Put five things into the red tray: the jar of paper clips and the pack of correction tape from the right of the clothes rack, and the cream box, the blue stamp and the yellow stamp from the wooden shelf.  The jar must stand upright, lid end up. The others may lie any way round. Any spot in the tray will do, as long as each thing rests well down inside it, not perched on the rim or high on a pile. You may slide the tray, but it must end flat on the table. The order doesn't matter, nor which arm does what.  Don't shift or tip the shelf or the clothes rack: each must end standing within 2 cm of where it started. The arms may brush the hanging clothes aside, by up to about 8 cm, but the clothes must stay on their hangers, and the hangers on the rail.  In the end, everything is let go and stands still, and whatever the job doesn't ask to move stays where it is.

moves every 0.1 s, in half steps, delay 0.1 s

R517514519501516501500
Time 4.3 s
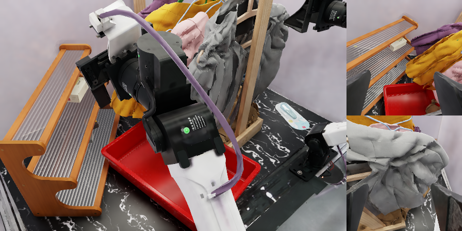C540 R591580456447509584585506553087 L470570372440496580578475558087

R536528540504530502500
R553542555504542502500
R565538560508550503500
R549514545511538506500
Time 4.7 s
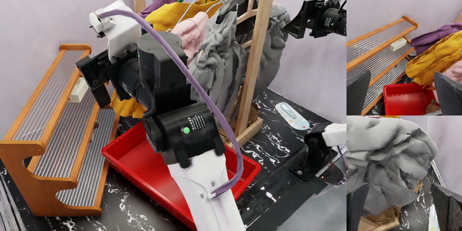C540 R597589462462513591592505538087 L470570372440496580578475558087

R547514543512536508500
R551516548514538509500
R552518545511538509500
R552522545511536509500
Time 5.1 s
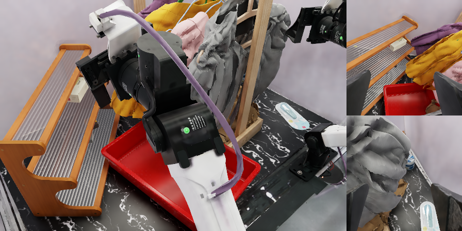C540 R604596469479512597598504521087 L470570372440496580578475558087

R549522545509536510500
R551528548509536510500
R547536549507534510500
R540538550507528510500
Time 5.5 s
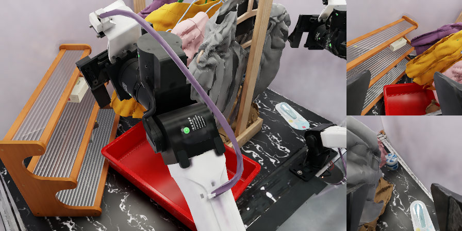C540 R611605475495513599600504505087 L470570372440496580578475558087

R539542551505526512500
R525524539507520510500
R518528541505514512500
R512538543502510511500
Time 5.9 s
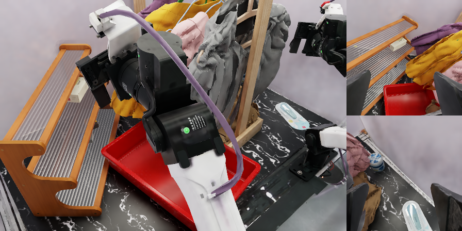C540 R616613481506515599600506493087 L470570372440496580578475558087

R515556549499512511500
R512568552497510511500
R502568550497506511500
R500566548498502513500
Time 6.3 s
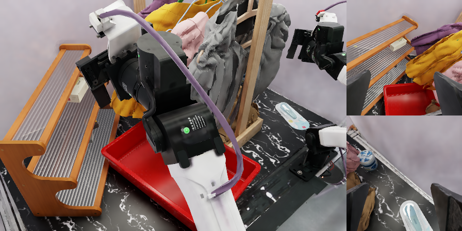C540 R619626487512522597599507486087 L470570372440496580578475558087

R497536535502502511500
R491534535504498510500
R484538536504494510500
R481558542501492510500
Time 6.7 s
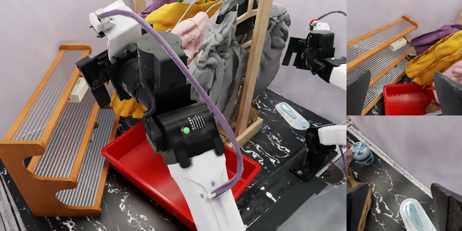C540 R618635492511526596599509486087 L470570372440496580578475558087

R487544533500494508500
R478540536501490504500
R470534538504484502500
R467538541503480500500
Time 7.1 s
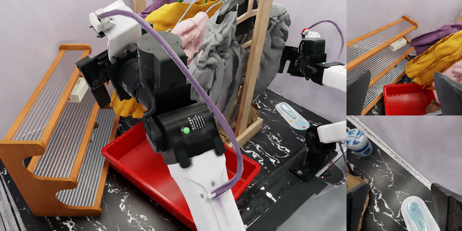C540 R616646496507533594599509489087 L470570372440496580578475558087

R453546543503474497500
R441542542504468496500
R439532537507466496500
R433522542512462495500
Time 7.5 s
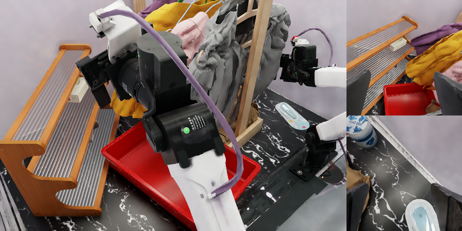C540 R611659501498539592600507500087 L470570372440496580578475558087

R427522545516456494500
R443510535514466495500
R442508537517464495500
R440498544523462495500
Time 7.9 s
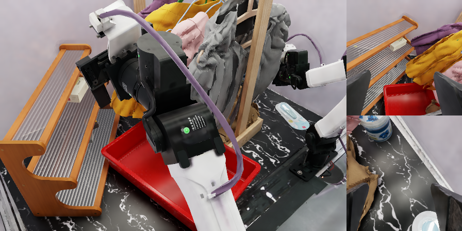C540 R604665506484540590599505515087 L470570372440496580578475558087

R449492539521468497500
R454494542521470497500
R461480546523474498500
R463478552524476500500
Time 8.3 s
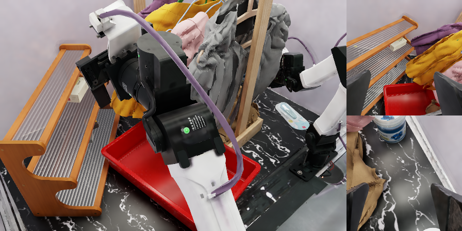C540 R598670510473537589596502529087 L470570372440496580578475558087

R472474544520482501500
R475466541521486502500
R480460540521490502500
R482468540518492502500
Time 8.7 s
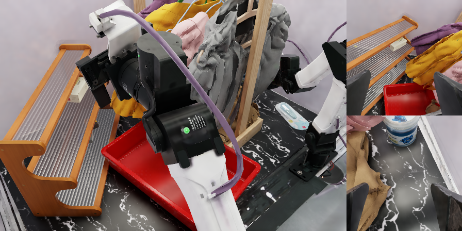C540 R595673514466536587593501536087 L470570372440496580578475558087

R484476536515492502500
R487476533515492502500
R487476533515494502500
R487474533515494502500
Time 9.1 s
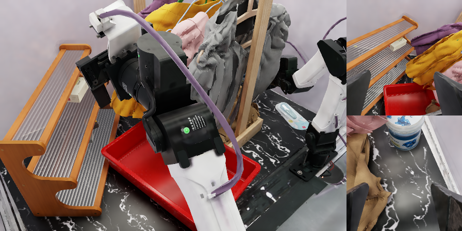C540 R593675515464536586592501538087 L470570372440496580578475558087

R489472532515494502500
R490468528515496502500
R493464525514496504500
R495464524514498504500
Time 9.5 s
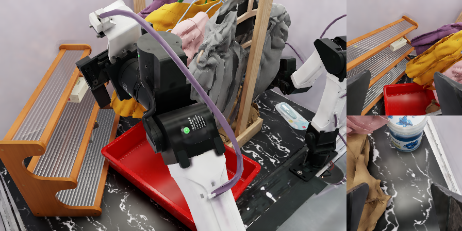C540 R593676517463535586592501539087 L470570372440496580578475558087

R495464524513498502500
R496466522513498502500
R496470520511498501500
R497482511508498500500
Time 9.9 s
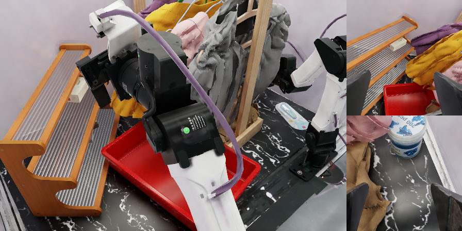C540 R592673519462531587592500540087 L470570372440496580578475558087

R498494504
hold
hold
hold
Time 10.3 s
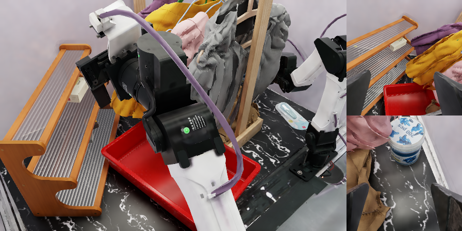C540 R592672520461529587591499541087 L470570372440496580578475558087

R488518519496508501495
R474534543494516503495
R475534538494516503500
R474534545497516503500
R480526553500518503500
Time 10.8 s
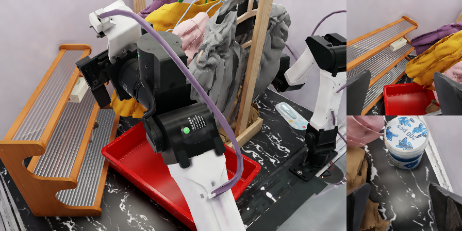C540 R588678525464533587592500538082 L470570372440496580578475558087

R480528567499518501500
R479536560493516501500
R486530535493514501500
R490520528493510501500
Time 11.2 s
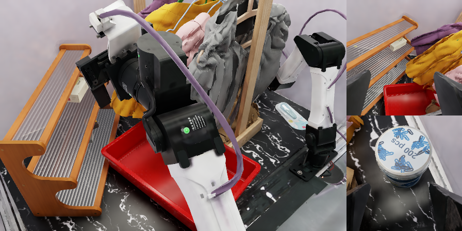C540 R585682536469533589594499533082 L470570372440496580578475558087

R492516524496508501500
R490514528496506501500
R491514519496506501500
R494514514496504501500
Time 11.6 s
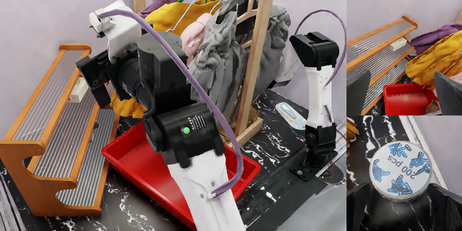C540 R584682541470531590595499532082 L470570372440496580578475558087

R495510510496504501500
R495508510
R494508511
R494508511497502500500
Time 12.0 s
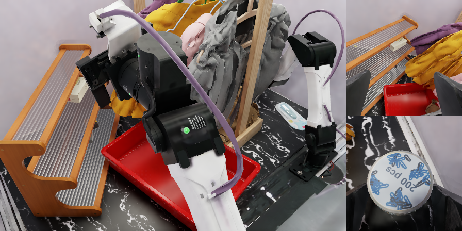C540 R583682544469530590595499532082 L470570372440496580578475558087

R495510507
R497514500494502500495
R497512497494502500495
R496510496
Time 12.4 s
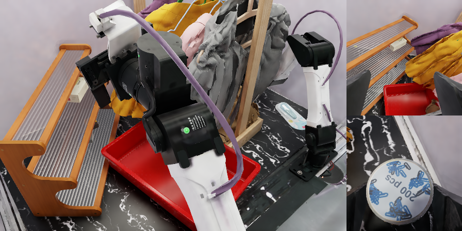C540 R583682545469530590595499532078 L470570372440496580578475558087

R496512496494502500500
R497512494494502500500
R497512494494502500500
R500512494494502500494
R499510496494502500494
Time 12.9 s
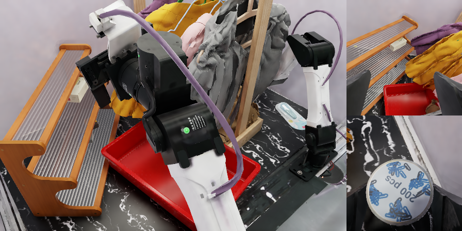C540 R583682545469530590595499532076 L470570372440496580578475558087

R500508497
R499504499
hold
hold
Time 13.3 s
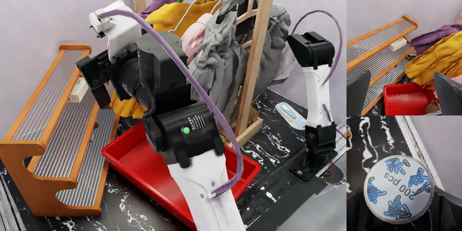C540 R583683544470532590595499532072 L470570372440496580578475558087

R497498500501500501460
R499498501501500501460
R500498500501500501460
R500498500503500500460
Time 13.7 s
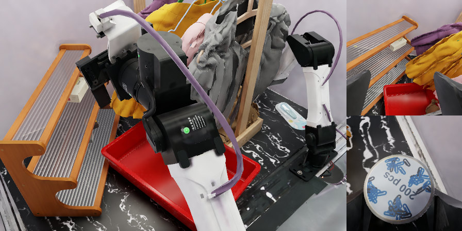C540 R583683544470532590595500531063 L470570372440496580578475558087

R500498500503500500460
hold
hold
hold
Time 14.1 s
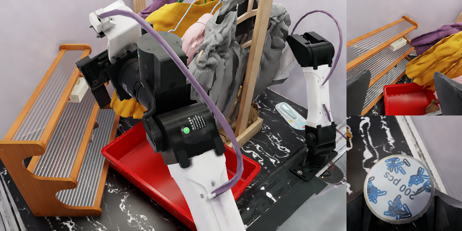C540 R583683545471532590595500531063 L470570372440496580578475558087

hold
R511480488
R523462474503500500490
R533448454507498502490
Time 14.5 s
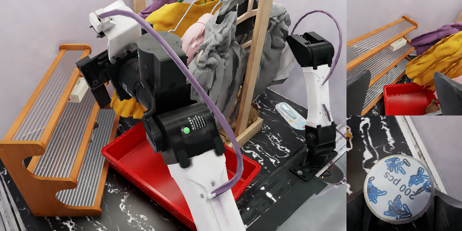C540 R583683544470532590595500531063 L470570372440496580578475558087

R543434437511496501490
R546434429508496500490
R546432429506496497490
R529442452506494497490
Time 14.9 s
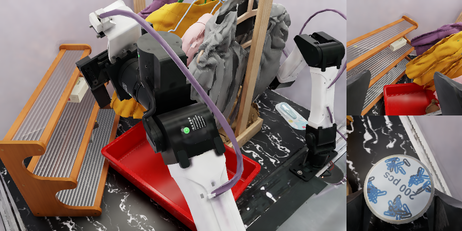C540 R589679533472533590595500530063 L470570372440496580578475558087

R527444449504494496490
R528450442500494497490
R528466442496496496490
R534456439497496497490
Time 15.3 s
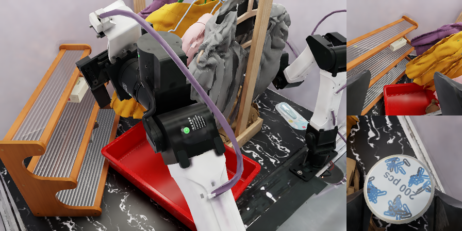C540 R593672525471533590595500531063 L470570372440496580578475558087

R536452438499496496490
R530472443496496496490
R534470439495498494490
R537470437493498495490
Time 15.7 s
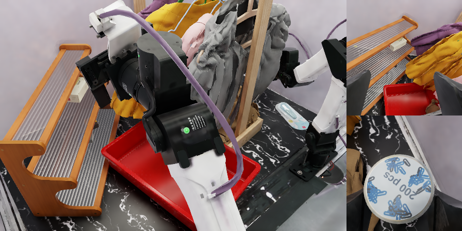C540 R596665519472531591595499530063 L470570372440496580578475558087

R548474422490500495490
R551466416492502497490
R544468414492500497490
R537480413489500497490
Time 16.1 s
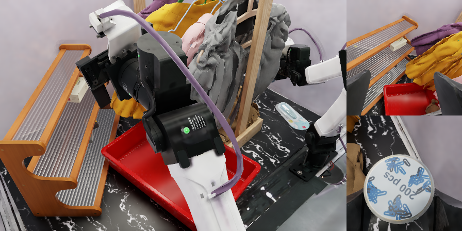C540 R603656509475530592596499527063 L470570372440496580578475558087

R529492409486498496490
R520498406486496496490
R503502402487490495490
R489504399487486495490
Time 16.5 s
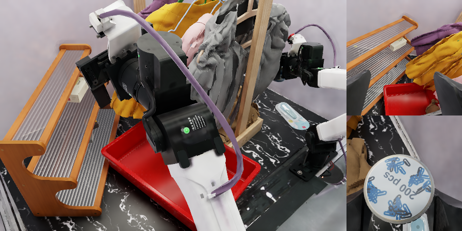C540 R607650497475530592597499526063 L470570372440496580578475558087

R481510396488482492490
R475514395486480491490
R468514396489476491490
R465510402490472492490
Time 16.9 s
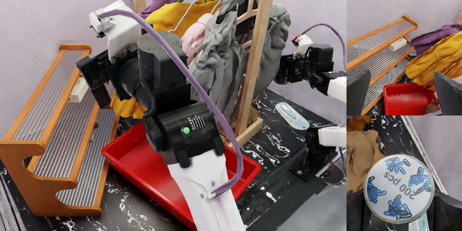C540 R603645484469528591594498533063 L470570372440496580578475558087

R467506413490472492490
R466508415490468492490
R460506412490464492490
R460496412495462494490
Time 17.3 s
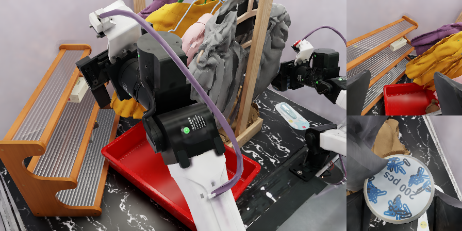C540 R598645472458531585589497545063 L470570372440496580578475558087

R459486407499458496490
R461486406499456496490
R467492419499462496490
R467492413499458496490
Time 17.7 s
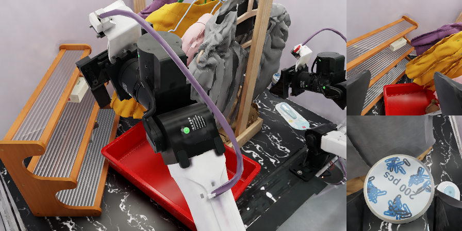C540 R592643460442531575579497562063 L470570372440496580578475558087

R468494411499454496490
R477492427499462496490
R476490422499458499490
R476490420499454499490
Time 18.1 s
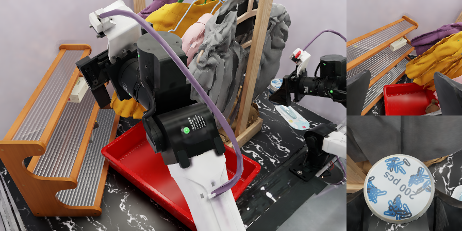C540 R588643450430533564567497574063 L470570372440496580578475558087

R469490406500446500490
R468486399501440501490
R468486399501438501490
R474486405501440501490
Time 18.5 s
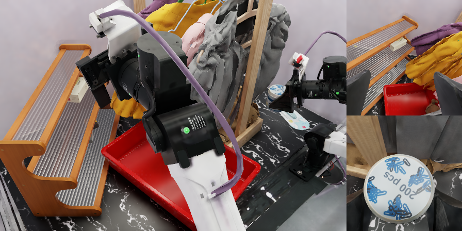C540 R583642438416533544546498589063 L470570372440496580578475558087

R472482409501440501490
R470478411504438504490
R469472415505438506490
R467468419505438509490
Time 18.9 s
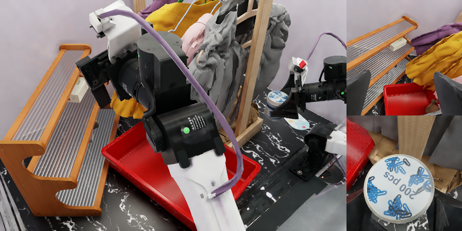C540 R578641426407532519520499598063 L470570372440496580578475558087

R467468422504438507490
R466466423505440509490
R463468423505438509490
R460472423505438512490
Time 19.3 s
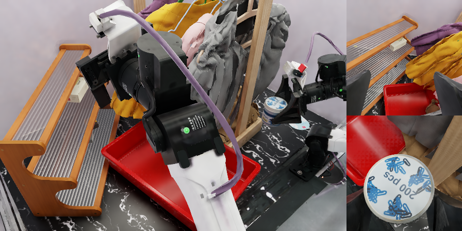C540 R573640416406533492492500600063 L470570372440496580578475558087

R453476427504440510490
R447482427504442510490
R439490423504444510490
R436494426504448510490
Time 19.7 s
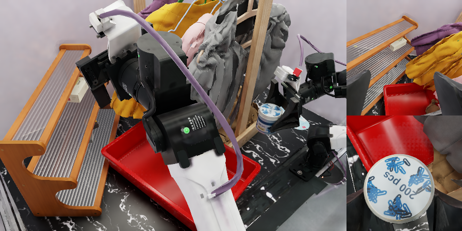C540 R566639405412532466464501593063 L470570372440496580578475558087

R449494446504462513490
R444500453504470510490
R438504456504476510490
R448502461504480510490
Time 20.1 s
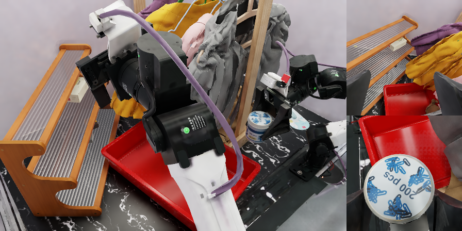C540 R557640397419532451449500586063 L470570372440496580578475558087

R441500462504484510490
R435490464501488513490
R442484466501490516490
R437488460499490514490
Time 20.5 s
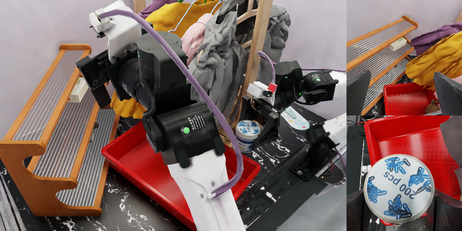C540 R548644391424533445441500581063 L470570372440496580578475558087

R430488464499494514490
R438480467498496515490
R431480465498498515490
R427480467498500515490
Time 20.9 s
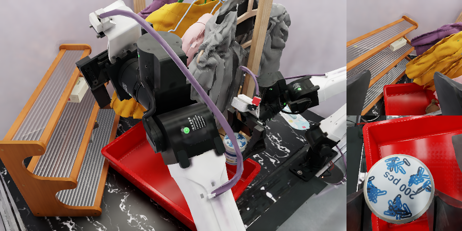C540 R539650385426535443439501579063 L470570372440496580578475558087

R432476470496500517490
R429486470498502515490
R428490468496502517490
R433484471496502517490
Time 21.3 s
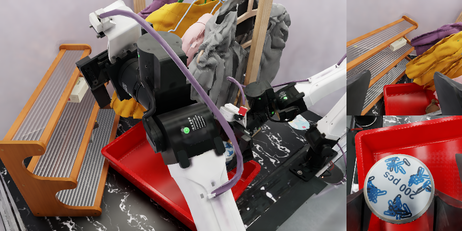C540 R530654380426535443439500579063 L470570372440496580578475558087

R431492471495502515490
R429496472495504515490
R435490473495502518490
R439506472495502515490
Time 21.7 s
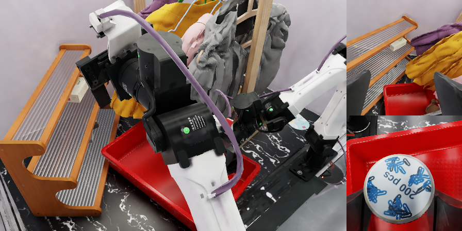C540 R521661376425535444440500580063 L470570372440496580578475558087

R442512474495502515490
R446506476494502517490
R458520481496502514490
R471522486495502513490
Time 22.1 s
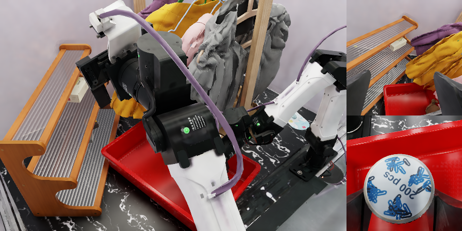C540 R516670373425535444440501580063 L470570372440496580578475558087

R476522489495502513490
R485516492495500510490
R492518494497500508490
R496516496498500507490
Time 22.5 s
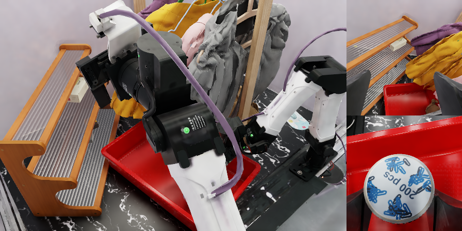C540 R513675372424533444441500581063 L470570372440496580578475558087

R499520496
R500522497
R501514499
R501508499499498501490
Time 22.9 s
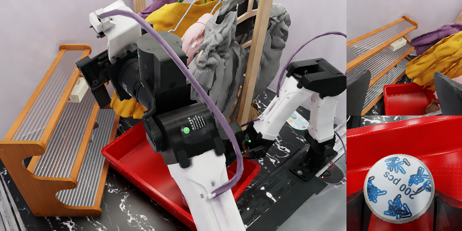C540 R512680371423532445442499581063 L470570372440496580578475558087

R501508499
R503510497
R501514499
R503514497
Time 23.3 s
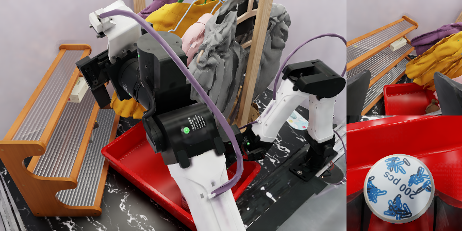C540 R512682371423533445442500581063 L470570372440496580578475558087

R503506497
R504500499
R507502499
R507502499
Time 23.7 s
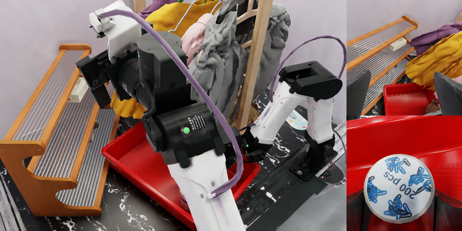C540 R511682371423532445442499581063 L470570372440496580578475558087

R507502499
R507502499499498499524
R507502499499498499524
R506502500500500497523
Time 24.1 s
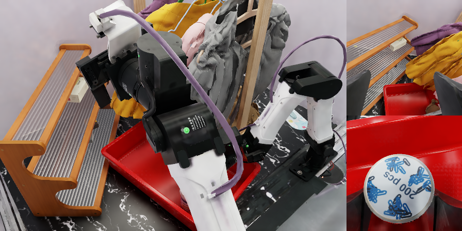C540 R511682371423531445442499581084 L470570372440496580578475558087

R506504500
R506504500
R506502500
R506502500
R503502500
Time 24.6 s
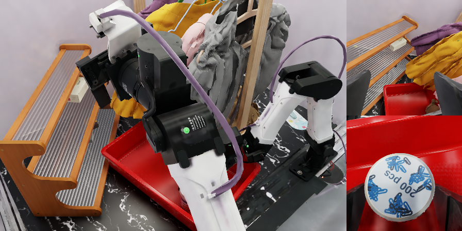C540 R511683371423531445442499581086 L470570372440496580578475558087

hold
hold
R500494500
R499492499
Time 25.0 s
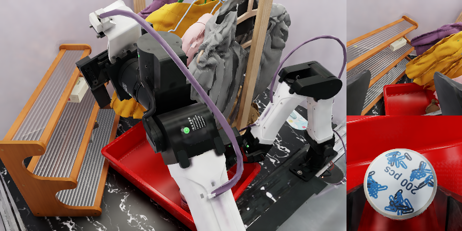C540 R512684371423533445442500581086 L470570372440496580578475558087

R499490499
R499490499
R497494500
hold
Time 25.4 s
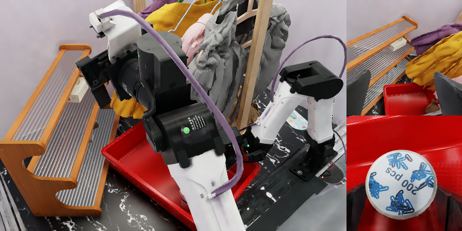C540 R512683371423532445442500581086 L470570372440496580578475558087

hold
hold
R500480503510498491500
R500460506521496481500
R505444509528496472500
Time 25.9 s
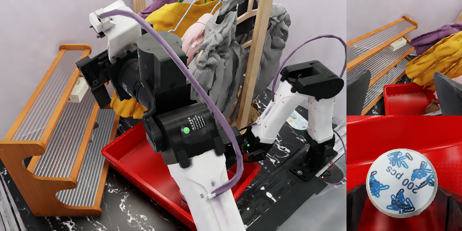C540 R513682371425538445441501581086 L470570372440496580578475558087

R509436510533494470500
R529460517536494459500
R548490524541494450500
R569492529542492445500
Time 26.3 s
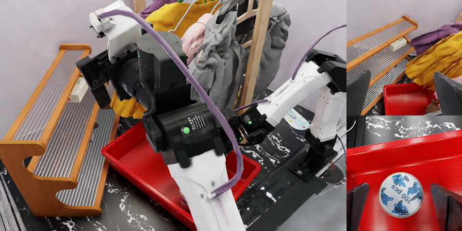C540 R512667371431550448439498579086 L470570372440496580578475558087

R585480531541488447500
R601472525535484458472
R608472515530480467472
R600486509523480474480
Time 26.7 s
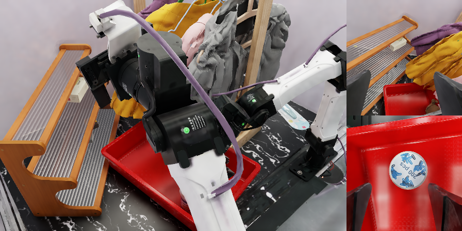C540 R522661373444569453434498575059 L470570372440496580578475558087

R596504496521482476500
R590516489518484478500
R583522484517486480500
R572532478515488487500
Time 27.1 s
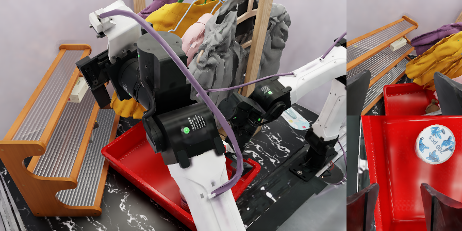C540 R536660370455576453427500569058 L470570372440496580578475558087

R559546476512490489500
R543574485510494491500
R526588493510498491500
R504578502504502496500
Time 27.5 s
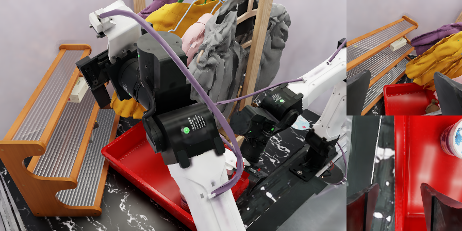C540 R545667366463581454423501564058 L470570372440496580578475558087

R492564500
R487546498501502501478
R487532498503502500478
R492524500503502500484
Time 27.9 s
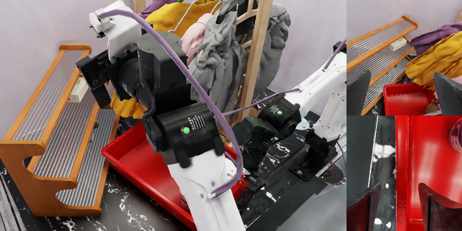C540 R545673367461580455424500565038 L470570372440496580578475558087

R494522500
R497524503
R500524503503502494500
R501524504503502494500
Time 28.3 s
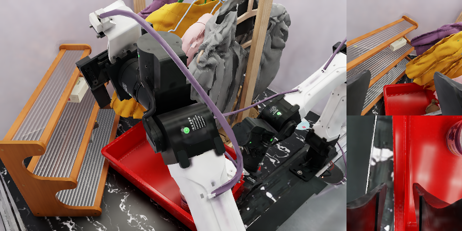C540 R544673366460580455424499565037 L470570372440496580578475558087

R503516503502500496463
R501506501501500499463
R499500501500500500477
R499498501500500500484
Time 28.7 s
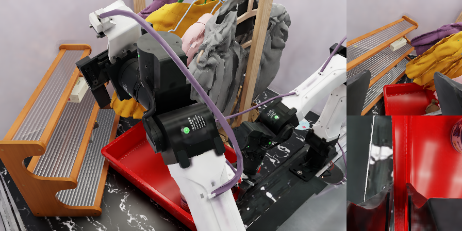C540 R544676367462581456424500565017 L470570372440496580578475558087

R499498501500500500484
R499498501500500500484
R516488494501500499490
R533478486502500496490
R548476467501500499490
R561474448497500500490
R574474436493500501490
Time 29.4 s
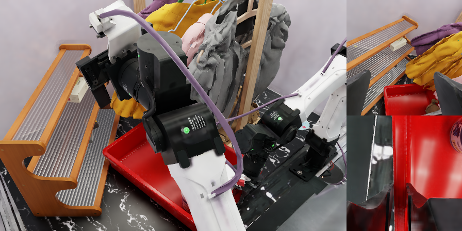C540 R548676363462583459424497565017 L470570372440496580578475558087

R577472433490502501490
R555472450490504501490
R554476449489504499490
R551478449489504499490
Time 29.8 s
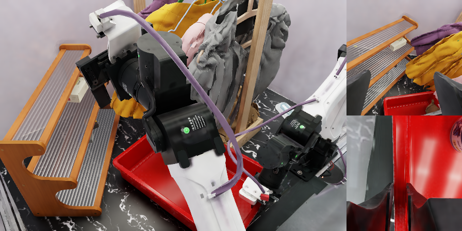C540 R557675356462583459423496564017 L470570372440496580578475558087

R549478453489504499490
R549482453489504499490
R542488460489504499490
R537490464489504499490
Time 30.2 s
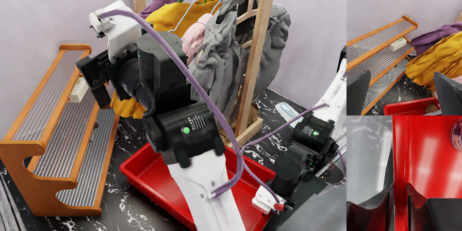C540 R564675350461583460423495564017 L470570372440496580578475558087

R534494466489502497490
R531496472490502495490
R531496475489502494490
R531498475489502494490
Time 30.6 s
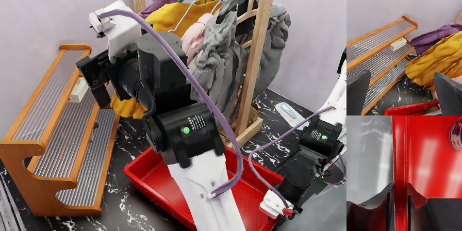C540 R566675347460582460424494565016 L470570372440496580578475558087

R532498473490500492490
R532500473490500492490
R535500473490500492490
R531500477490500492490
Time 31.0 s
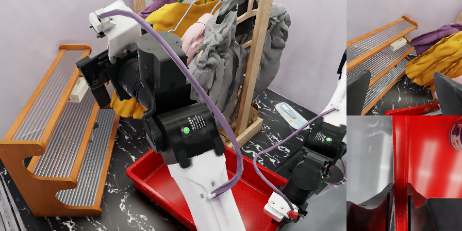C540 R568675345459581459424494565016 L470570372440496580578475558087

R526500481492500491490
R522500486492500491490
R520500487492498491490
R520500487492498491490
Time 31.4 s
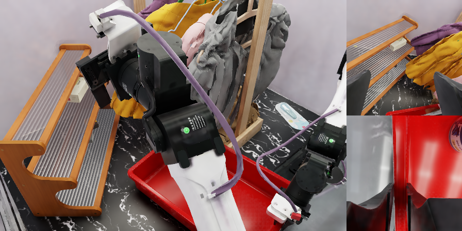C540 R569675345458581459425494565016 L470570372440496580578475558087

R520500487492498491490
R520500487492500491531
R519500488493500493531
R516500491495498494527
R497496503
R493496507
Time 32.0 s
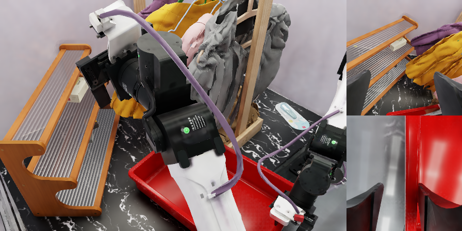C540 R572676342463582456425501566046 L470570372440496580578475558087

R493496507
R493496507
R494496505
R494496505
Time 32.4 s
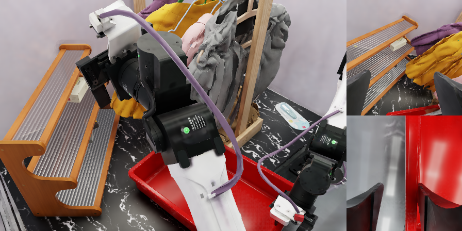C540 R572676342462581456425501566046 L470570372440496580578475558087

R494496505
R493496504
R494498503
R497500503
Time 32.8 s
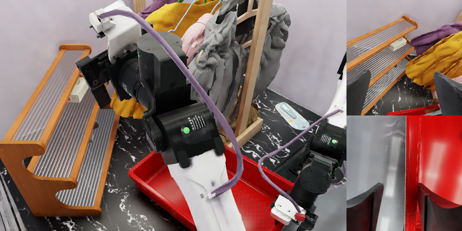C540 R572676342462581455424500565046 L470570372440496580578475558087

R497500503
hold
hold
R495464510500500500516
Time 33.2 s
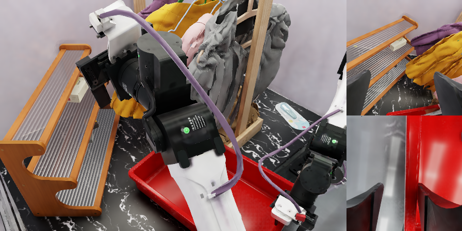C540 R572676342462581455423500564046 L470570372440496580578475558087

R492428518499498499516
R488406540494500497512
R482394554490502498500
R491430576492506494500
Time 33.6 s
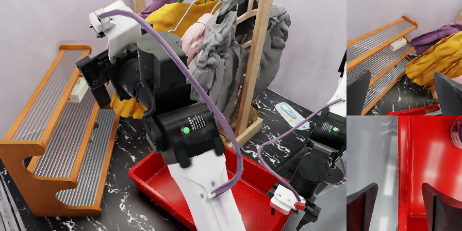C540 R569665347460579454425501566062 L470570372440496580578475558087

R503466587496506487500
R510488585498506483500
R514496587497506484500
R518500589495508486500
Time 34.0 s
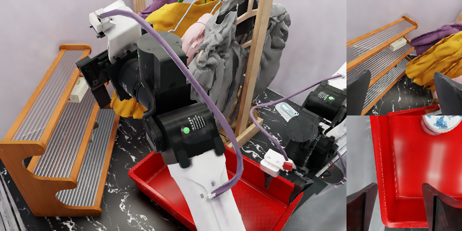C540 R567657361458578454430505571062 L470570372440496580578475558087

R520500579495506488500
R522496575493508490500
R525496575493508493500
R524502565495508491500
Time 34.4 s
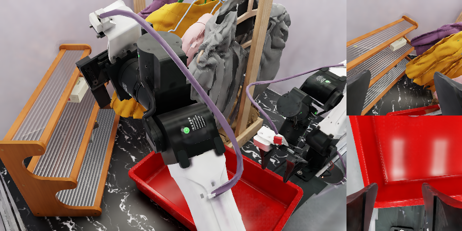C540 R568655375455577455437508577062 L470570372440496580578475558087

R528502569495510494500
R529500568494512497500
R527506557496510496500
R531504558497512500500
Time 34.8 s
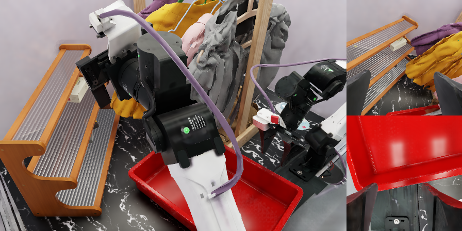C540 R570652388448574458445508583062 L470570372440496580578475558087

R532504560496514501500
R527510545496512498500
R529504550497516503500
R530504548498516504500
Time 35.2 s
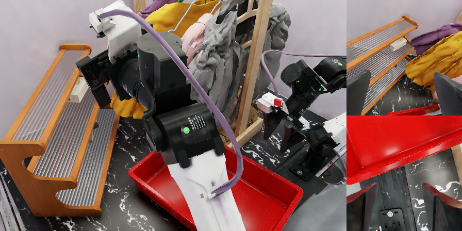C540 R574650397439570464454505589062 L470570372440496580578475558087

R537508558500524506500
R539506567502530509500
R540506559504530510500
R536508554505530509500
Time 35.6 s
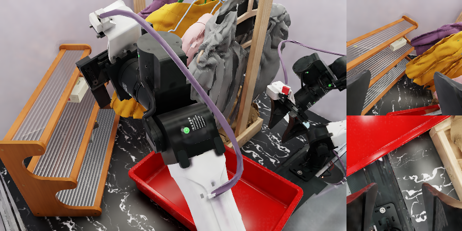C540 R579649409427565480472499596062 L470570372440496580578475558087

R533512551505532506500
R530512551505532506500
R526512549505536506500
R522514551505536506500
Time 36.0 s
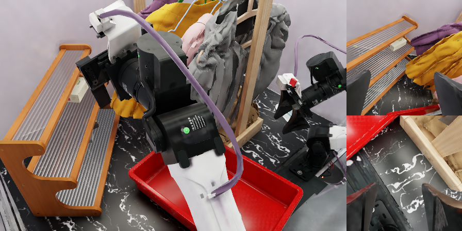C540 R584649420420561502497492600062 L470570372440496580578475558087

R514508555507536507500
R508500566509540510500
R511502568507542507500
R509502567507540507500
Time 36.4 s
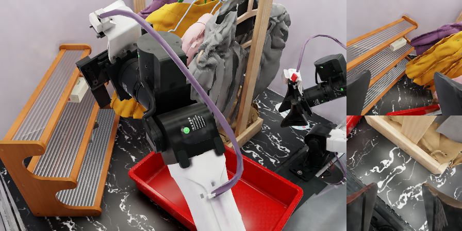C540 R588650429422557524521487597062 L470570372440496580578475558087

R513504571503542506500
R516508574501542504500
R522508578500544506500
R522510578498542504500
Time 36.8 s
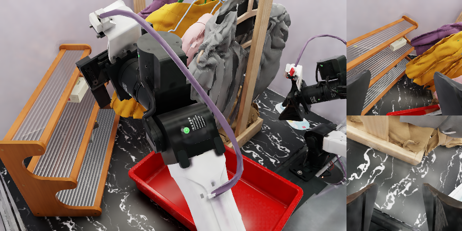C540 R593652440431556546546486587062 L470570372440496580578475558087

R526514579497542506500
R530518584494542508500
R538522587494546508500
R542520586494546511500
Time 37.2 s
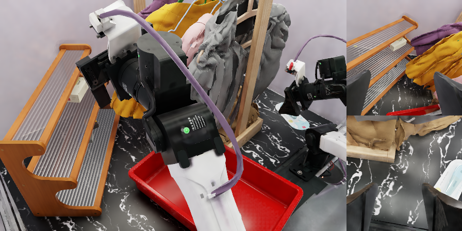C540 R600655451445557562568487572062 L470570372440496580578475558087

R524512562497530511500
R530512560497528511500
R539516561497532511500
R536516551497526511500
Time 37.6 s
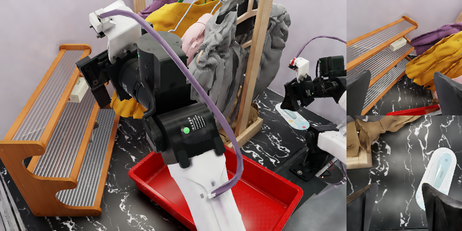C540 R606658460456557570580490558062 L470570372440496580578475558087

R540524547495526513500
R543526545497524511500
R536522540498520510500
R535530539497518511500
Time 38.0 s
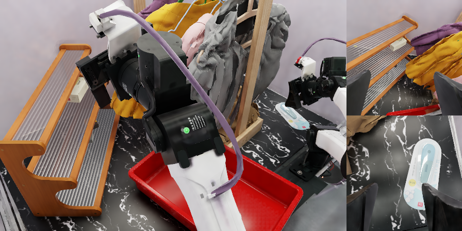C540 R615663465468558575590494543062 L470570372440496580578475558087

R527530535498512510500
R525532534499512511500
R525530531500512508500
R513518526502508509500
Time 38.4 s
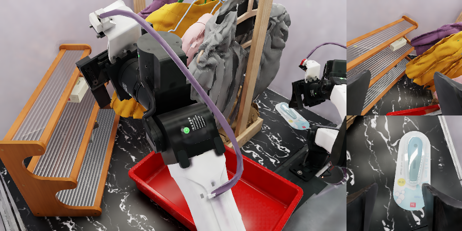C540 R620668469473560576593497536062 L470570372440496580578475558087

R507514523504504507500
R505514520504504507500
R503518519501504507500
R503520516500504508500
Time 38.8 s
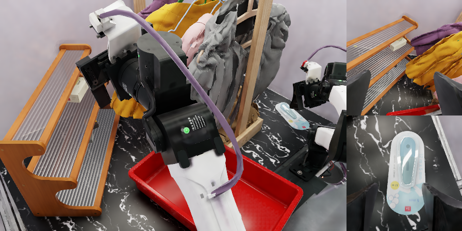C540 R622670470475559577594496534062 L470570372440496580578475558087

R503518516501504507500
R506518516501506507500
R503516516501504507500
R502510514501504507500
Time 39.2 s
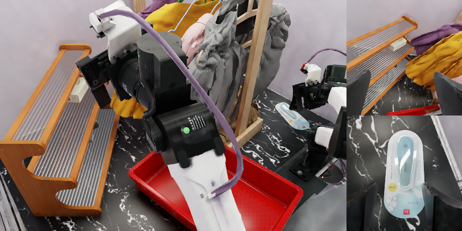C540 R623673472476558578595497532062 L470570372440496580578475558087

R501506510500504506500
R500504508500502506500
R500504506500502506500
R500504506500502506500
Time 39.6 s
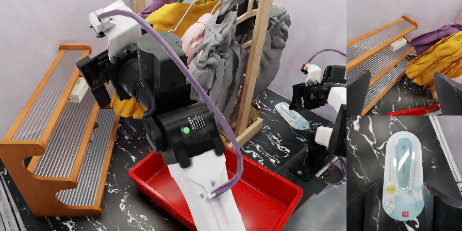C540 R623673472476558578595497532062 L470570372440496580578475558087

R498504504500502506500
R496504501
R496502501
R496500501
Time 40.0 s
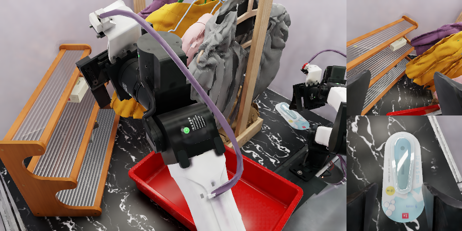C540 R624674473476558578595498530062 L470570372440496580578475558087

hold
hold
hold
hold
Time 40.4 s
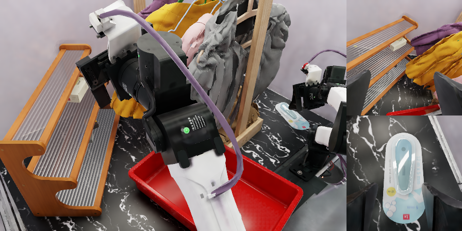C540 R623674473475557578595499531062 L470570372440496580578475558087

R496522514497500497500
R494538527
R496540528496500496500
R501536531500504494500
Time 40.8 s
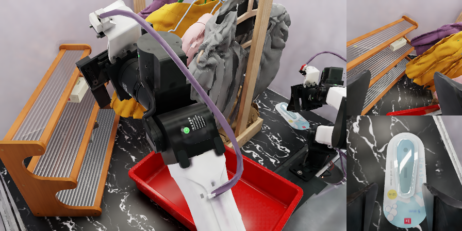C540 R621680474473561575594502533062 L470570372440496580578475558087

R507518537507506493500
R507514537509506492500
R507510534510504493500
R507510531509504495500
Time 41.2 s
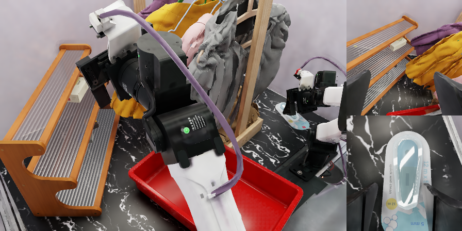C540 R621684478473561575595502533062 L470570372440496580578475558087

R507508526509504495500
R506504524509504495500
R503502521510502496500
R503506519507502496500
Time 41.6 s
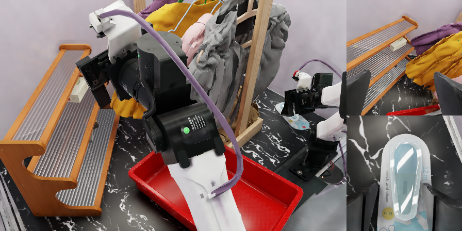C540 R621687480473560575595502532062 L470570372440496580578475558087

R503508516507502496500
R502502514506502497493
R502502509504502496493
R503502503502502496494
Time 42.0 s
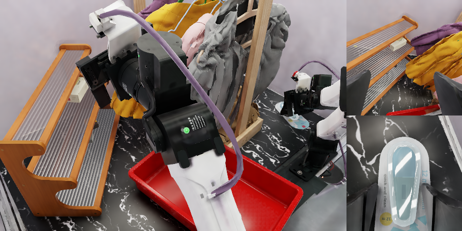C540 R621688482473558577595501532056 L470570372440496580578475558087

hold
hold
hold
R503502500500502497492
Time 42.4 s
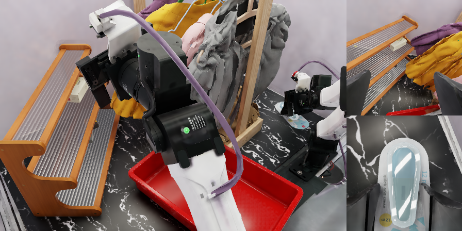C540 R621688482473558577595500533055 L470570372440496580578475558087

R503502500499502499492
R503500500499502499494
hold
hold
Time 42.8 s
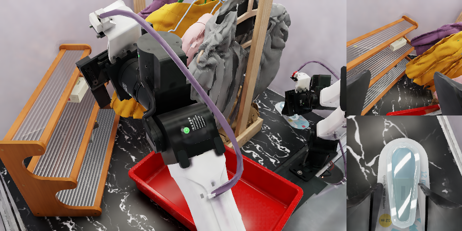C540 R621688482474558577595500532047 L470570372440496580578475558087

hold
R501500499500500500460
R501500499500500500460
R501500499499500501465
R501500499500500500465
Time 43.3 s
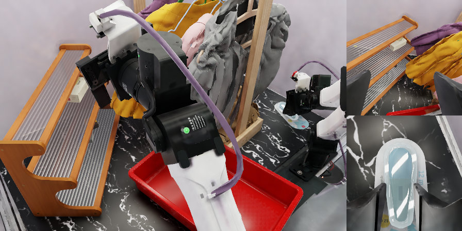C540 R621688482475558578595499532037 L470570372440496580578475558087

R501500499500500500465
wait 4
R497480500
R499458501
R496442498
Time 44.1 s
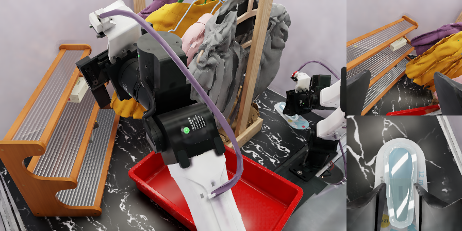C540 R621688481475559577595500531037 L470570372440496580578475558087

R493430504501498499490
R480424499502496493490
R468426489501496489490
R457422477502494485490
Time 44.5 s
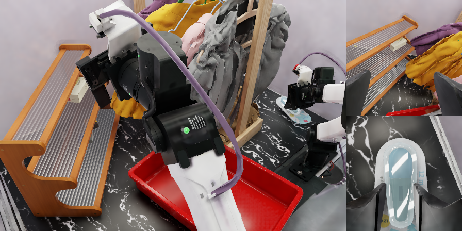C540 R618677481474558577594497534037 L470570372440496580578475558087

R456418470504496483490
R462418461502498482490
R467420454502500482490
R473422446502498482490
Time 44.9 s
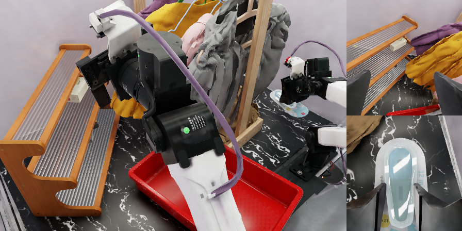C540 R608665475471558577589487543037 L470570372440496580578475558087

R479424441502498485490
R485424436502496485490
R488426436501494486490
R491430433501490489490
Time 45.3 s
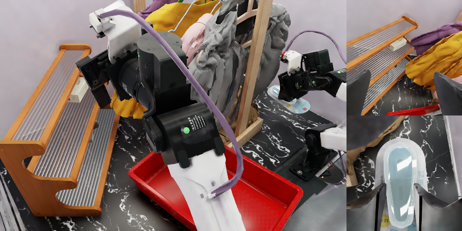C540 R602653464468558575583480552037 L470570372440496580578475558087

R493432433499488490490
R496438430498484491490
R496442428495480494490
R497454425492476497490
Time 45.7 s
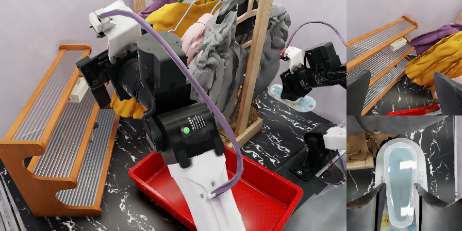C540 R598645453460561568573477564037 L470570372440496580578475558087

R498462423489472497490
R495472420485468498490
R494476419480464499490
R490480420479462500490
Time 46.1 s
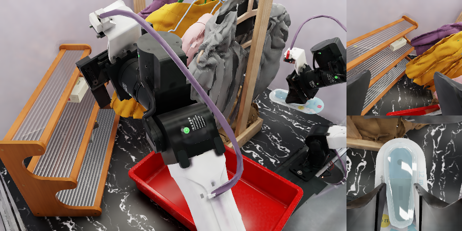C540 R597640440448567553557481580037 L470570372440496580578475558087

R484484420477460502490
R476488420476458503490
R471488421477458505490
R456482424477462510490
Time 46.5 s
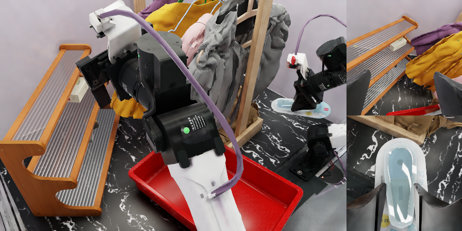C540 R595640427438572532535489593037 L470570372440496580578475558087

R440476428478464514490
R446474449481478515490
R433480453484484512490
R420486448485486511490
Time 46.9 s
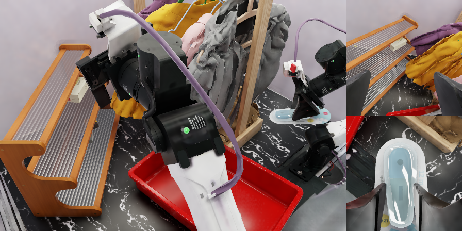C540 R590640419434574514518497598037 L470570372440496580578475558087

R430486455489488512490
R423490457491496511490
R419494458492504512490
R412500450492504512490
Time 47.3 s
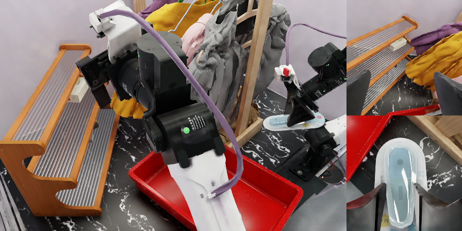C540 R583640411433574503508503600037 L470570372440496580578475558087

R405506443492506512490
R402506446494512514490
R401502444492514518490
R420496459494514517490
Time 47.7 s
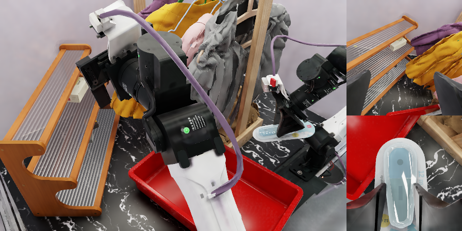C540 R572644401434575500505504600037 L470570372440496580578475558087

R421500458493518519490
R423504454495520521490
R415510442496522522490
R430506455496520520490
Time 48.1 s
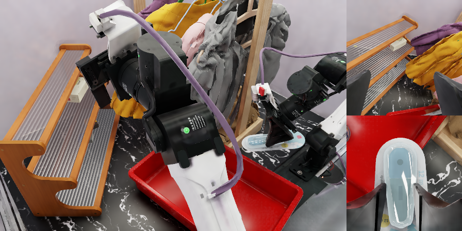C540 R564646394432573502508506599037 L470570372440496580578475558087

R431516460498524521490
R435526459499526523490
R433530450500528524490
R437548449503528524490
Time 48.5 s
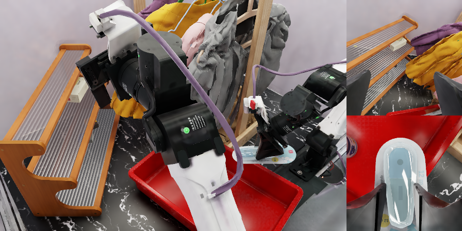C540 R557653386430571507514504599037 L470570372440496580578475558087

R444556456506530524490
R452560462506532527490
R459532475503526524490
R463538483502524526490
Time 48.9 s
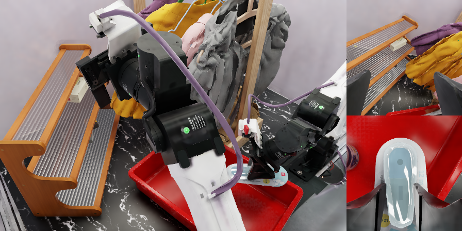C540 R553665379429569517522498597037 L470570372440496580578475558087

R467544490502522526490
R472558490505520523490
R475566490505516520490
R475554493502514520490
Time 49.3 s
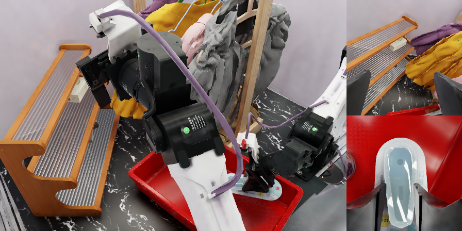C540 R551675378428565524528496596037 L470570372440496580578475558087

R475540496500512521490
R476530497499512520490
R477524499498510518490
R482520501499508517490
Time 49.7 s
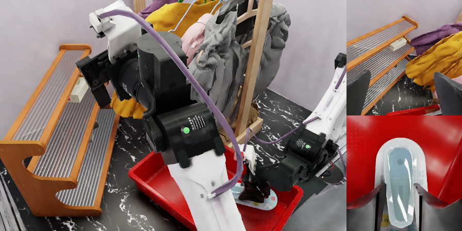C540 R550683377427563526531497595037 L470570372440496580578475558087

R484516503499508514490
R484508503501508513490
R486506505501508513490
R487508506501508513490
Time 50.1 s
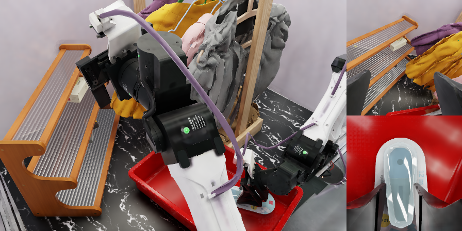C540 R549685377426562525531498595037 L470570372440496580578475558087

R488514508502506511490
R488516508502506511490
R490510507502506509490
R494506508504506507490
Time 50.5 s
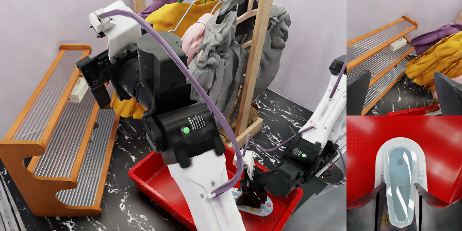C540 R548687377424560525532500595037 L470570372440496580578475558087

R497506508504506504490
R497506508504506504490
R497506508504504504490
R497506508504504504516
R498506507503504503516
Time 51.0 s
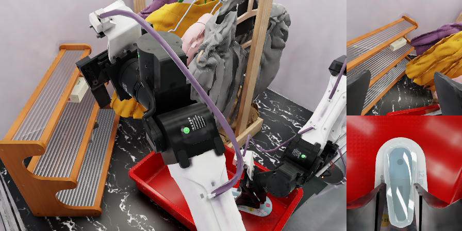C540 R548687377424559526533500595037 L470570372440496580578475558087

R500506506503504503515
R504506507
R507506507
R505506506
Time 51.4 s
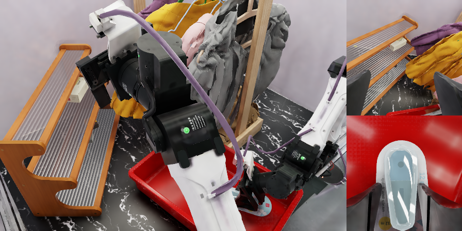C540 R547687377422557528534501594051 L470570372440496580578475558087

R507506505
R507506505
R507506505
R507506505
R506506503
R506506503
R504504502
R504504502
R504504502
R503482500 L490518522497498500500
R503458500 L478534544494498500500
R501444499499498499500 L472544558493496501500
R505422493494494500500 L464552568490494501500
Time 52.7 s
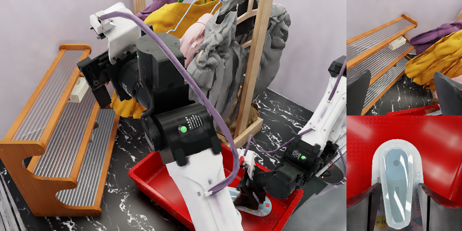C540 R549687380425559530535496594051 L469574376440499580578476558087

R501402483490490504500 L464552570491494502500
R498384474487488506500 L465552569493494504500
R493402474488490508500 L472532547497494506500
R502410482490486507500 L475530544500494506500
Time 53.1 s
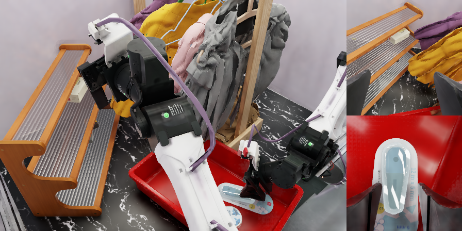C540 R552677381426561528532496595051 L464585387439506579577479561087

R515416492491482505500 L475532544500494506500
R526406498491480505500 L473548554498494504500
R515416492491482508500 L480536540498494504500
R524428500494482505500 L478540541498494504500
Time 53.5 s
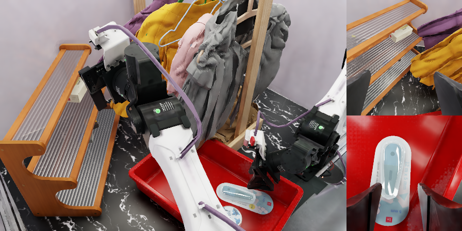C540 R557669383425563522526497596051 L461592394438508578576481562087

R531438507497480503500 L478546541496494504500
R542434513496476504500 L477556546496494504500
R529440509493480507500 L481540536498494504500
R531446513494480505500 L483546535498494504500
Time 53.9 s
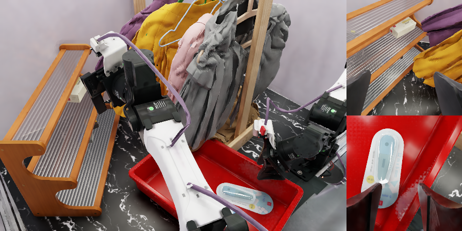C540 R564663387424563516518497598051 L458602401437513576575483564087

R532452514497480503500 L483548535498494504500
R539446519497478506500 L482560540498494504500
R528448510494482508500 L484548533498496504500
R529450511494480508500 L486554532496496504500
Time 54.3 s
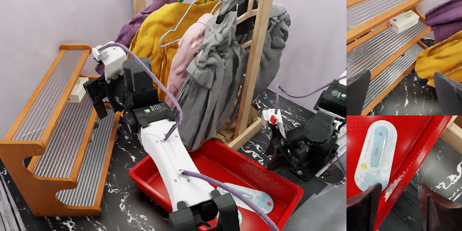C540 R570658391424564510511497599051 L456613407436516575574485566087

R532452514497480506500 L486552529498494504500
R540446518494476505500 L484562533498494504500
R529450511493480507500 L489554526498496504500
R513452499492486510500 L487556525496496504500
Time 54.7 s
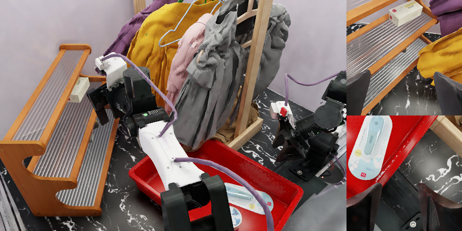C540 R577656396424565505503497600051 L455623411435520574573488567087

R498458489492490510500 L488554522498494504500
R488462481492494510500 L487564528498494504500
R484458479489494512500 L491558519497494503500
R483456478488496514500 L489560518497494503500
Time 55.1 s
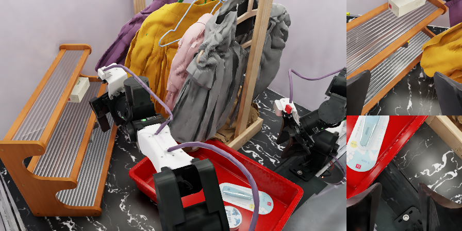C540 R579656397425566505501494600051 L453634415434523572572490569087

R483458478487496512500 L488556516498494504500
R485466481488498511500 L488568519498494504500
R489480485491498508500 L489558515497494503500
R493492493496500504500 L491562514497496506500
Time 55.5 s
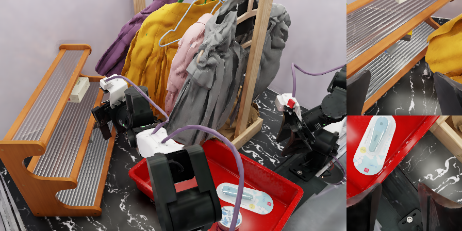C540 R577651395422563500500499600051 L452646417433526570571492570087

R497498497 L489556512500494508500
L489556512501494510500
L488566514498494510500
L485564513499494514500
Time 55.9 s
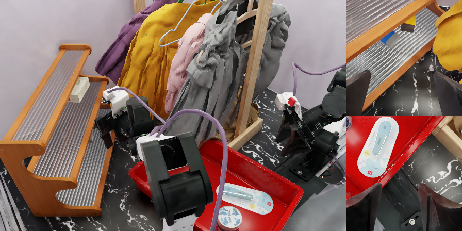C540 R577651394421562500499500600051 L451657419432528568570495571087

L476548527505488517500
L468538537507482520500
L461532546510472518500
L456524550515462516500
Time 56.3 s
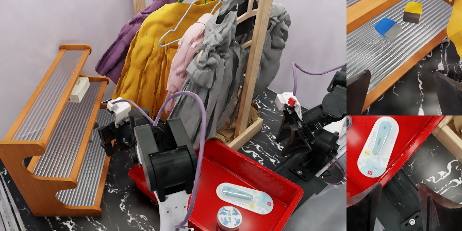C540 R577651394421562500499500600051 L449671423428527563566502575087

L452514551513456515500
L454510542511454512500
L460510528505458509500
L461504519505460506500
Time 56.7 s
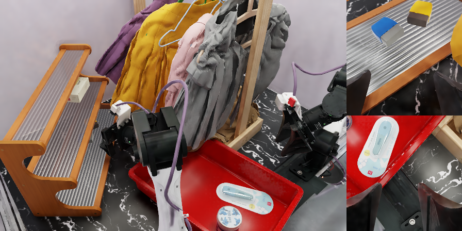C540 R577651394421562500499500600051 L443677431417522550553505585087

L465504515504462504500
L471504513503466503500
L477508507501472501500
L487510501500478500500
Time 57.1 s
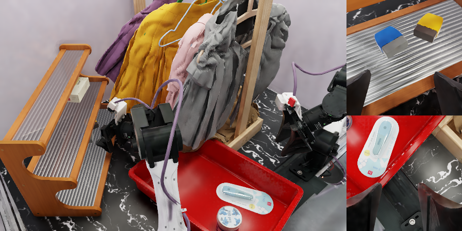C540 R577651394421562500499500600051 L438678435410519538540504592087

L489508499499482501500
L487506501499482501500
L487504506499482501500
L485506508499480501500
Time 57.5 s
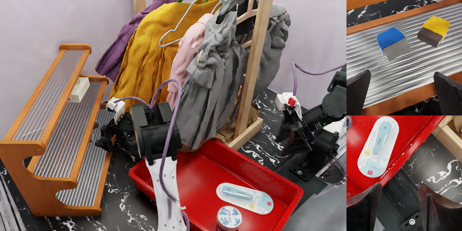C540 R577651394421562500499500600051 L436679436407518532533504594087

L487506504499482501500
L492506500497486500500
L497506494497490500500
L499502496499492499500
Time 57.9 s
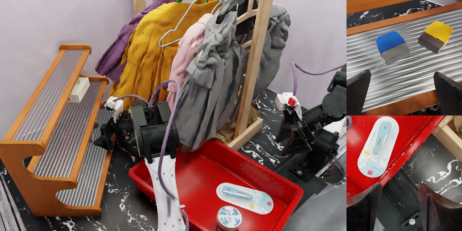C540 R577651394421562500499500600051 L435679437405518527528504596087

L500502497499494499500
hold
hold
hold
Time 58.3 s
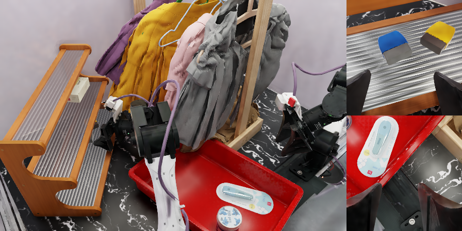C540 R577651394422562500499500600051 L435679436405518525526504596087

hold
hold
hold
hold
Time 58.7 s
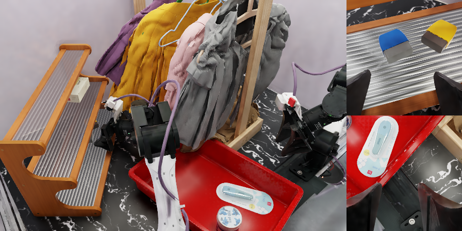C540 R577651394422562500499500600051 L435680436405518525526505596087

hold
hold
L475498496507488505486
L455500492511478509486
L445500490514472509490
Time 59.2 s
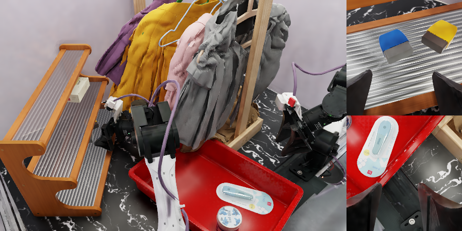C540 R577651394422562500499500600051 L434680437404517522523504597073

L443500487511476509500
L443494484508480509500
L448488488508484509500
L458488489507490507500
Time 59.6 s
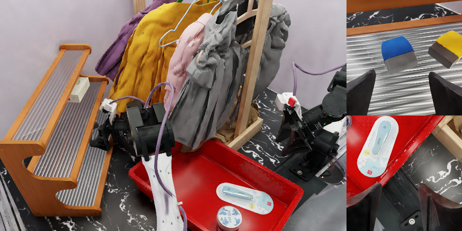C540 R577651394422562500499500600051 L427682436402513513514501599073

L465490491504492507500
L469494493503494506500
L469494496500496506500
L469498496
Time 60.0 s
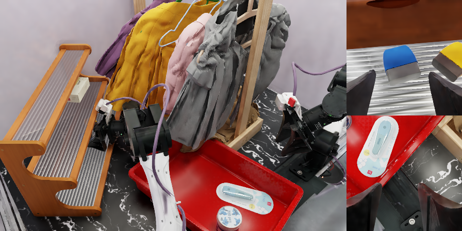C540 R577651394422562500499500600051 L424682437401511511511500599073

L472498496
L478496496500498503490
L482494498500498503490
L486492496500500503493
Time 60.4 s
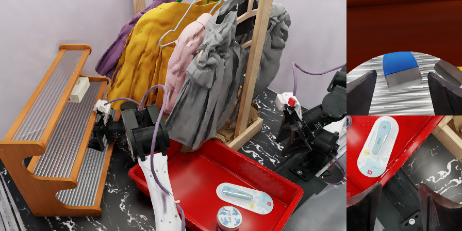C540 R577651394422562500499500600051 L423683437401511510510501599064

L486492496
L486494494
L486494494
L487496495501500501491
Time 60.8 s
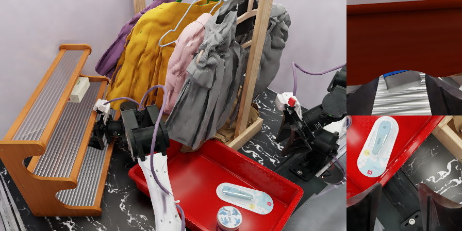C540 R577651394422562500499500600051 L422682437401510510510501600063

L492498497500500500491
L497500500500502500493
L503502503
L503502503
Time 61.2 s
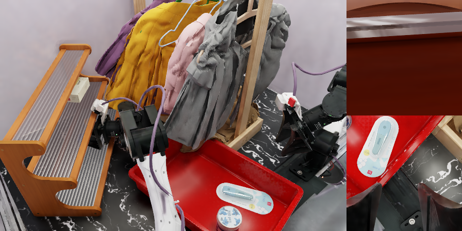C540 R577651394422562500499500600051 L420681436401509509509500600054

L504504502
L503504500500500500460
L503504500500500500460
L503504500499500499460
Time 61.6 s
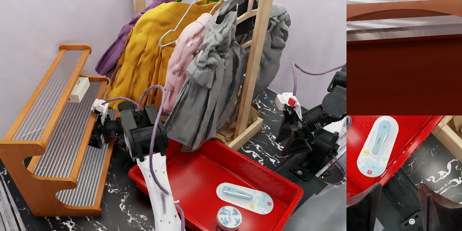C540 R577651394422562500499500600051 L420681436401509509509500600050

L503504500499500499460
L503504500499500499460
L503504500
L503504500
L503504500
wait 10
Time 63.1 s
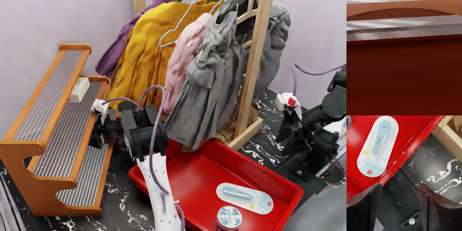C540 R577651394422562500499500600051 L420681436401509509509500600050

L517478492500500500490
L533452489503498500490
L539444484507498502490
L543436482513498505490
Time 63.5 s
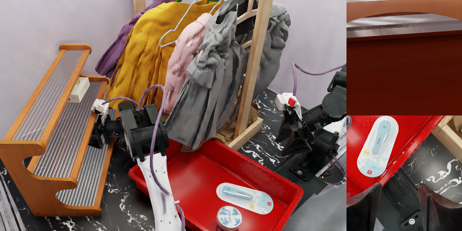C540 R577651394422562500499500600051 L423681435401511510510502599050

L541440482513502505490
L538450479510506502490
L535446473511506501490
L537440472513508499490
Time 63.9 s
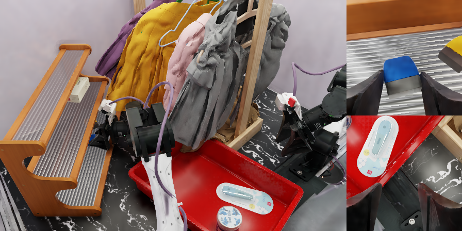C540 R577651394422562500499500600051 L429680431402513512513505599050

L541434471514510498490
L544434468514512495490
L547440463512512492490
L550446457512512489490
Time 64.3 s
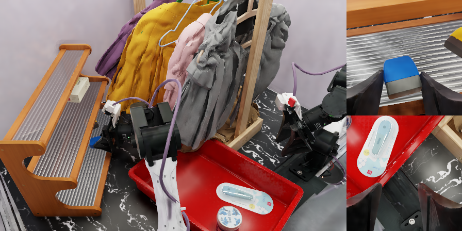C540 R577651394422562500499500600051 L436675425403517518518504598050

L538452449511512488490
L524456440509512486490
L512450435508514488490
L506442435508518488490
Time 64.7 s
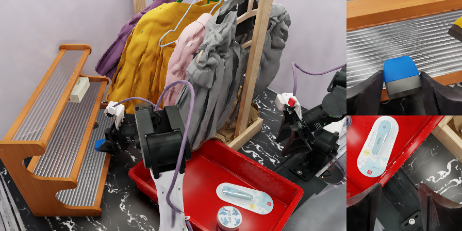C540 R577651394422562500499500600051 L442671417406525524526502597050

L506436435509522492490
L512434438512524495490
L538436452513530502490
L558440466512534508490
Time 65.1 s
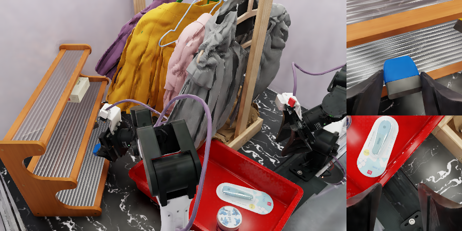C540 R577651394422562500499500600051 L445663406411530534535496594050

L549452483511528509490
L556450487512526513490
L562446485515526516490
L550454484513522518490
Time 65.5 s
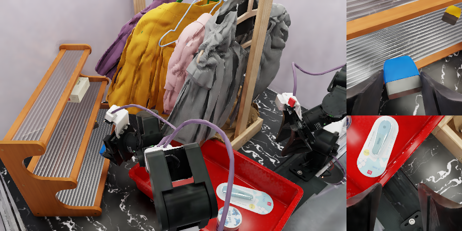C540 R577651394422562500499500600051 L453660401416528546547495588050

L555446483517524519490
L559444485519526521490
L555456486516524518490
L566456489516530518490
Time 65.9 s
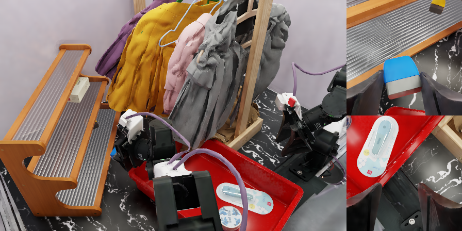C540 R577651394422562500499500600051 L464658396422523558558496581050

L568460492516532518490
L560470492515528516490
L567482493508534515490
L565492495505536514490
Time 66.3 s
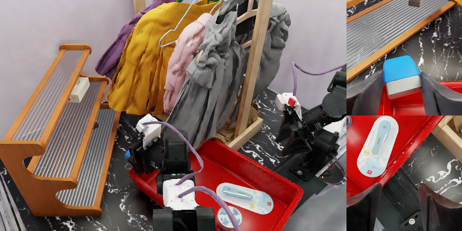C540 R577651394422562500499500600051 L474657394431519570571497571050

L554498494502532511490
L564508499499536511490
L569514502498540510490
L556512503500532508490
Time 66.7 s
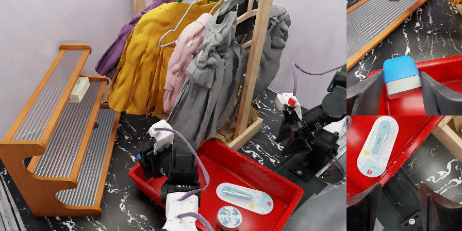C540 R577651394422562500499500600051 L483659393443518580582500558050

L562518506498536507490
L563520507500536506490
L555516507500532506490
L566520508498536504490
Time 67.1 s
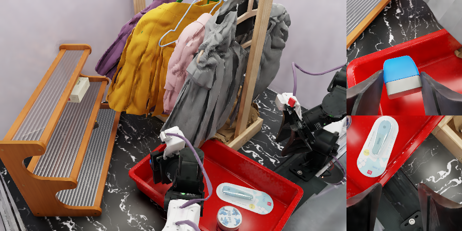C540 R577651394422562500499500600051 L493666392459524588591504542050

L570516512497536500490
L562516512499532499490
L573504518500534497490
L578490521500536494490
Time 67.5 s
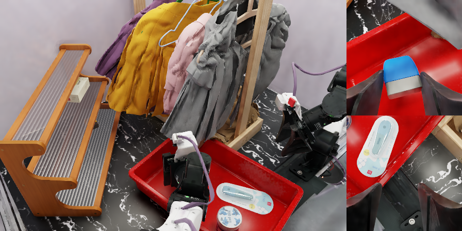C540 R577651394422562500499500600051 L503670393473529592596505527050

L571478522505532493490
L581464527506534492490
L588452531508536490490
L582448531509532492490
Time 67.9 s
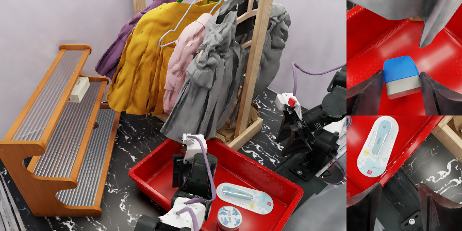C540 R577651394422562500499500600051 L513673393489537592599505510050

L589450533509534489490
L590454534511532488490
L590452537512532486490
L578476532513528488490
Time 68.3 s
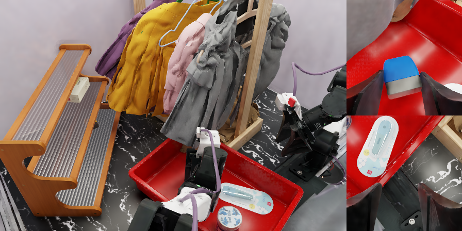C540 R577651394422562500499500600051 L525674395505543590600503493050

L559492530516520488490
L547496528518514490490
L535498527520510490490
L527494524522508488490
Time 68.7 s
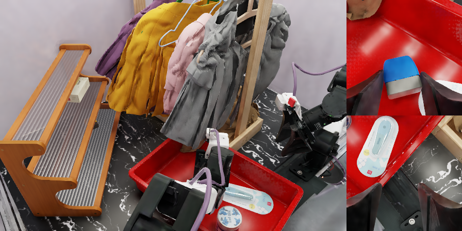C540 R577651394422562500499500600051 L531680395512547587599502485050

L520486525525506488490
L517480528525504488490
L512484525523502493490
L509488522519502494490
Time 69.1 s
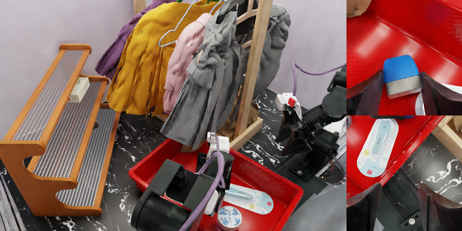C540 R577651394422562500499500600051 L532683397514544589599500484049

L506490516517502495490
L502490514514502498490
L502496511513502499490
L499502511510502502490
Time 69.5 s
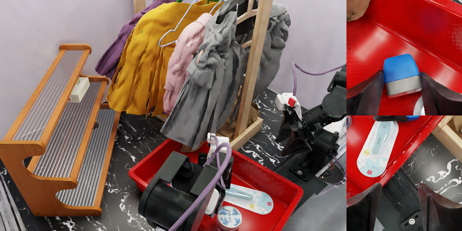C540 R577651394422562500499500600051 L533684399515541590599499484049

L498502507510502502490
L496500504507502502490
L494500500506502503490
L493500498504502504490
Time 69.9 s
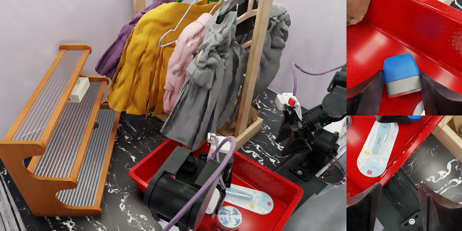C540 R577651394422562500499500600051 L534684400515539591599498484049

L493500498504502504490
L493502498504502504517
L494500500504502504517
L494500500503502503516
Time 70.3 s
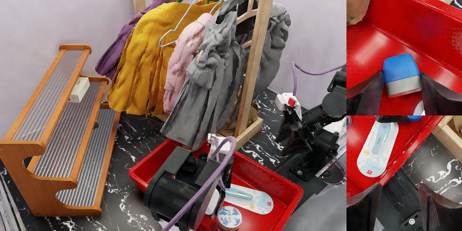C540 R577651394422562500499500600051 L533686399515541590599500483063

L500486508507500499500
L504480510509500498500
L505480512509500498500
L505482509507500496500
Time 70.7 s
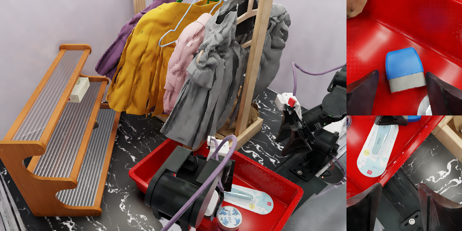C540 R577651394422562500499500600051 L532686399515541590599502483064

L505484509507500496500
L505486506504500496500
L504490504
L503494503
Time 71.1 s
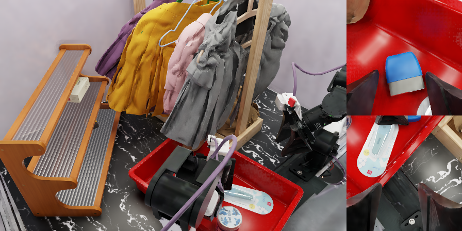C540 R577651394422562500499500600051 L533685399516539591599501483064

L503494503
L503494503
L501496501
hold
hold
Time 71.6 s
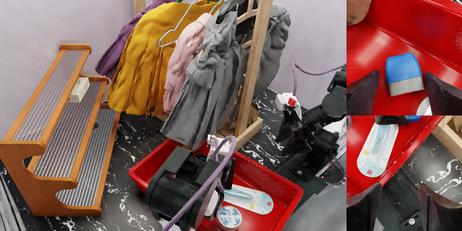C540 R577651394422562500499500600051 L533684400516538591599501483064

hold
L501476499
L501452499499498501500
L486440496500492503500
L469446493500488506500
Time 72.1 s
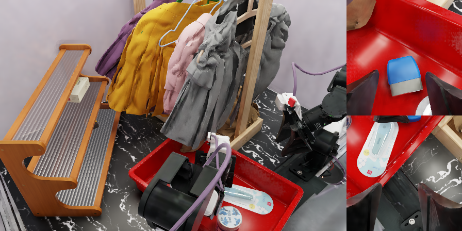C540 R577651394422562500499500600051 L533676401516533593599499483064

L433486483497478511500
L408516478496470514500
L400524480499468514500
L395530476502466517500
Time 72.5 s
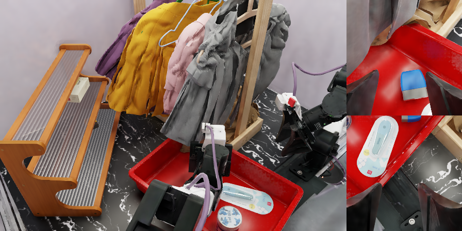C540 R577651394422562500499500600051 L524669400506528596600500494064

L396518478506466516500
L410506484508468515500
L409496486512466513500
L409490486513464515500
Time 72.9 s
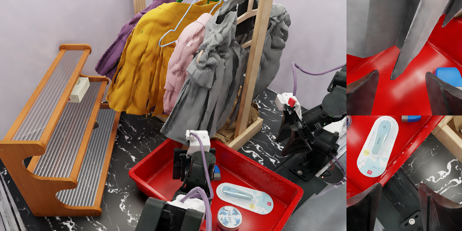C540 R577651394422562500499500600051 L511669398490524597600504509064

L417496483509468513500
L412494483511464512518
L409490483511460509518
L423498483507466507512
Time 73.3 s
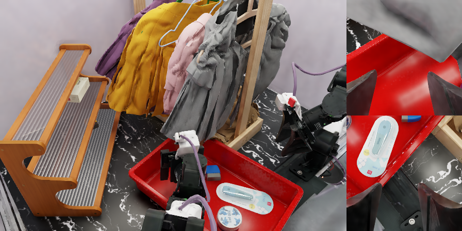C540 R577651394422562500499500600051 L499666397473516595596506526082

L420494486508462503500
L418490490510460499500
L431496490507466499500
L425492492509462498500
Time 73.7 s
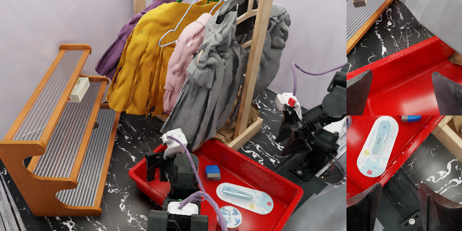C540 R577651394422562500499500600051 L487664396456511589590504544082

L422484498512462495500
L429480499513466494500
L422478506513464491500
L420476513513466491500
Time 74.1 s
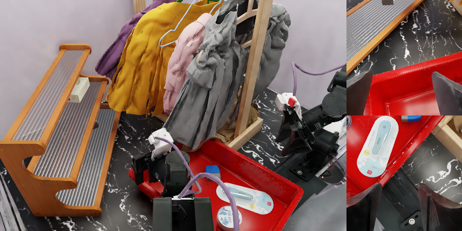C540 R577651394422562500499500600051 L477663395443510581582502557082

L424484515510466491500
L425492527508472490500
L429496540506480489500
L438496542505484490500
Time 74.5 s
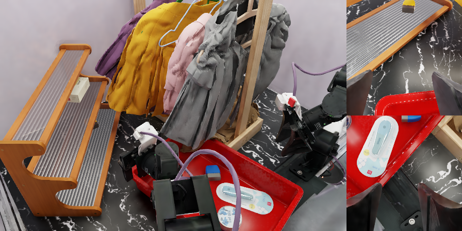C540 R577651394422562500499500600051 L465662399431511571571497570082

L442508550498490491500
L451520556490496492500
L456528553488498492500
L459534559483500494500
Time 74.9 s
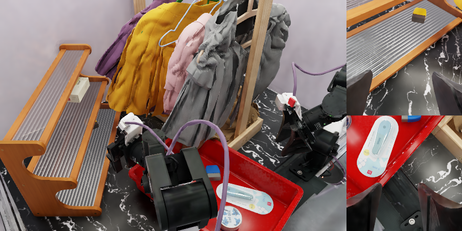C540 R577651394422562500499500600051 L455662407427513567567495574082

L464538565482502495500
L467534562482502498500
L471538567486496499500
L478542568486492499500
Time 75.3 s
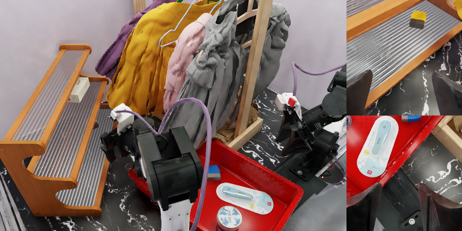C540 R577651394422562500499500600051 L450664417427517566567497575082

L484536557487492501500
L481534560494486503500
L481532563500482503500
L482528554501484501500
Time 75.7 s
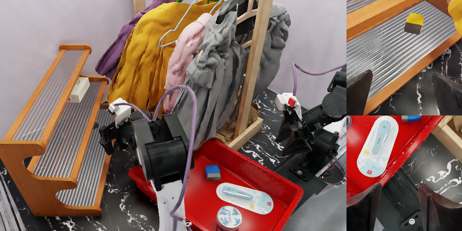C540 R577651394422562500499500600051 L446668428424518562563499577082

L482542551499482501500
L482546543496480501500
L482542543496480501500
L484542542497482500500
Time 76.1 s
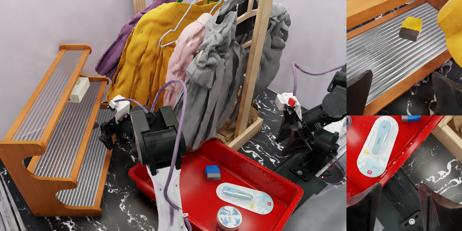C540 R577651394422562500499500600051 L443673437420517557558500582082

L486534532497484500500
L484526530497484500500
L489528524494486500500
L492530518494488500500
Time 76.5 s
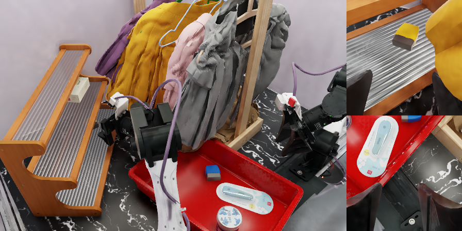C540 R577651394422562500499500600051 L440674443416515552553499585082

L495532513493490498500
L497532511493492498500
L497530511493494498500
L497528511493494498500
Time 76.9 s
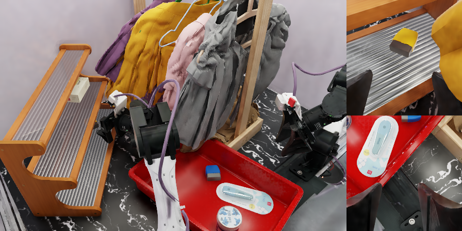C540 R577651394422562500499500600051 L438675446414514550550498587082

L497530511493494498500
L500530506493494498500
L501530501490494498500
L503530494490496498500
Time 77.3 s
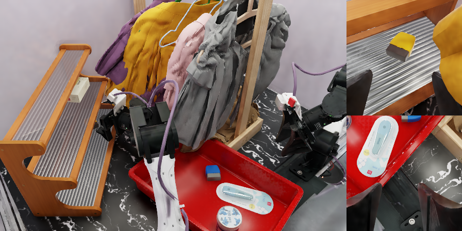C540 R577651394422562500499500600051 L437675447414513549549498587082

L504528496492496497500
L504528496492498497500
L504528496492498497500
L506526497493498498500
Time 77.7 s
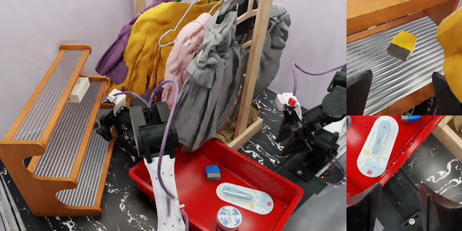C540 R577651394422562500499500600051 L437676447413514548548499588082

L504520499493498498500
L504510502
hold
L500494500
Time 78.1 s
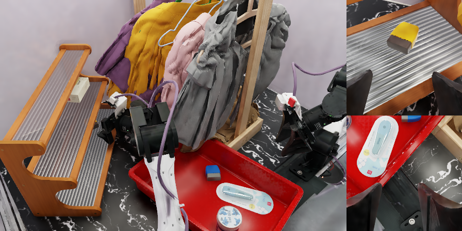C540 R577651394422562500499500600051 L438679447413517547547502588082

L500496500
hold
L500496500
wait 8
L469500501503494503500
L443504503503488506500
L439504504501488507500
L436508512502492509500
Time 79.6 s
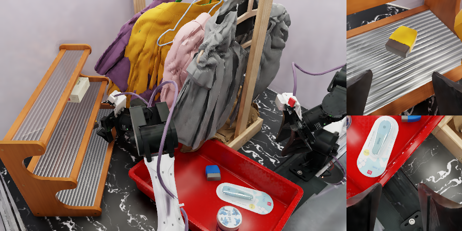C540 R577651394422562500499500600051 L435678449412514545546499589082

L440510511502496509500
L448506520504500510500
L457506521504504510500
L462504521501506510500
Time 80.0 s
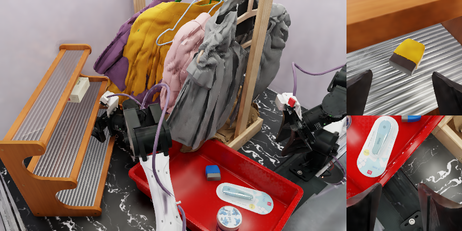C540 R577651394422562500499500600051 L427680451410511542542499591082

L468504518500506508500
L469504517500506508500
L475504512498506507500
L477506510498506507500
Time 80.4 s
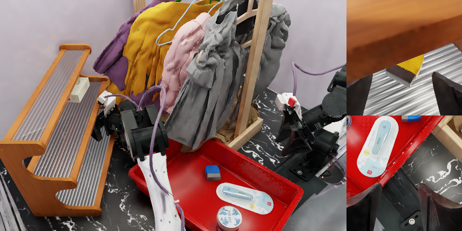C540 R577651394422562500499500600051 L424680453410508544544499590082

L477508510498506507500
L475508514500508508500
L475508512498506507500
L480506507498506504491
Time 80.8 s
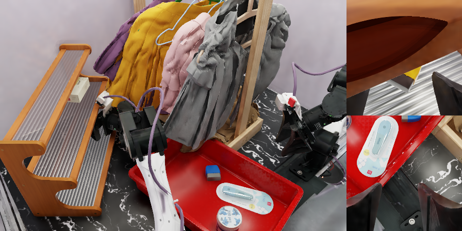C540 R577651394422562500499500600051 L423681454411506545545499589082

L484502503498504504491
L487500504498504504494
L487500504
L487500504
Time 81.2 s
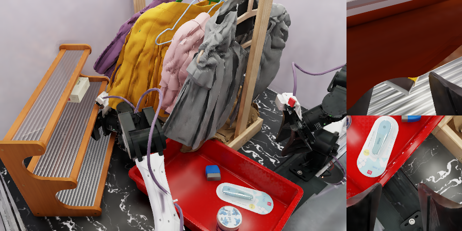C540 R577651394422562500499500600051 L422681455411506546546500589074

L489502502
L492504500499502501490
L497504500499502501490
L500502500500500500493
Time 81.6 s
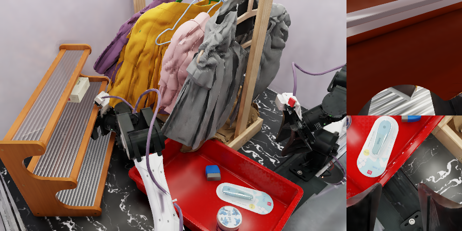C540 R577651394422562500499500600051 L421681455412505547547501588064

hold
hold
hold
L500502500500500500460
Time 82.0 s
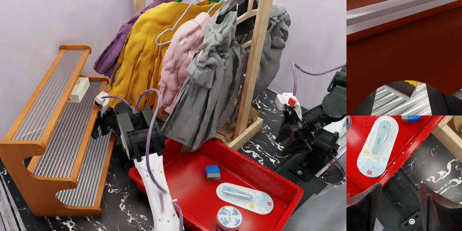C540 R577651394422562500499500600051 L421681455412505547547501588064

L499502499500500500460
L500502500500500500460
L500502500500500500460
L500502500500500500460
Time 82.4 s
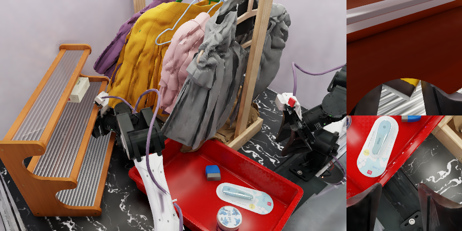C540 R577651394422562500499500600051 L421681455412504547547501588051

L500502500500500500460
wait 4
L517486492500496497490
L535472488500492494490
L546472480500488492490
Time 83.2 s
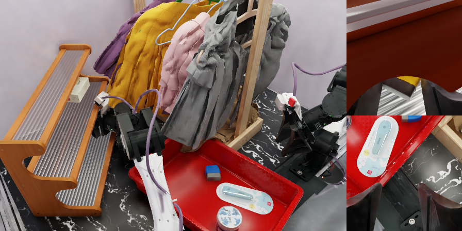C540 R577651394422562500499500600051 L421681455412504547547501588051

L553472469498486489490
L560470468496488487490
L560470468496492487490
L557466465496492487490
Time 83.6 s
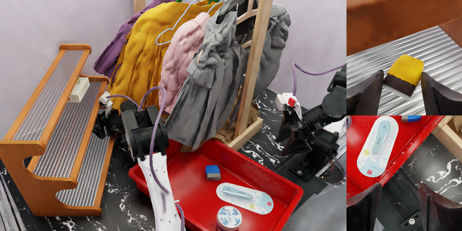C540 R577651394422562500499500600051 L428681452410510543543501590051

L557464462496494487490
L566460462496502487490
L573456464499510487490
L567452455499516487490
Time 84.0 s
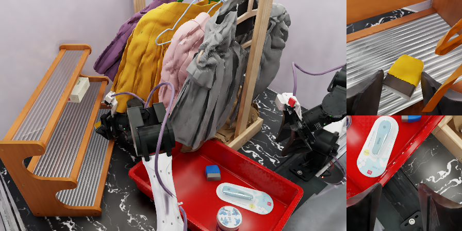C540 R577651394422562500499500600051 L435679447411517542543502590051

L561450448501518489490
L539454433498518489490
L521458419496516487490
L513470440496512490490
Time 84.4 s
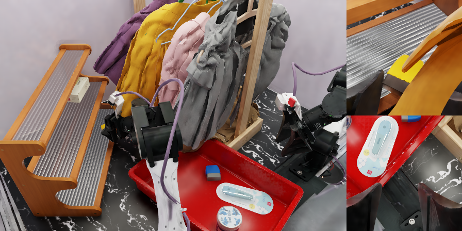C540 R577651394422562500499500600051 L442674439416522549551502586051

L505476431492512488490
L507484424489514488490
L512494421485514487490
L520480417485514489490
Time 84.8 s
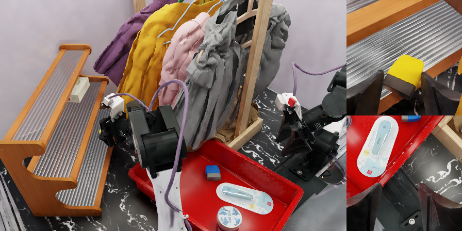C540 R577651394422562500499500600051 L441672428420529552555503583051

L527470419486516491490
L530482429486516491490
L544478433485518495490
L558478439483520496490
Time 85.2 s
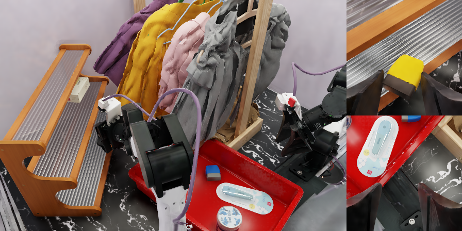C540 R577651394422562500499500600051 L443665420424532556560502580051

L558490445483518496490
L562482441483518499490
L567476440484518501490
L561490445484516501490
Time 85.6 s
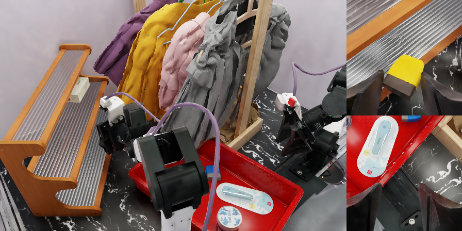C540 R577651394422562500499500600051 L449661412428535559565506576051

L564488439486518502490
L564490437484518503490
L557504443483516502490
L565500444483520502490
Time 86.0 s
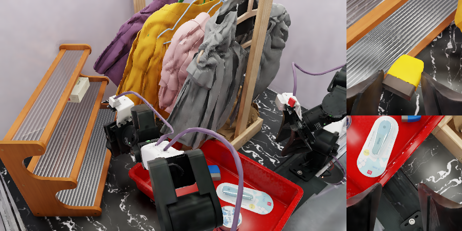C540 R577651394422562500499500600051 L457655405432536564570508570051

L571500444484522503490
L565514447483520502490
L573514447484524503490
L575516448484528503490
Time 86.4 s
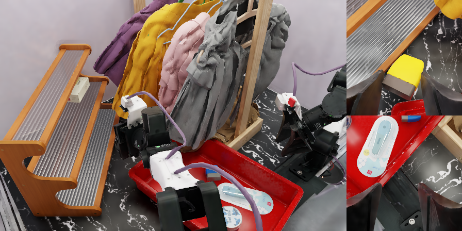C540 R577651394422562500499500600051 L465651400437535570576511564051

L572526451483528502490
L583532455484534501490
L584540459484536501490
L580548463483534499490
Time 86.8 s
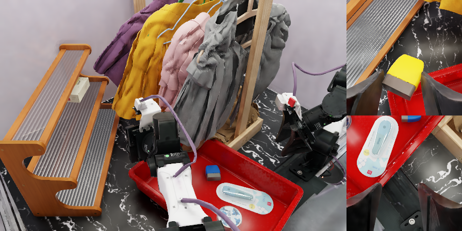C540 R577651394422562500499500600051 L476651395448536577585513552051

L582554466482538498490
L582558469483540496490
L572558472485534498490
L581558473485538495490
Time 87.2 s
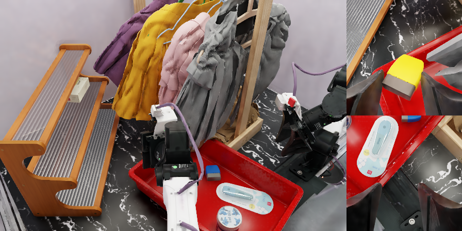C540 R577651394422562500499500600051 L488655392464540584593513534051

L585554474488540492490
L572548478489534494490
L578548476489536491490
L582546474489536488490
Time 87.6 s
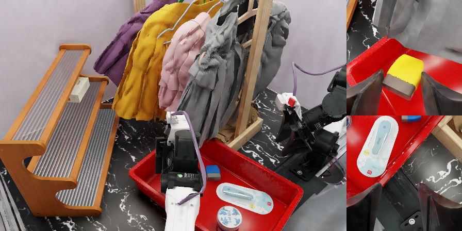C540 R577651394422562500499500600051 L499658390479542588598511518051

L572542475489532488490
L578548473486534488490
L579550471486536488490
L569548472488532489490
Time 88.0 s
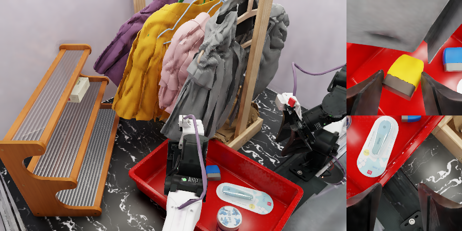C540 R577651394422562500499500600051 L510661389497546589600507500051

L572558475489532488490
L566564483494528487490
L562560487496526487490
L551556494501520489490
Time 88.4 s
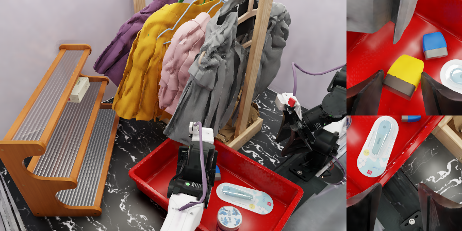C540 R577651394422562500499500600051 L519670386512551585599503485051

L534544499505512490490
L525538501506508492490
L520530501506506492490
L515524502507504493490
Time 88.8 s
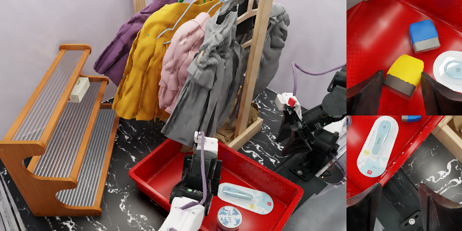C540 R577651394422562500499500600051 L522677385516552584598501480051

L513520502507504493490
L511520501506504495490
L508520500504504496490
L506520500506502497490
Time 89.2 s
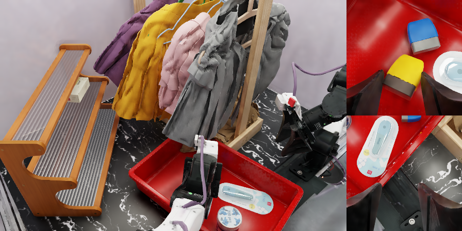C540 R577651394422562500499500600051 L523679386517550585598500480051

L504522499
L504518499
L504510499
L502508496
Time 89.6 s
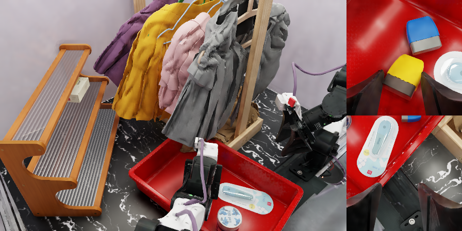C540 R577651394422562500499500600051 L523682387518550585598500479050

L502508493
L500510492
L500510492
L502508493500502500517
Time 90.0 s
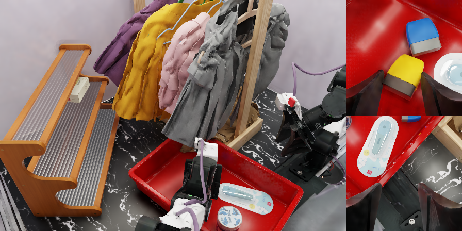C540 R577651394422562500499500600051 L523682387518549586598500479050

L502508493499502501517
L502508493499502501516
L502504496
hold
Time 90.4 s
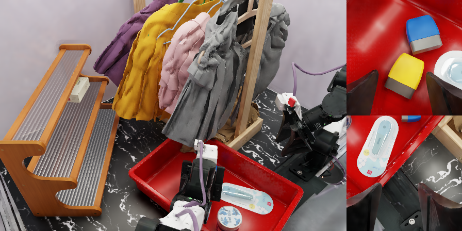C540 R577651394422562500499500600051 L523683386518549585598500479066

hold
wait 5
L500474497499500501500
L499448493496500501500
L478430496500490503500
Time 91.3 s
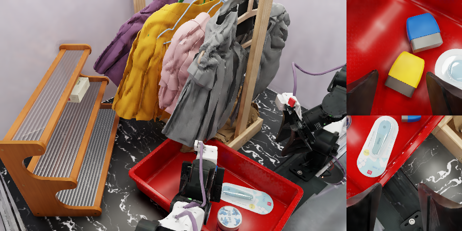C540 R577651394422562500499500600051 L523681386518549585598500479066

L457424501503480506500
L432452505501470507500
L412474513501460507500
L414484518503462506500
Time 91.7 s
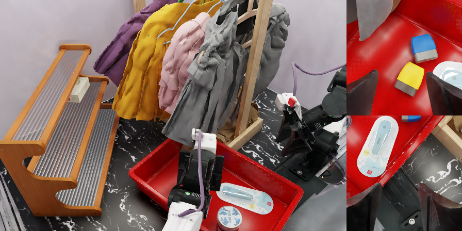C540 R577651394422562500499500600051 L517669387511543590599501487066

L413478523507460507500
L410470525510458508500
L422468524511462506500
L417460527514460506490
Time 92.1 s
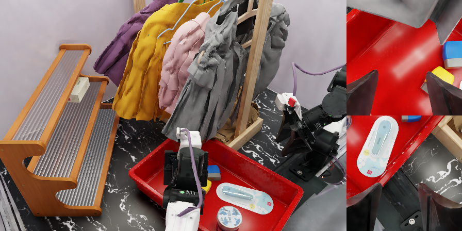C540 R577651394422562500499500600051 L505670389493543590600504506066

L412452528518458508490
L419450527517462506493
L414446527518460508500
L411442527518460508500
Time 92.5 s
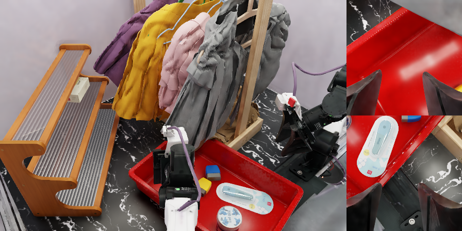C540 R577651394422562500499500600051 L495668391477540589597506522057

L412442525517462506500
L408440527518462505500
L407438528519462507500
L402434529519462507500
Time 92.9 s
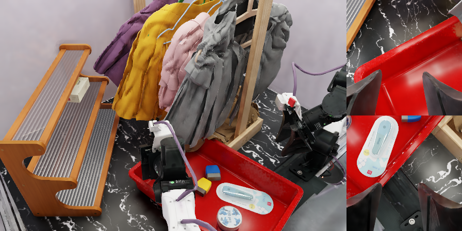C540 R577651394422562500499500600051 L483664394461536585592507539057

L405430538521468508500
L410424547522474507500
L415422552522480507500
L421420558524486508500
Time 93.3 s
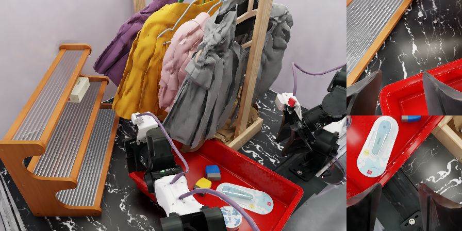C540 R577651394422562500499500600051 L469659399448533579585507553057

L425422563524490508500
L427426566524492508500
L448438553519496507500
L448438555521496508500
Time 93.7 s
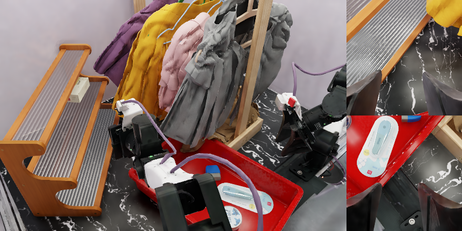C540 R577651394422562500499500600051 L459652407443526578582505558057

L446438560519498509500
L436436569521496511500
L428438573522496512500
L428440573524498511500
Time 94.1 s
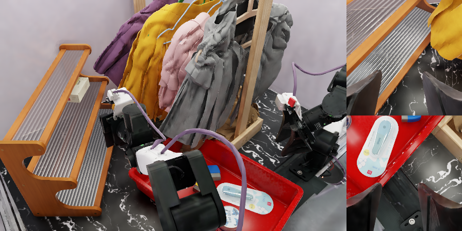C540 R577651394422562500499500600051 L452648416442521578581505559057

L431440570524498511500
L429446570523496514500
L429452567523494514500
L430458563521492514500
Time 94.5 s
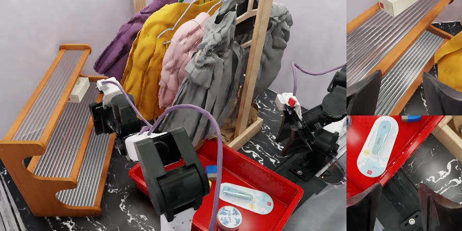C540 R577651394422562500499500600051 L442645426440513579580504560057

L435468553519490512500
L444470543519488512500
L452474533519488512500
L455476525518488511500
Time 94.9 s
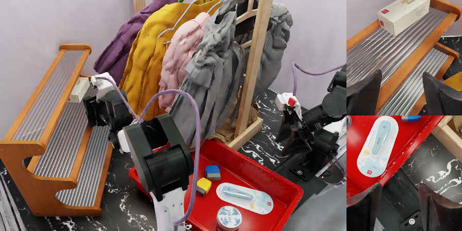C540 R577651394422562500499500600051 L436646434438508578578504562057

L462472515515488508500
L465470512515490508500
L467472508515490508500
L467478511514490509500
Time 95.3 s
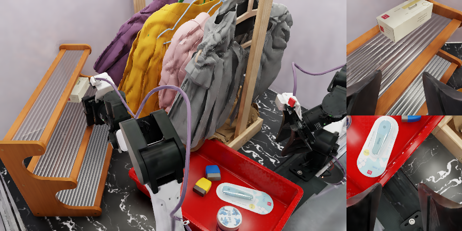C540 R577651394422562500499500600051 L434646437437503577577503563057

L467486511511490506500
L467486511511490506500
L468482510511490506500
L473478506511492506500
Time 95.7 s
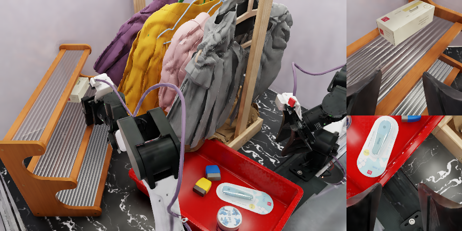C540 R577651394422562500499500600051 L432648439436501576576503564057

L474476502510492505500
L477476499510492505500
L477476499508492503500
L477478499508492503500
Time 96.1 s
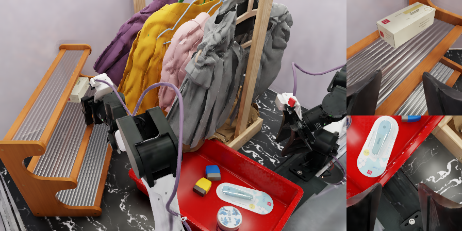C540 R577651394422562500499500600051 L431647439435500576576503565057

L480480499506494503500
L483484499506494503500
L489490497
L494496500
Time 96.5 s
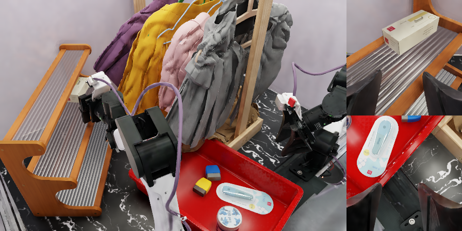C540 R577651394422562500499500600051 L429645439433497574574502567057

hold
hold
hold
hold
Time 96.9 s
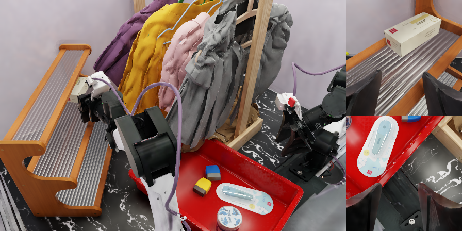C540 R577651394422562500499500600051 L429644439433496574574502567057

L483512520494504500530
L465524542490508501530
L445526558489506502521
L440536559486508502500
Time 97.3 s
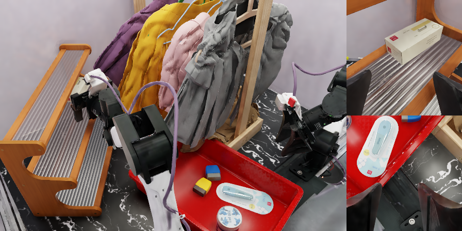C540 R577651394422562500499500600051 L423644444432494573573503568086

L443534559486508502500
L446528560487508504500
L474522558489506502500
L504522555489506499500
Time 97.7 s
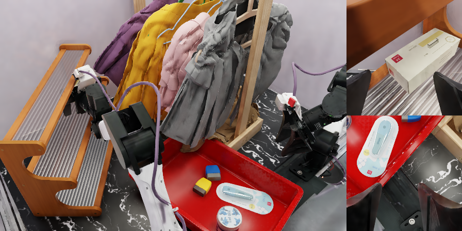C540 R577651394422562500499500600051 L412645453433493574573508568086

L519528548489504497500
L518534543489504494500
L513534532489502494500
L513532523489502494500
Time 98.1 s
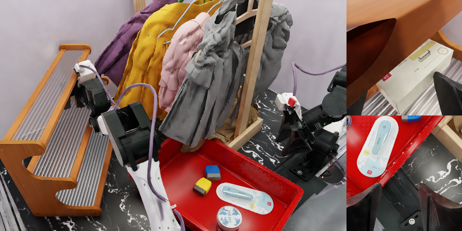C540 R577651394422562500499500600051 L413645459434492575574509566086

L527510503493512490500
L543492488499524484500
L555496483498532480500
L567496482498538477500
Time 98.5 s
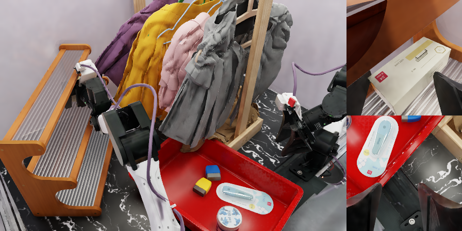C540 R577651394422562500499500600051 L415646459437495577577508563086

L554490489499532482500
L553494493499528484500
L551500494499524487500
L553504493496524487500
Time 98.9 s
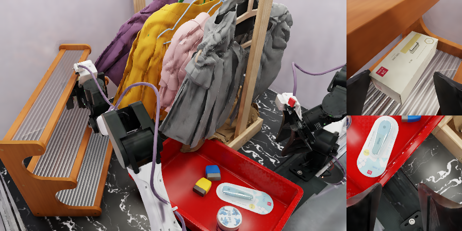C540 R577651394422562500499500600051 L419645457445497583583504555086

L551502491498522489500
L547498492498520489500
L543500494498518491500
L540504493499518493500
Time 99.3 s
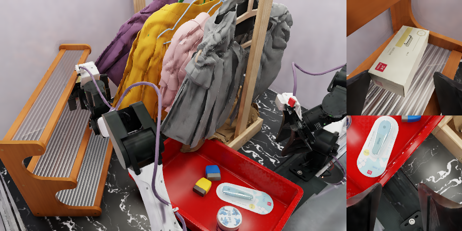C540 R577651394422562500499500600051 L422646457450499586586502550086

L538508495499518496500
L534506493499516496500
L530496494502514496500
L524490494502510496500
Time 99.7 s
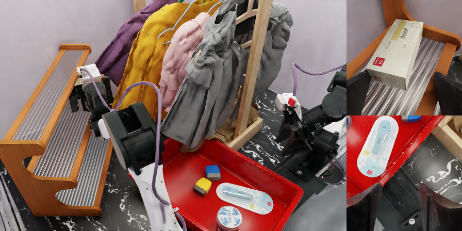C540 R577651394422562500499500600051 L424648457453501588588502547086

L524488494502510496500
L523488493502508496500
L524490494502508496500
L522488494502506496500
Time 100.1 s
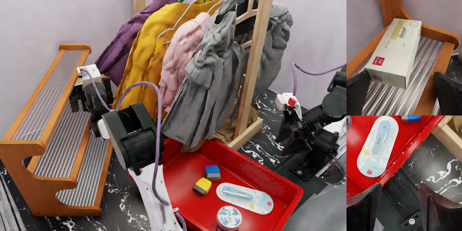C540 R577651394422562500499500600051 L425648457455501589589502545086

L516488497
L508490500
L506498500
L504504502
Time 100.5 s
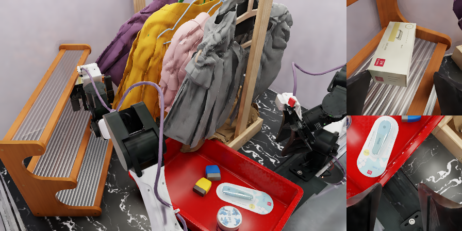C540 R577651394422562500499500600051 L426646456457500590590500543086

L501508501
L500508500
L497508500
L497508500
L497508500
L497506500
L499506499
L497506500
hold
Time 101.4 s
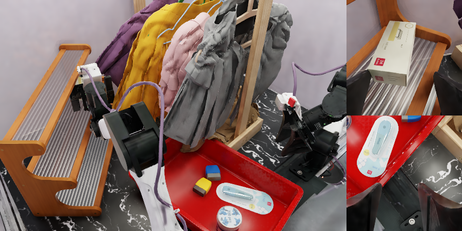C540 R577651394422562500499500600051 L426647456457501590590500543086

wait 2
L490518504497500500500
L480532507493500498500
L479540527493496498500
L481544547492490497500
L478512544499492501500
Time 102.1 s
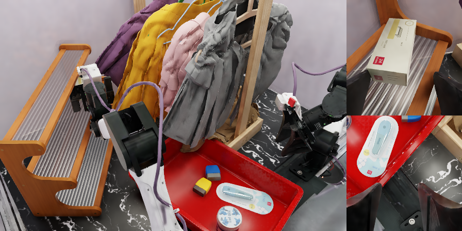C540 R577651394422562500499500600051 L425649458456503590590500544086

L479478530504496504500
L488480516503500503489
L488482511503500503489
L492492510501500501492
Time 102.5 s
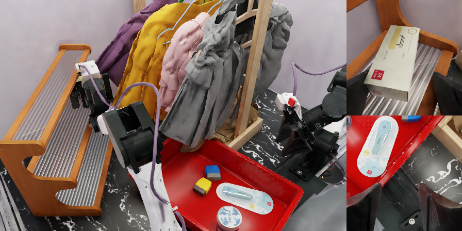C540 R577651394422562500499500600051 L423647461454501589589500546076

L495498510
L495496510
L494494508
L494496508501500504488
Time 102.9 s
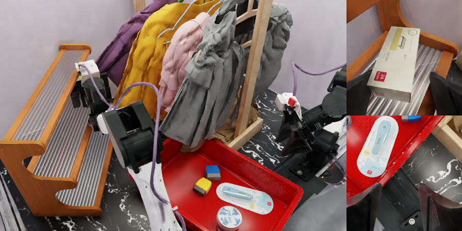C540 R577651394422562500499500600051 L423646461454501589589500546076

L497504506500500503488
L498512504499500501492
L499510501
hold
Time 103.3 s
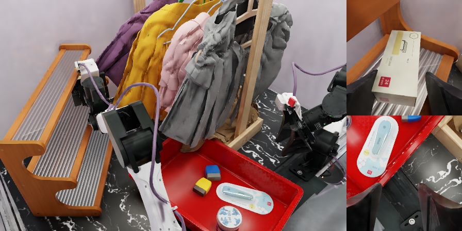C540 R577651394422562500499500600051 L422647462454501589589500546064

L500494500
L500492500501500501477
L500492500501500501477
L500492500501500501484
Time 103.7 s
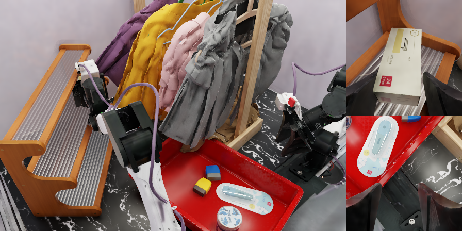C540 R577651394422562500499500600051 L422648462454501589589500546049

L500494500501500501493
L500494500501502501494
L501494501501502501494
L500510500506500503504
L499526499510498505500
L496518493519500509500
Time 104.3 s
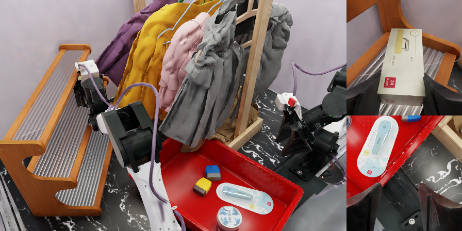C540 R577651394422562500499500600051 L422648462453501588588501547048

L494510484526500514500
L497506476526500514500
L497504467524500511500
L497484455519500509500
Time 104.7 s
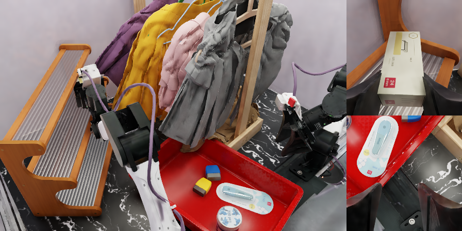C540 R577651394422562500499500600051 L423646461454485588588501547047

L497464446517500506500
L495470453508500503500
L493476463
L494476473
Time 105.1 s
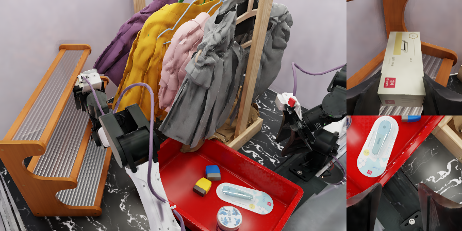C540 R577651394422562500499500600051 L422644457455480587589501546047

L497478479
L498478480
L498478480
L498478483
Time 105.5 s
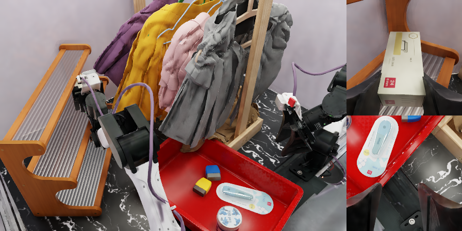C540 R577651394422562500499500600051 L422644456455480587589501546047

L499478490
L502478496
L506480500
L507486502
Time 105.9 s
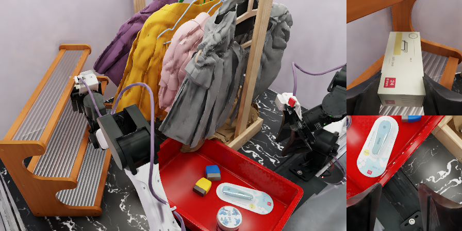C540 R577651394422562500499500600051 L421643454454480586588501547047

L506492503
L504498502
L503500503
L503500503
L503500503
L503500503
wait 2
L513498491503498500500
L524496481503494500500
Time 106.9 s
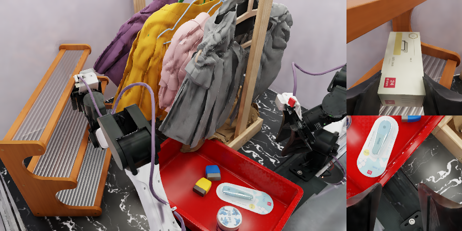C540 R577651394422562500499500600051 L421642454454479586588501547047

L543496464504492502500
L556486455505490506500
L564472445507488507500
L563470438504484507500
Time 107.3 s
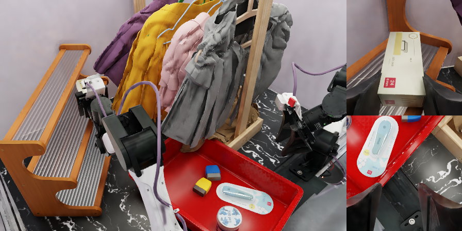C540 R577651394422562500499500600051 L430645448453482587588500547047

L539472448504484507500
L535476444494484503500
L534486439486486496500
L535504441478488493500
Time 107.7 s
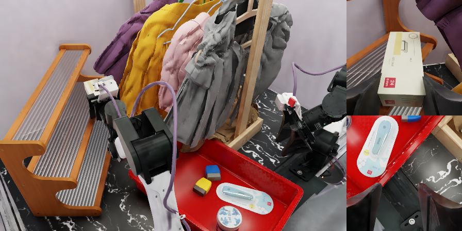C540 R577651394422562500499500600051 L439640440450481585586500551047

L540510440473494494500
L540520440469500496500
L531544426462504497500
L522550418458508498500
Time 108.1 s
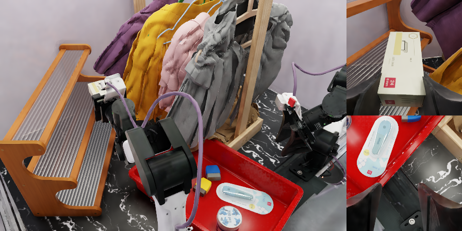C540 R577651394422562500499500600051 L446636429449488585586502551047

L511548441465508500500
L521550446464514502500
L538558449462522502500
L542566460463522501500
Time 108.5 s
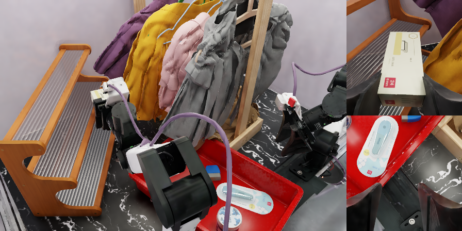C540 R577651394422562500499500600051 L450636419455496589589508545047

L552558456466526501500
L555554456469528504500
L550562457467526503500
L556564455467530503500
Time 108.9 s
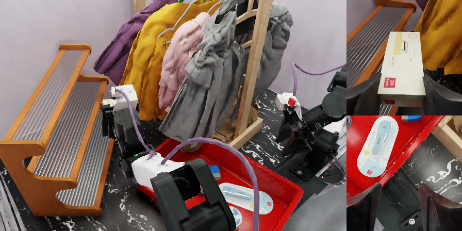C540 R577651394422562500499500600051 L459638412466504594593514533047

L560566453469532501500
L556568457469528501500
L566570462470532500500
L572566467472534499500
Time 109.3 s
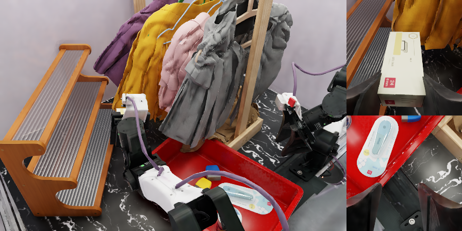C540 R577651394422562500499500600051 L468640405479509597597518519047

L581570467472536499500
L590572465472540496500
L595572468475542496500
L592572471473540494500
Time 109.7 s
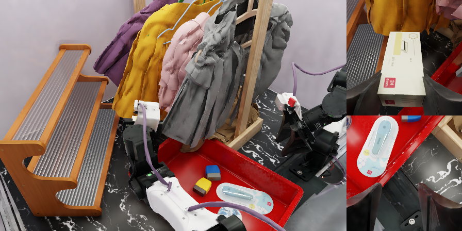C540 R577651394422562500499500600051 L479643399495514599598519503047

L592580473471540491500
L590584475465538488500
L578580478465532488500
L575592478461530484500
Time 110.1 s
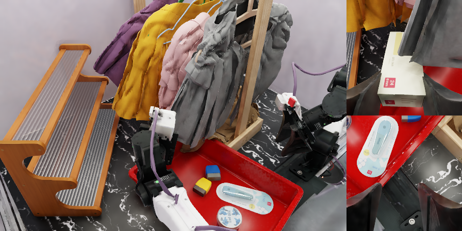C540 R577651394422562500499500600051 L492648396513521597597516484047

L569600478457526482500
L562598479457524482500
L553608487462518485500
L540612493468514489500
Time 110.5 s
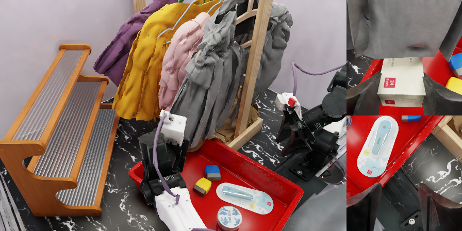C540 R577651394422562500499500600051 L501656394525531592595508471047

L531606499474510492500
L518584502482504495500
L507558507490500498500
L501544507
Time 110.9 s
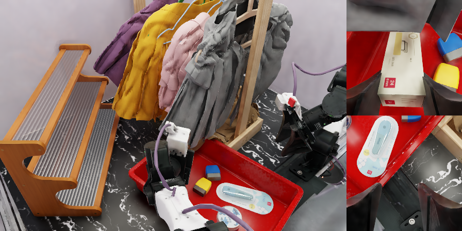C540 R577651394422562500499500600051 L506671393531541586594500466047

L498540507
L498538504
L500536503
L501534501497500500500
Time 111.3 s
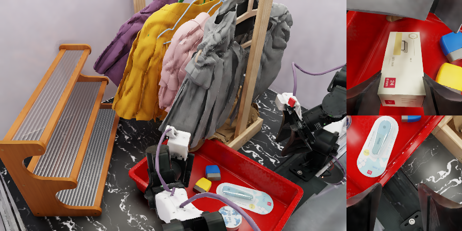C540 R577651394422562500499500600051 L505674394530540586594501467047

L501536499
L503536497
L503532497497502497500
L501530499
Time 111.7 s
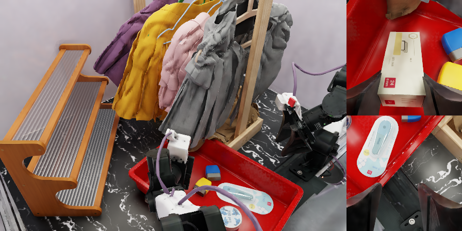C540 R577651394422562500499500600051 L505676394530539587594502467047

L503528497
L506526497494504497500
L506524495494504497516
L507524493492504497516
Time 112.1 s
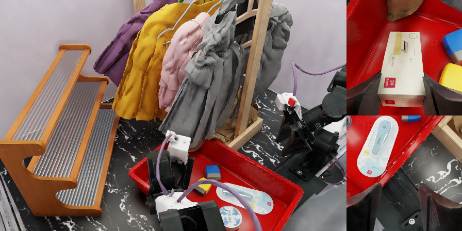C540 R577651394422562500499500600051 L505676395530537588594503467049

L506526492492504497513
L506532489487502495500
L505532487487502495500
L503526489489502497500
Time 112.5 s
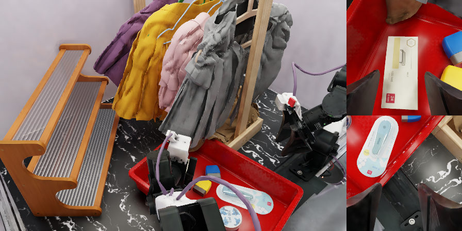C540 R577651394422562500499500600051 L506677395531537587594502466062

L503516492493500498500
L500510494
L499508496
L499508496
L499508496
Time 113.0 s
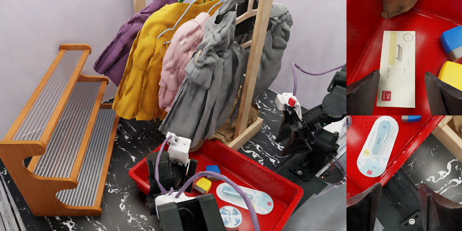C540 R577651394422562500499500600051 L506679394532538587594501465062

L499506496
L497506497
L497504497
L499504499
L499504499
L499504499
L499504499
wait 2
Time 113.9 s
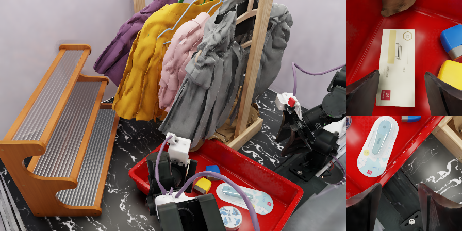C540 R577651394422562500499500600051 L506679394532540586594500465062

hold
L500494503
L500494503
L500494503
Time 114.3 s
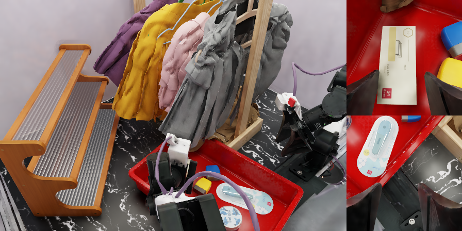C540 R577651394422562500499500600051 L506680393532541586594499466062

L496446501
L492398497
L488364489503500503500
L490350482
L494388452490504501500
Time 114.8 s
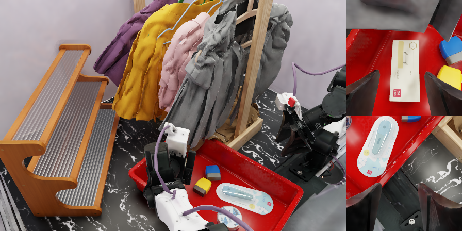C540 R577651394422562500499500600051 L504660394528535590595504469062

L495420429479506498500
L499460439478506496500
L509484459483510496500
L520504477489512497500
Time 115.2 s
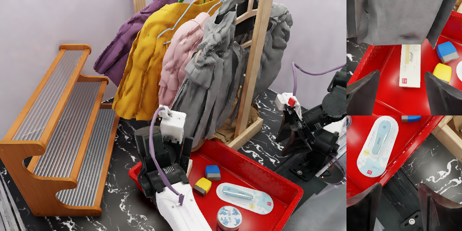C540 R577651394422562500499500600051 L501650387526540588596502470062

L516500488493510498500
L512490495500508500500
L508484500504508502500
L507480502506508503500
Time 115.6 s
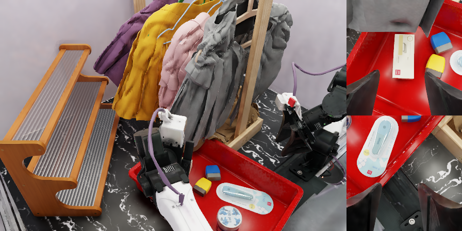C540 R577651394422562500499500600051 L502653384529544585595498468062

L504480504506506503500
L501486504504504502500
L500494503
hold
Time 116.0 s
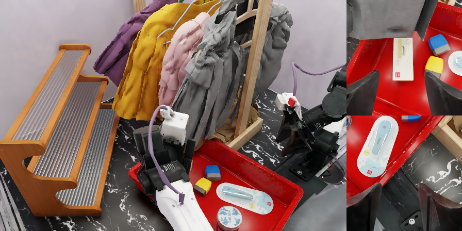C540 R577651394422562500499500600051 L503650385531542585594500465062

hold
hold
hold
hold
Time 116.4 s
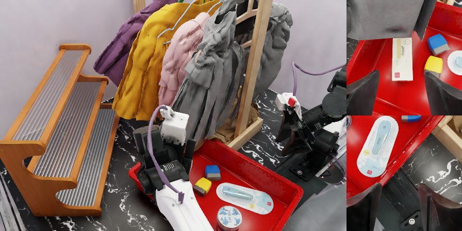C540 R577651394422562500499500600051 L503650385532543585594500465062

hold
hold
hold
hold
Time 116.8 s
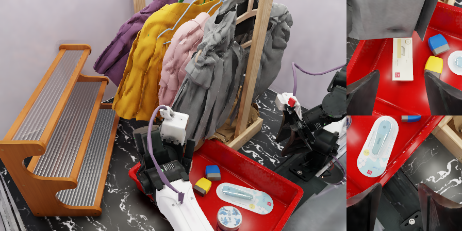C540 R577651394422562500499500600051 L503650385531543585594500465062

hold
hold
hold
hold
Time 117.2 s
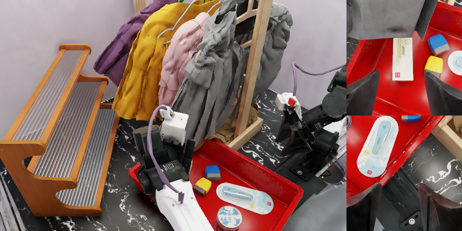C540 R577651394422562500499500600051 L503650385531543585594500465062

hold
hold
hold
hold
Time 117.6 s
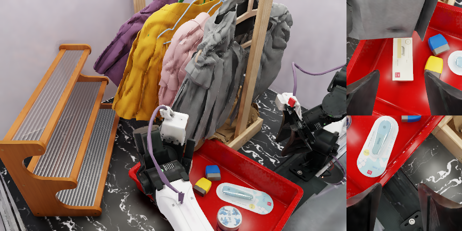C540 R577651394422562500499500600051 L503650385531543585594500465062

done
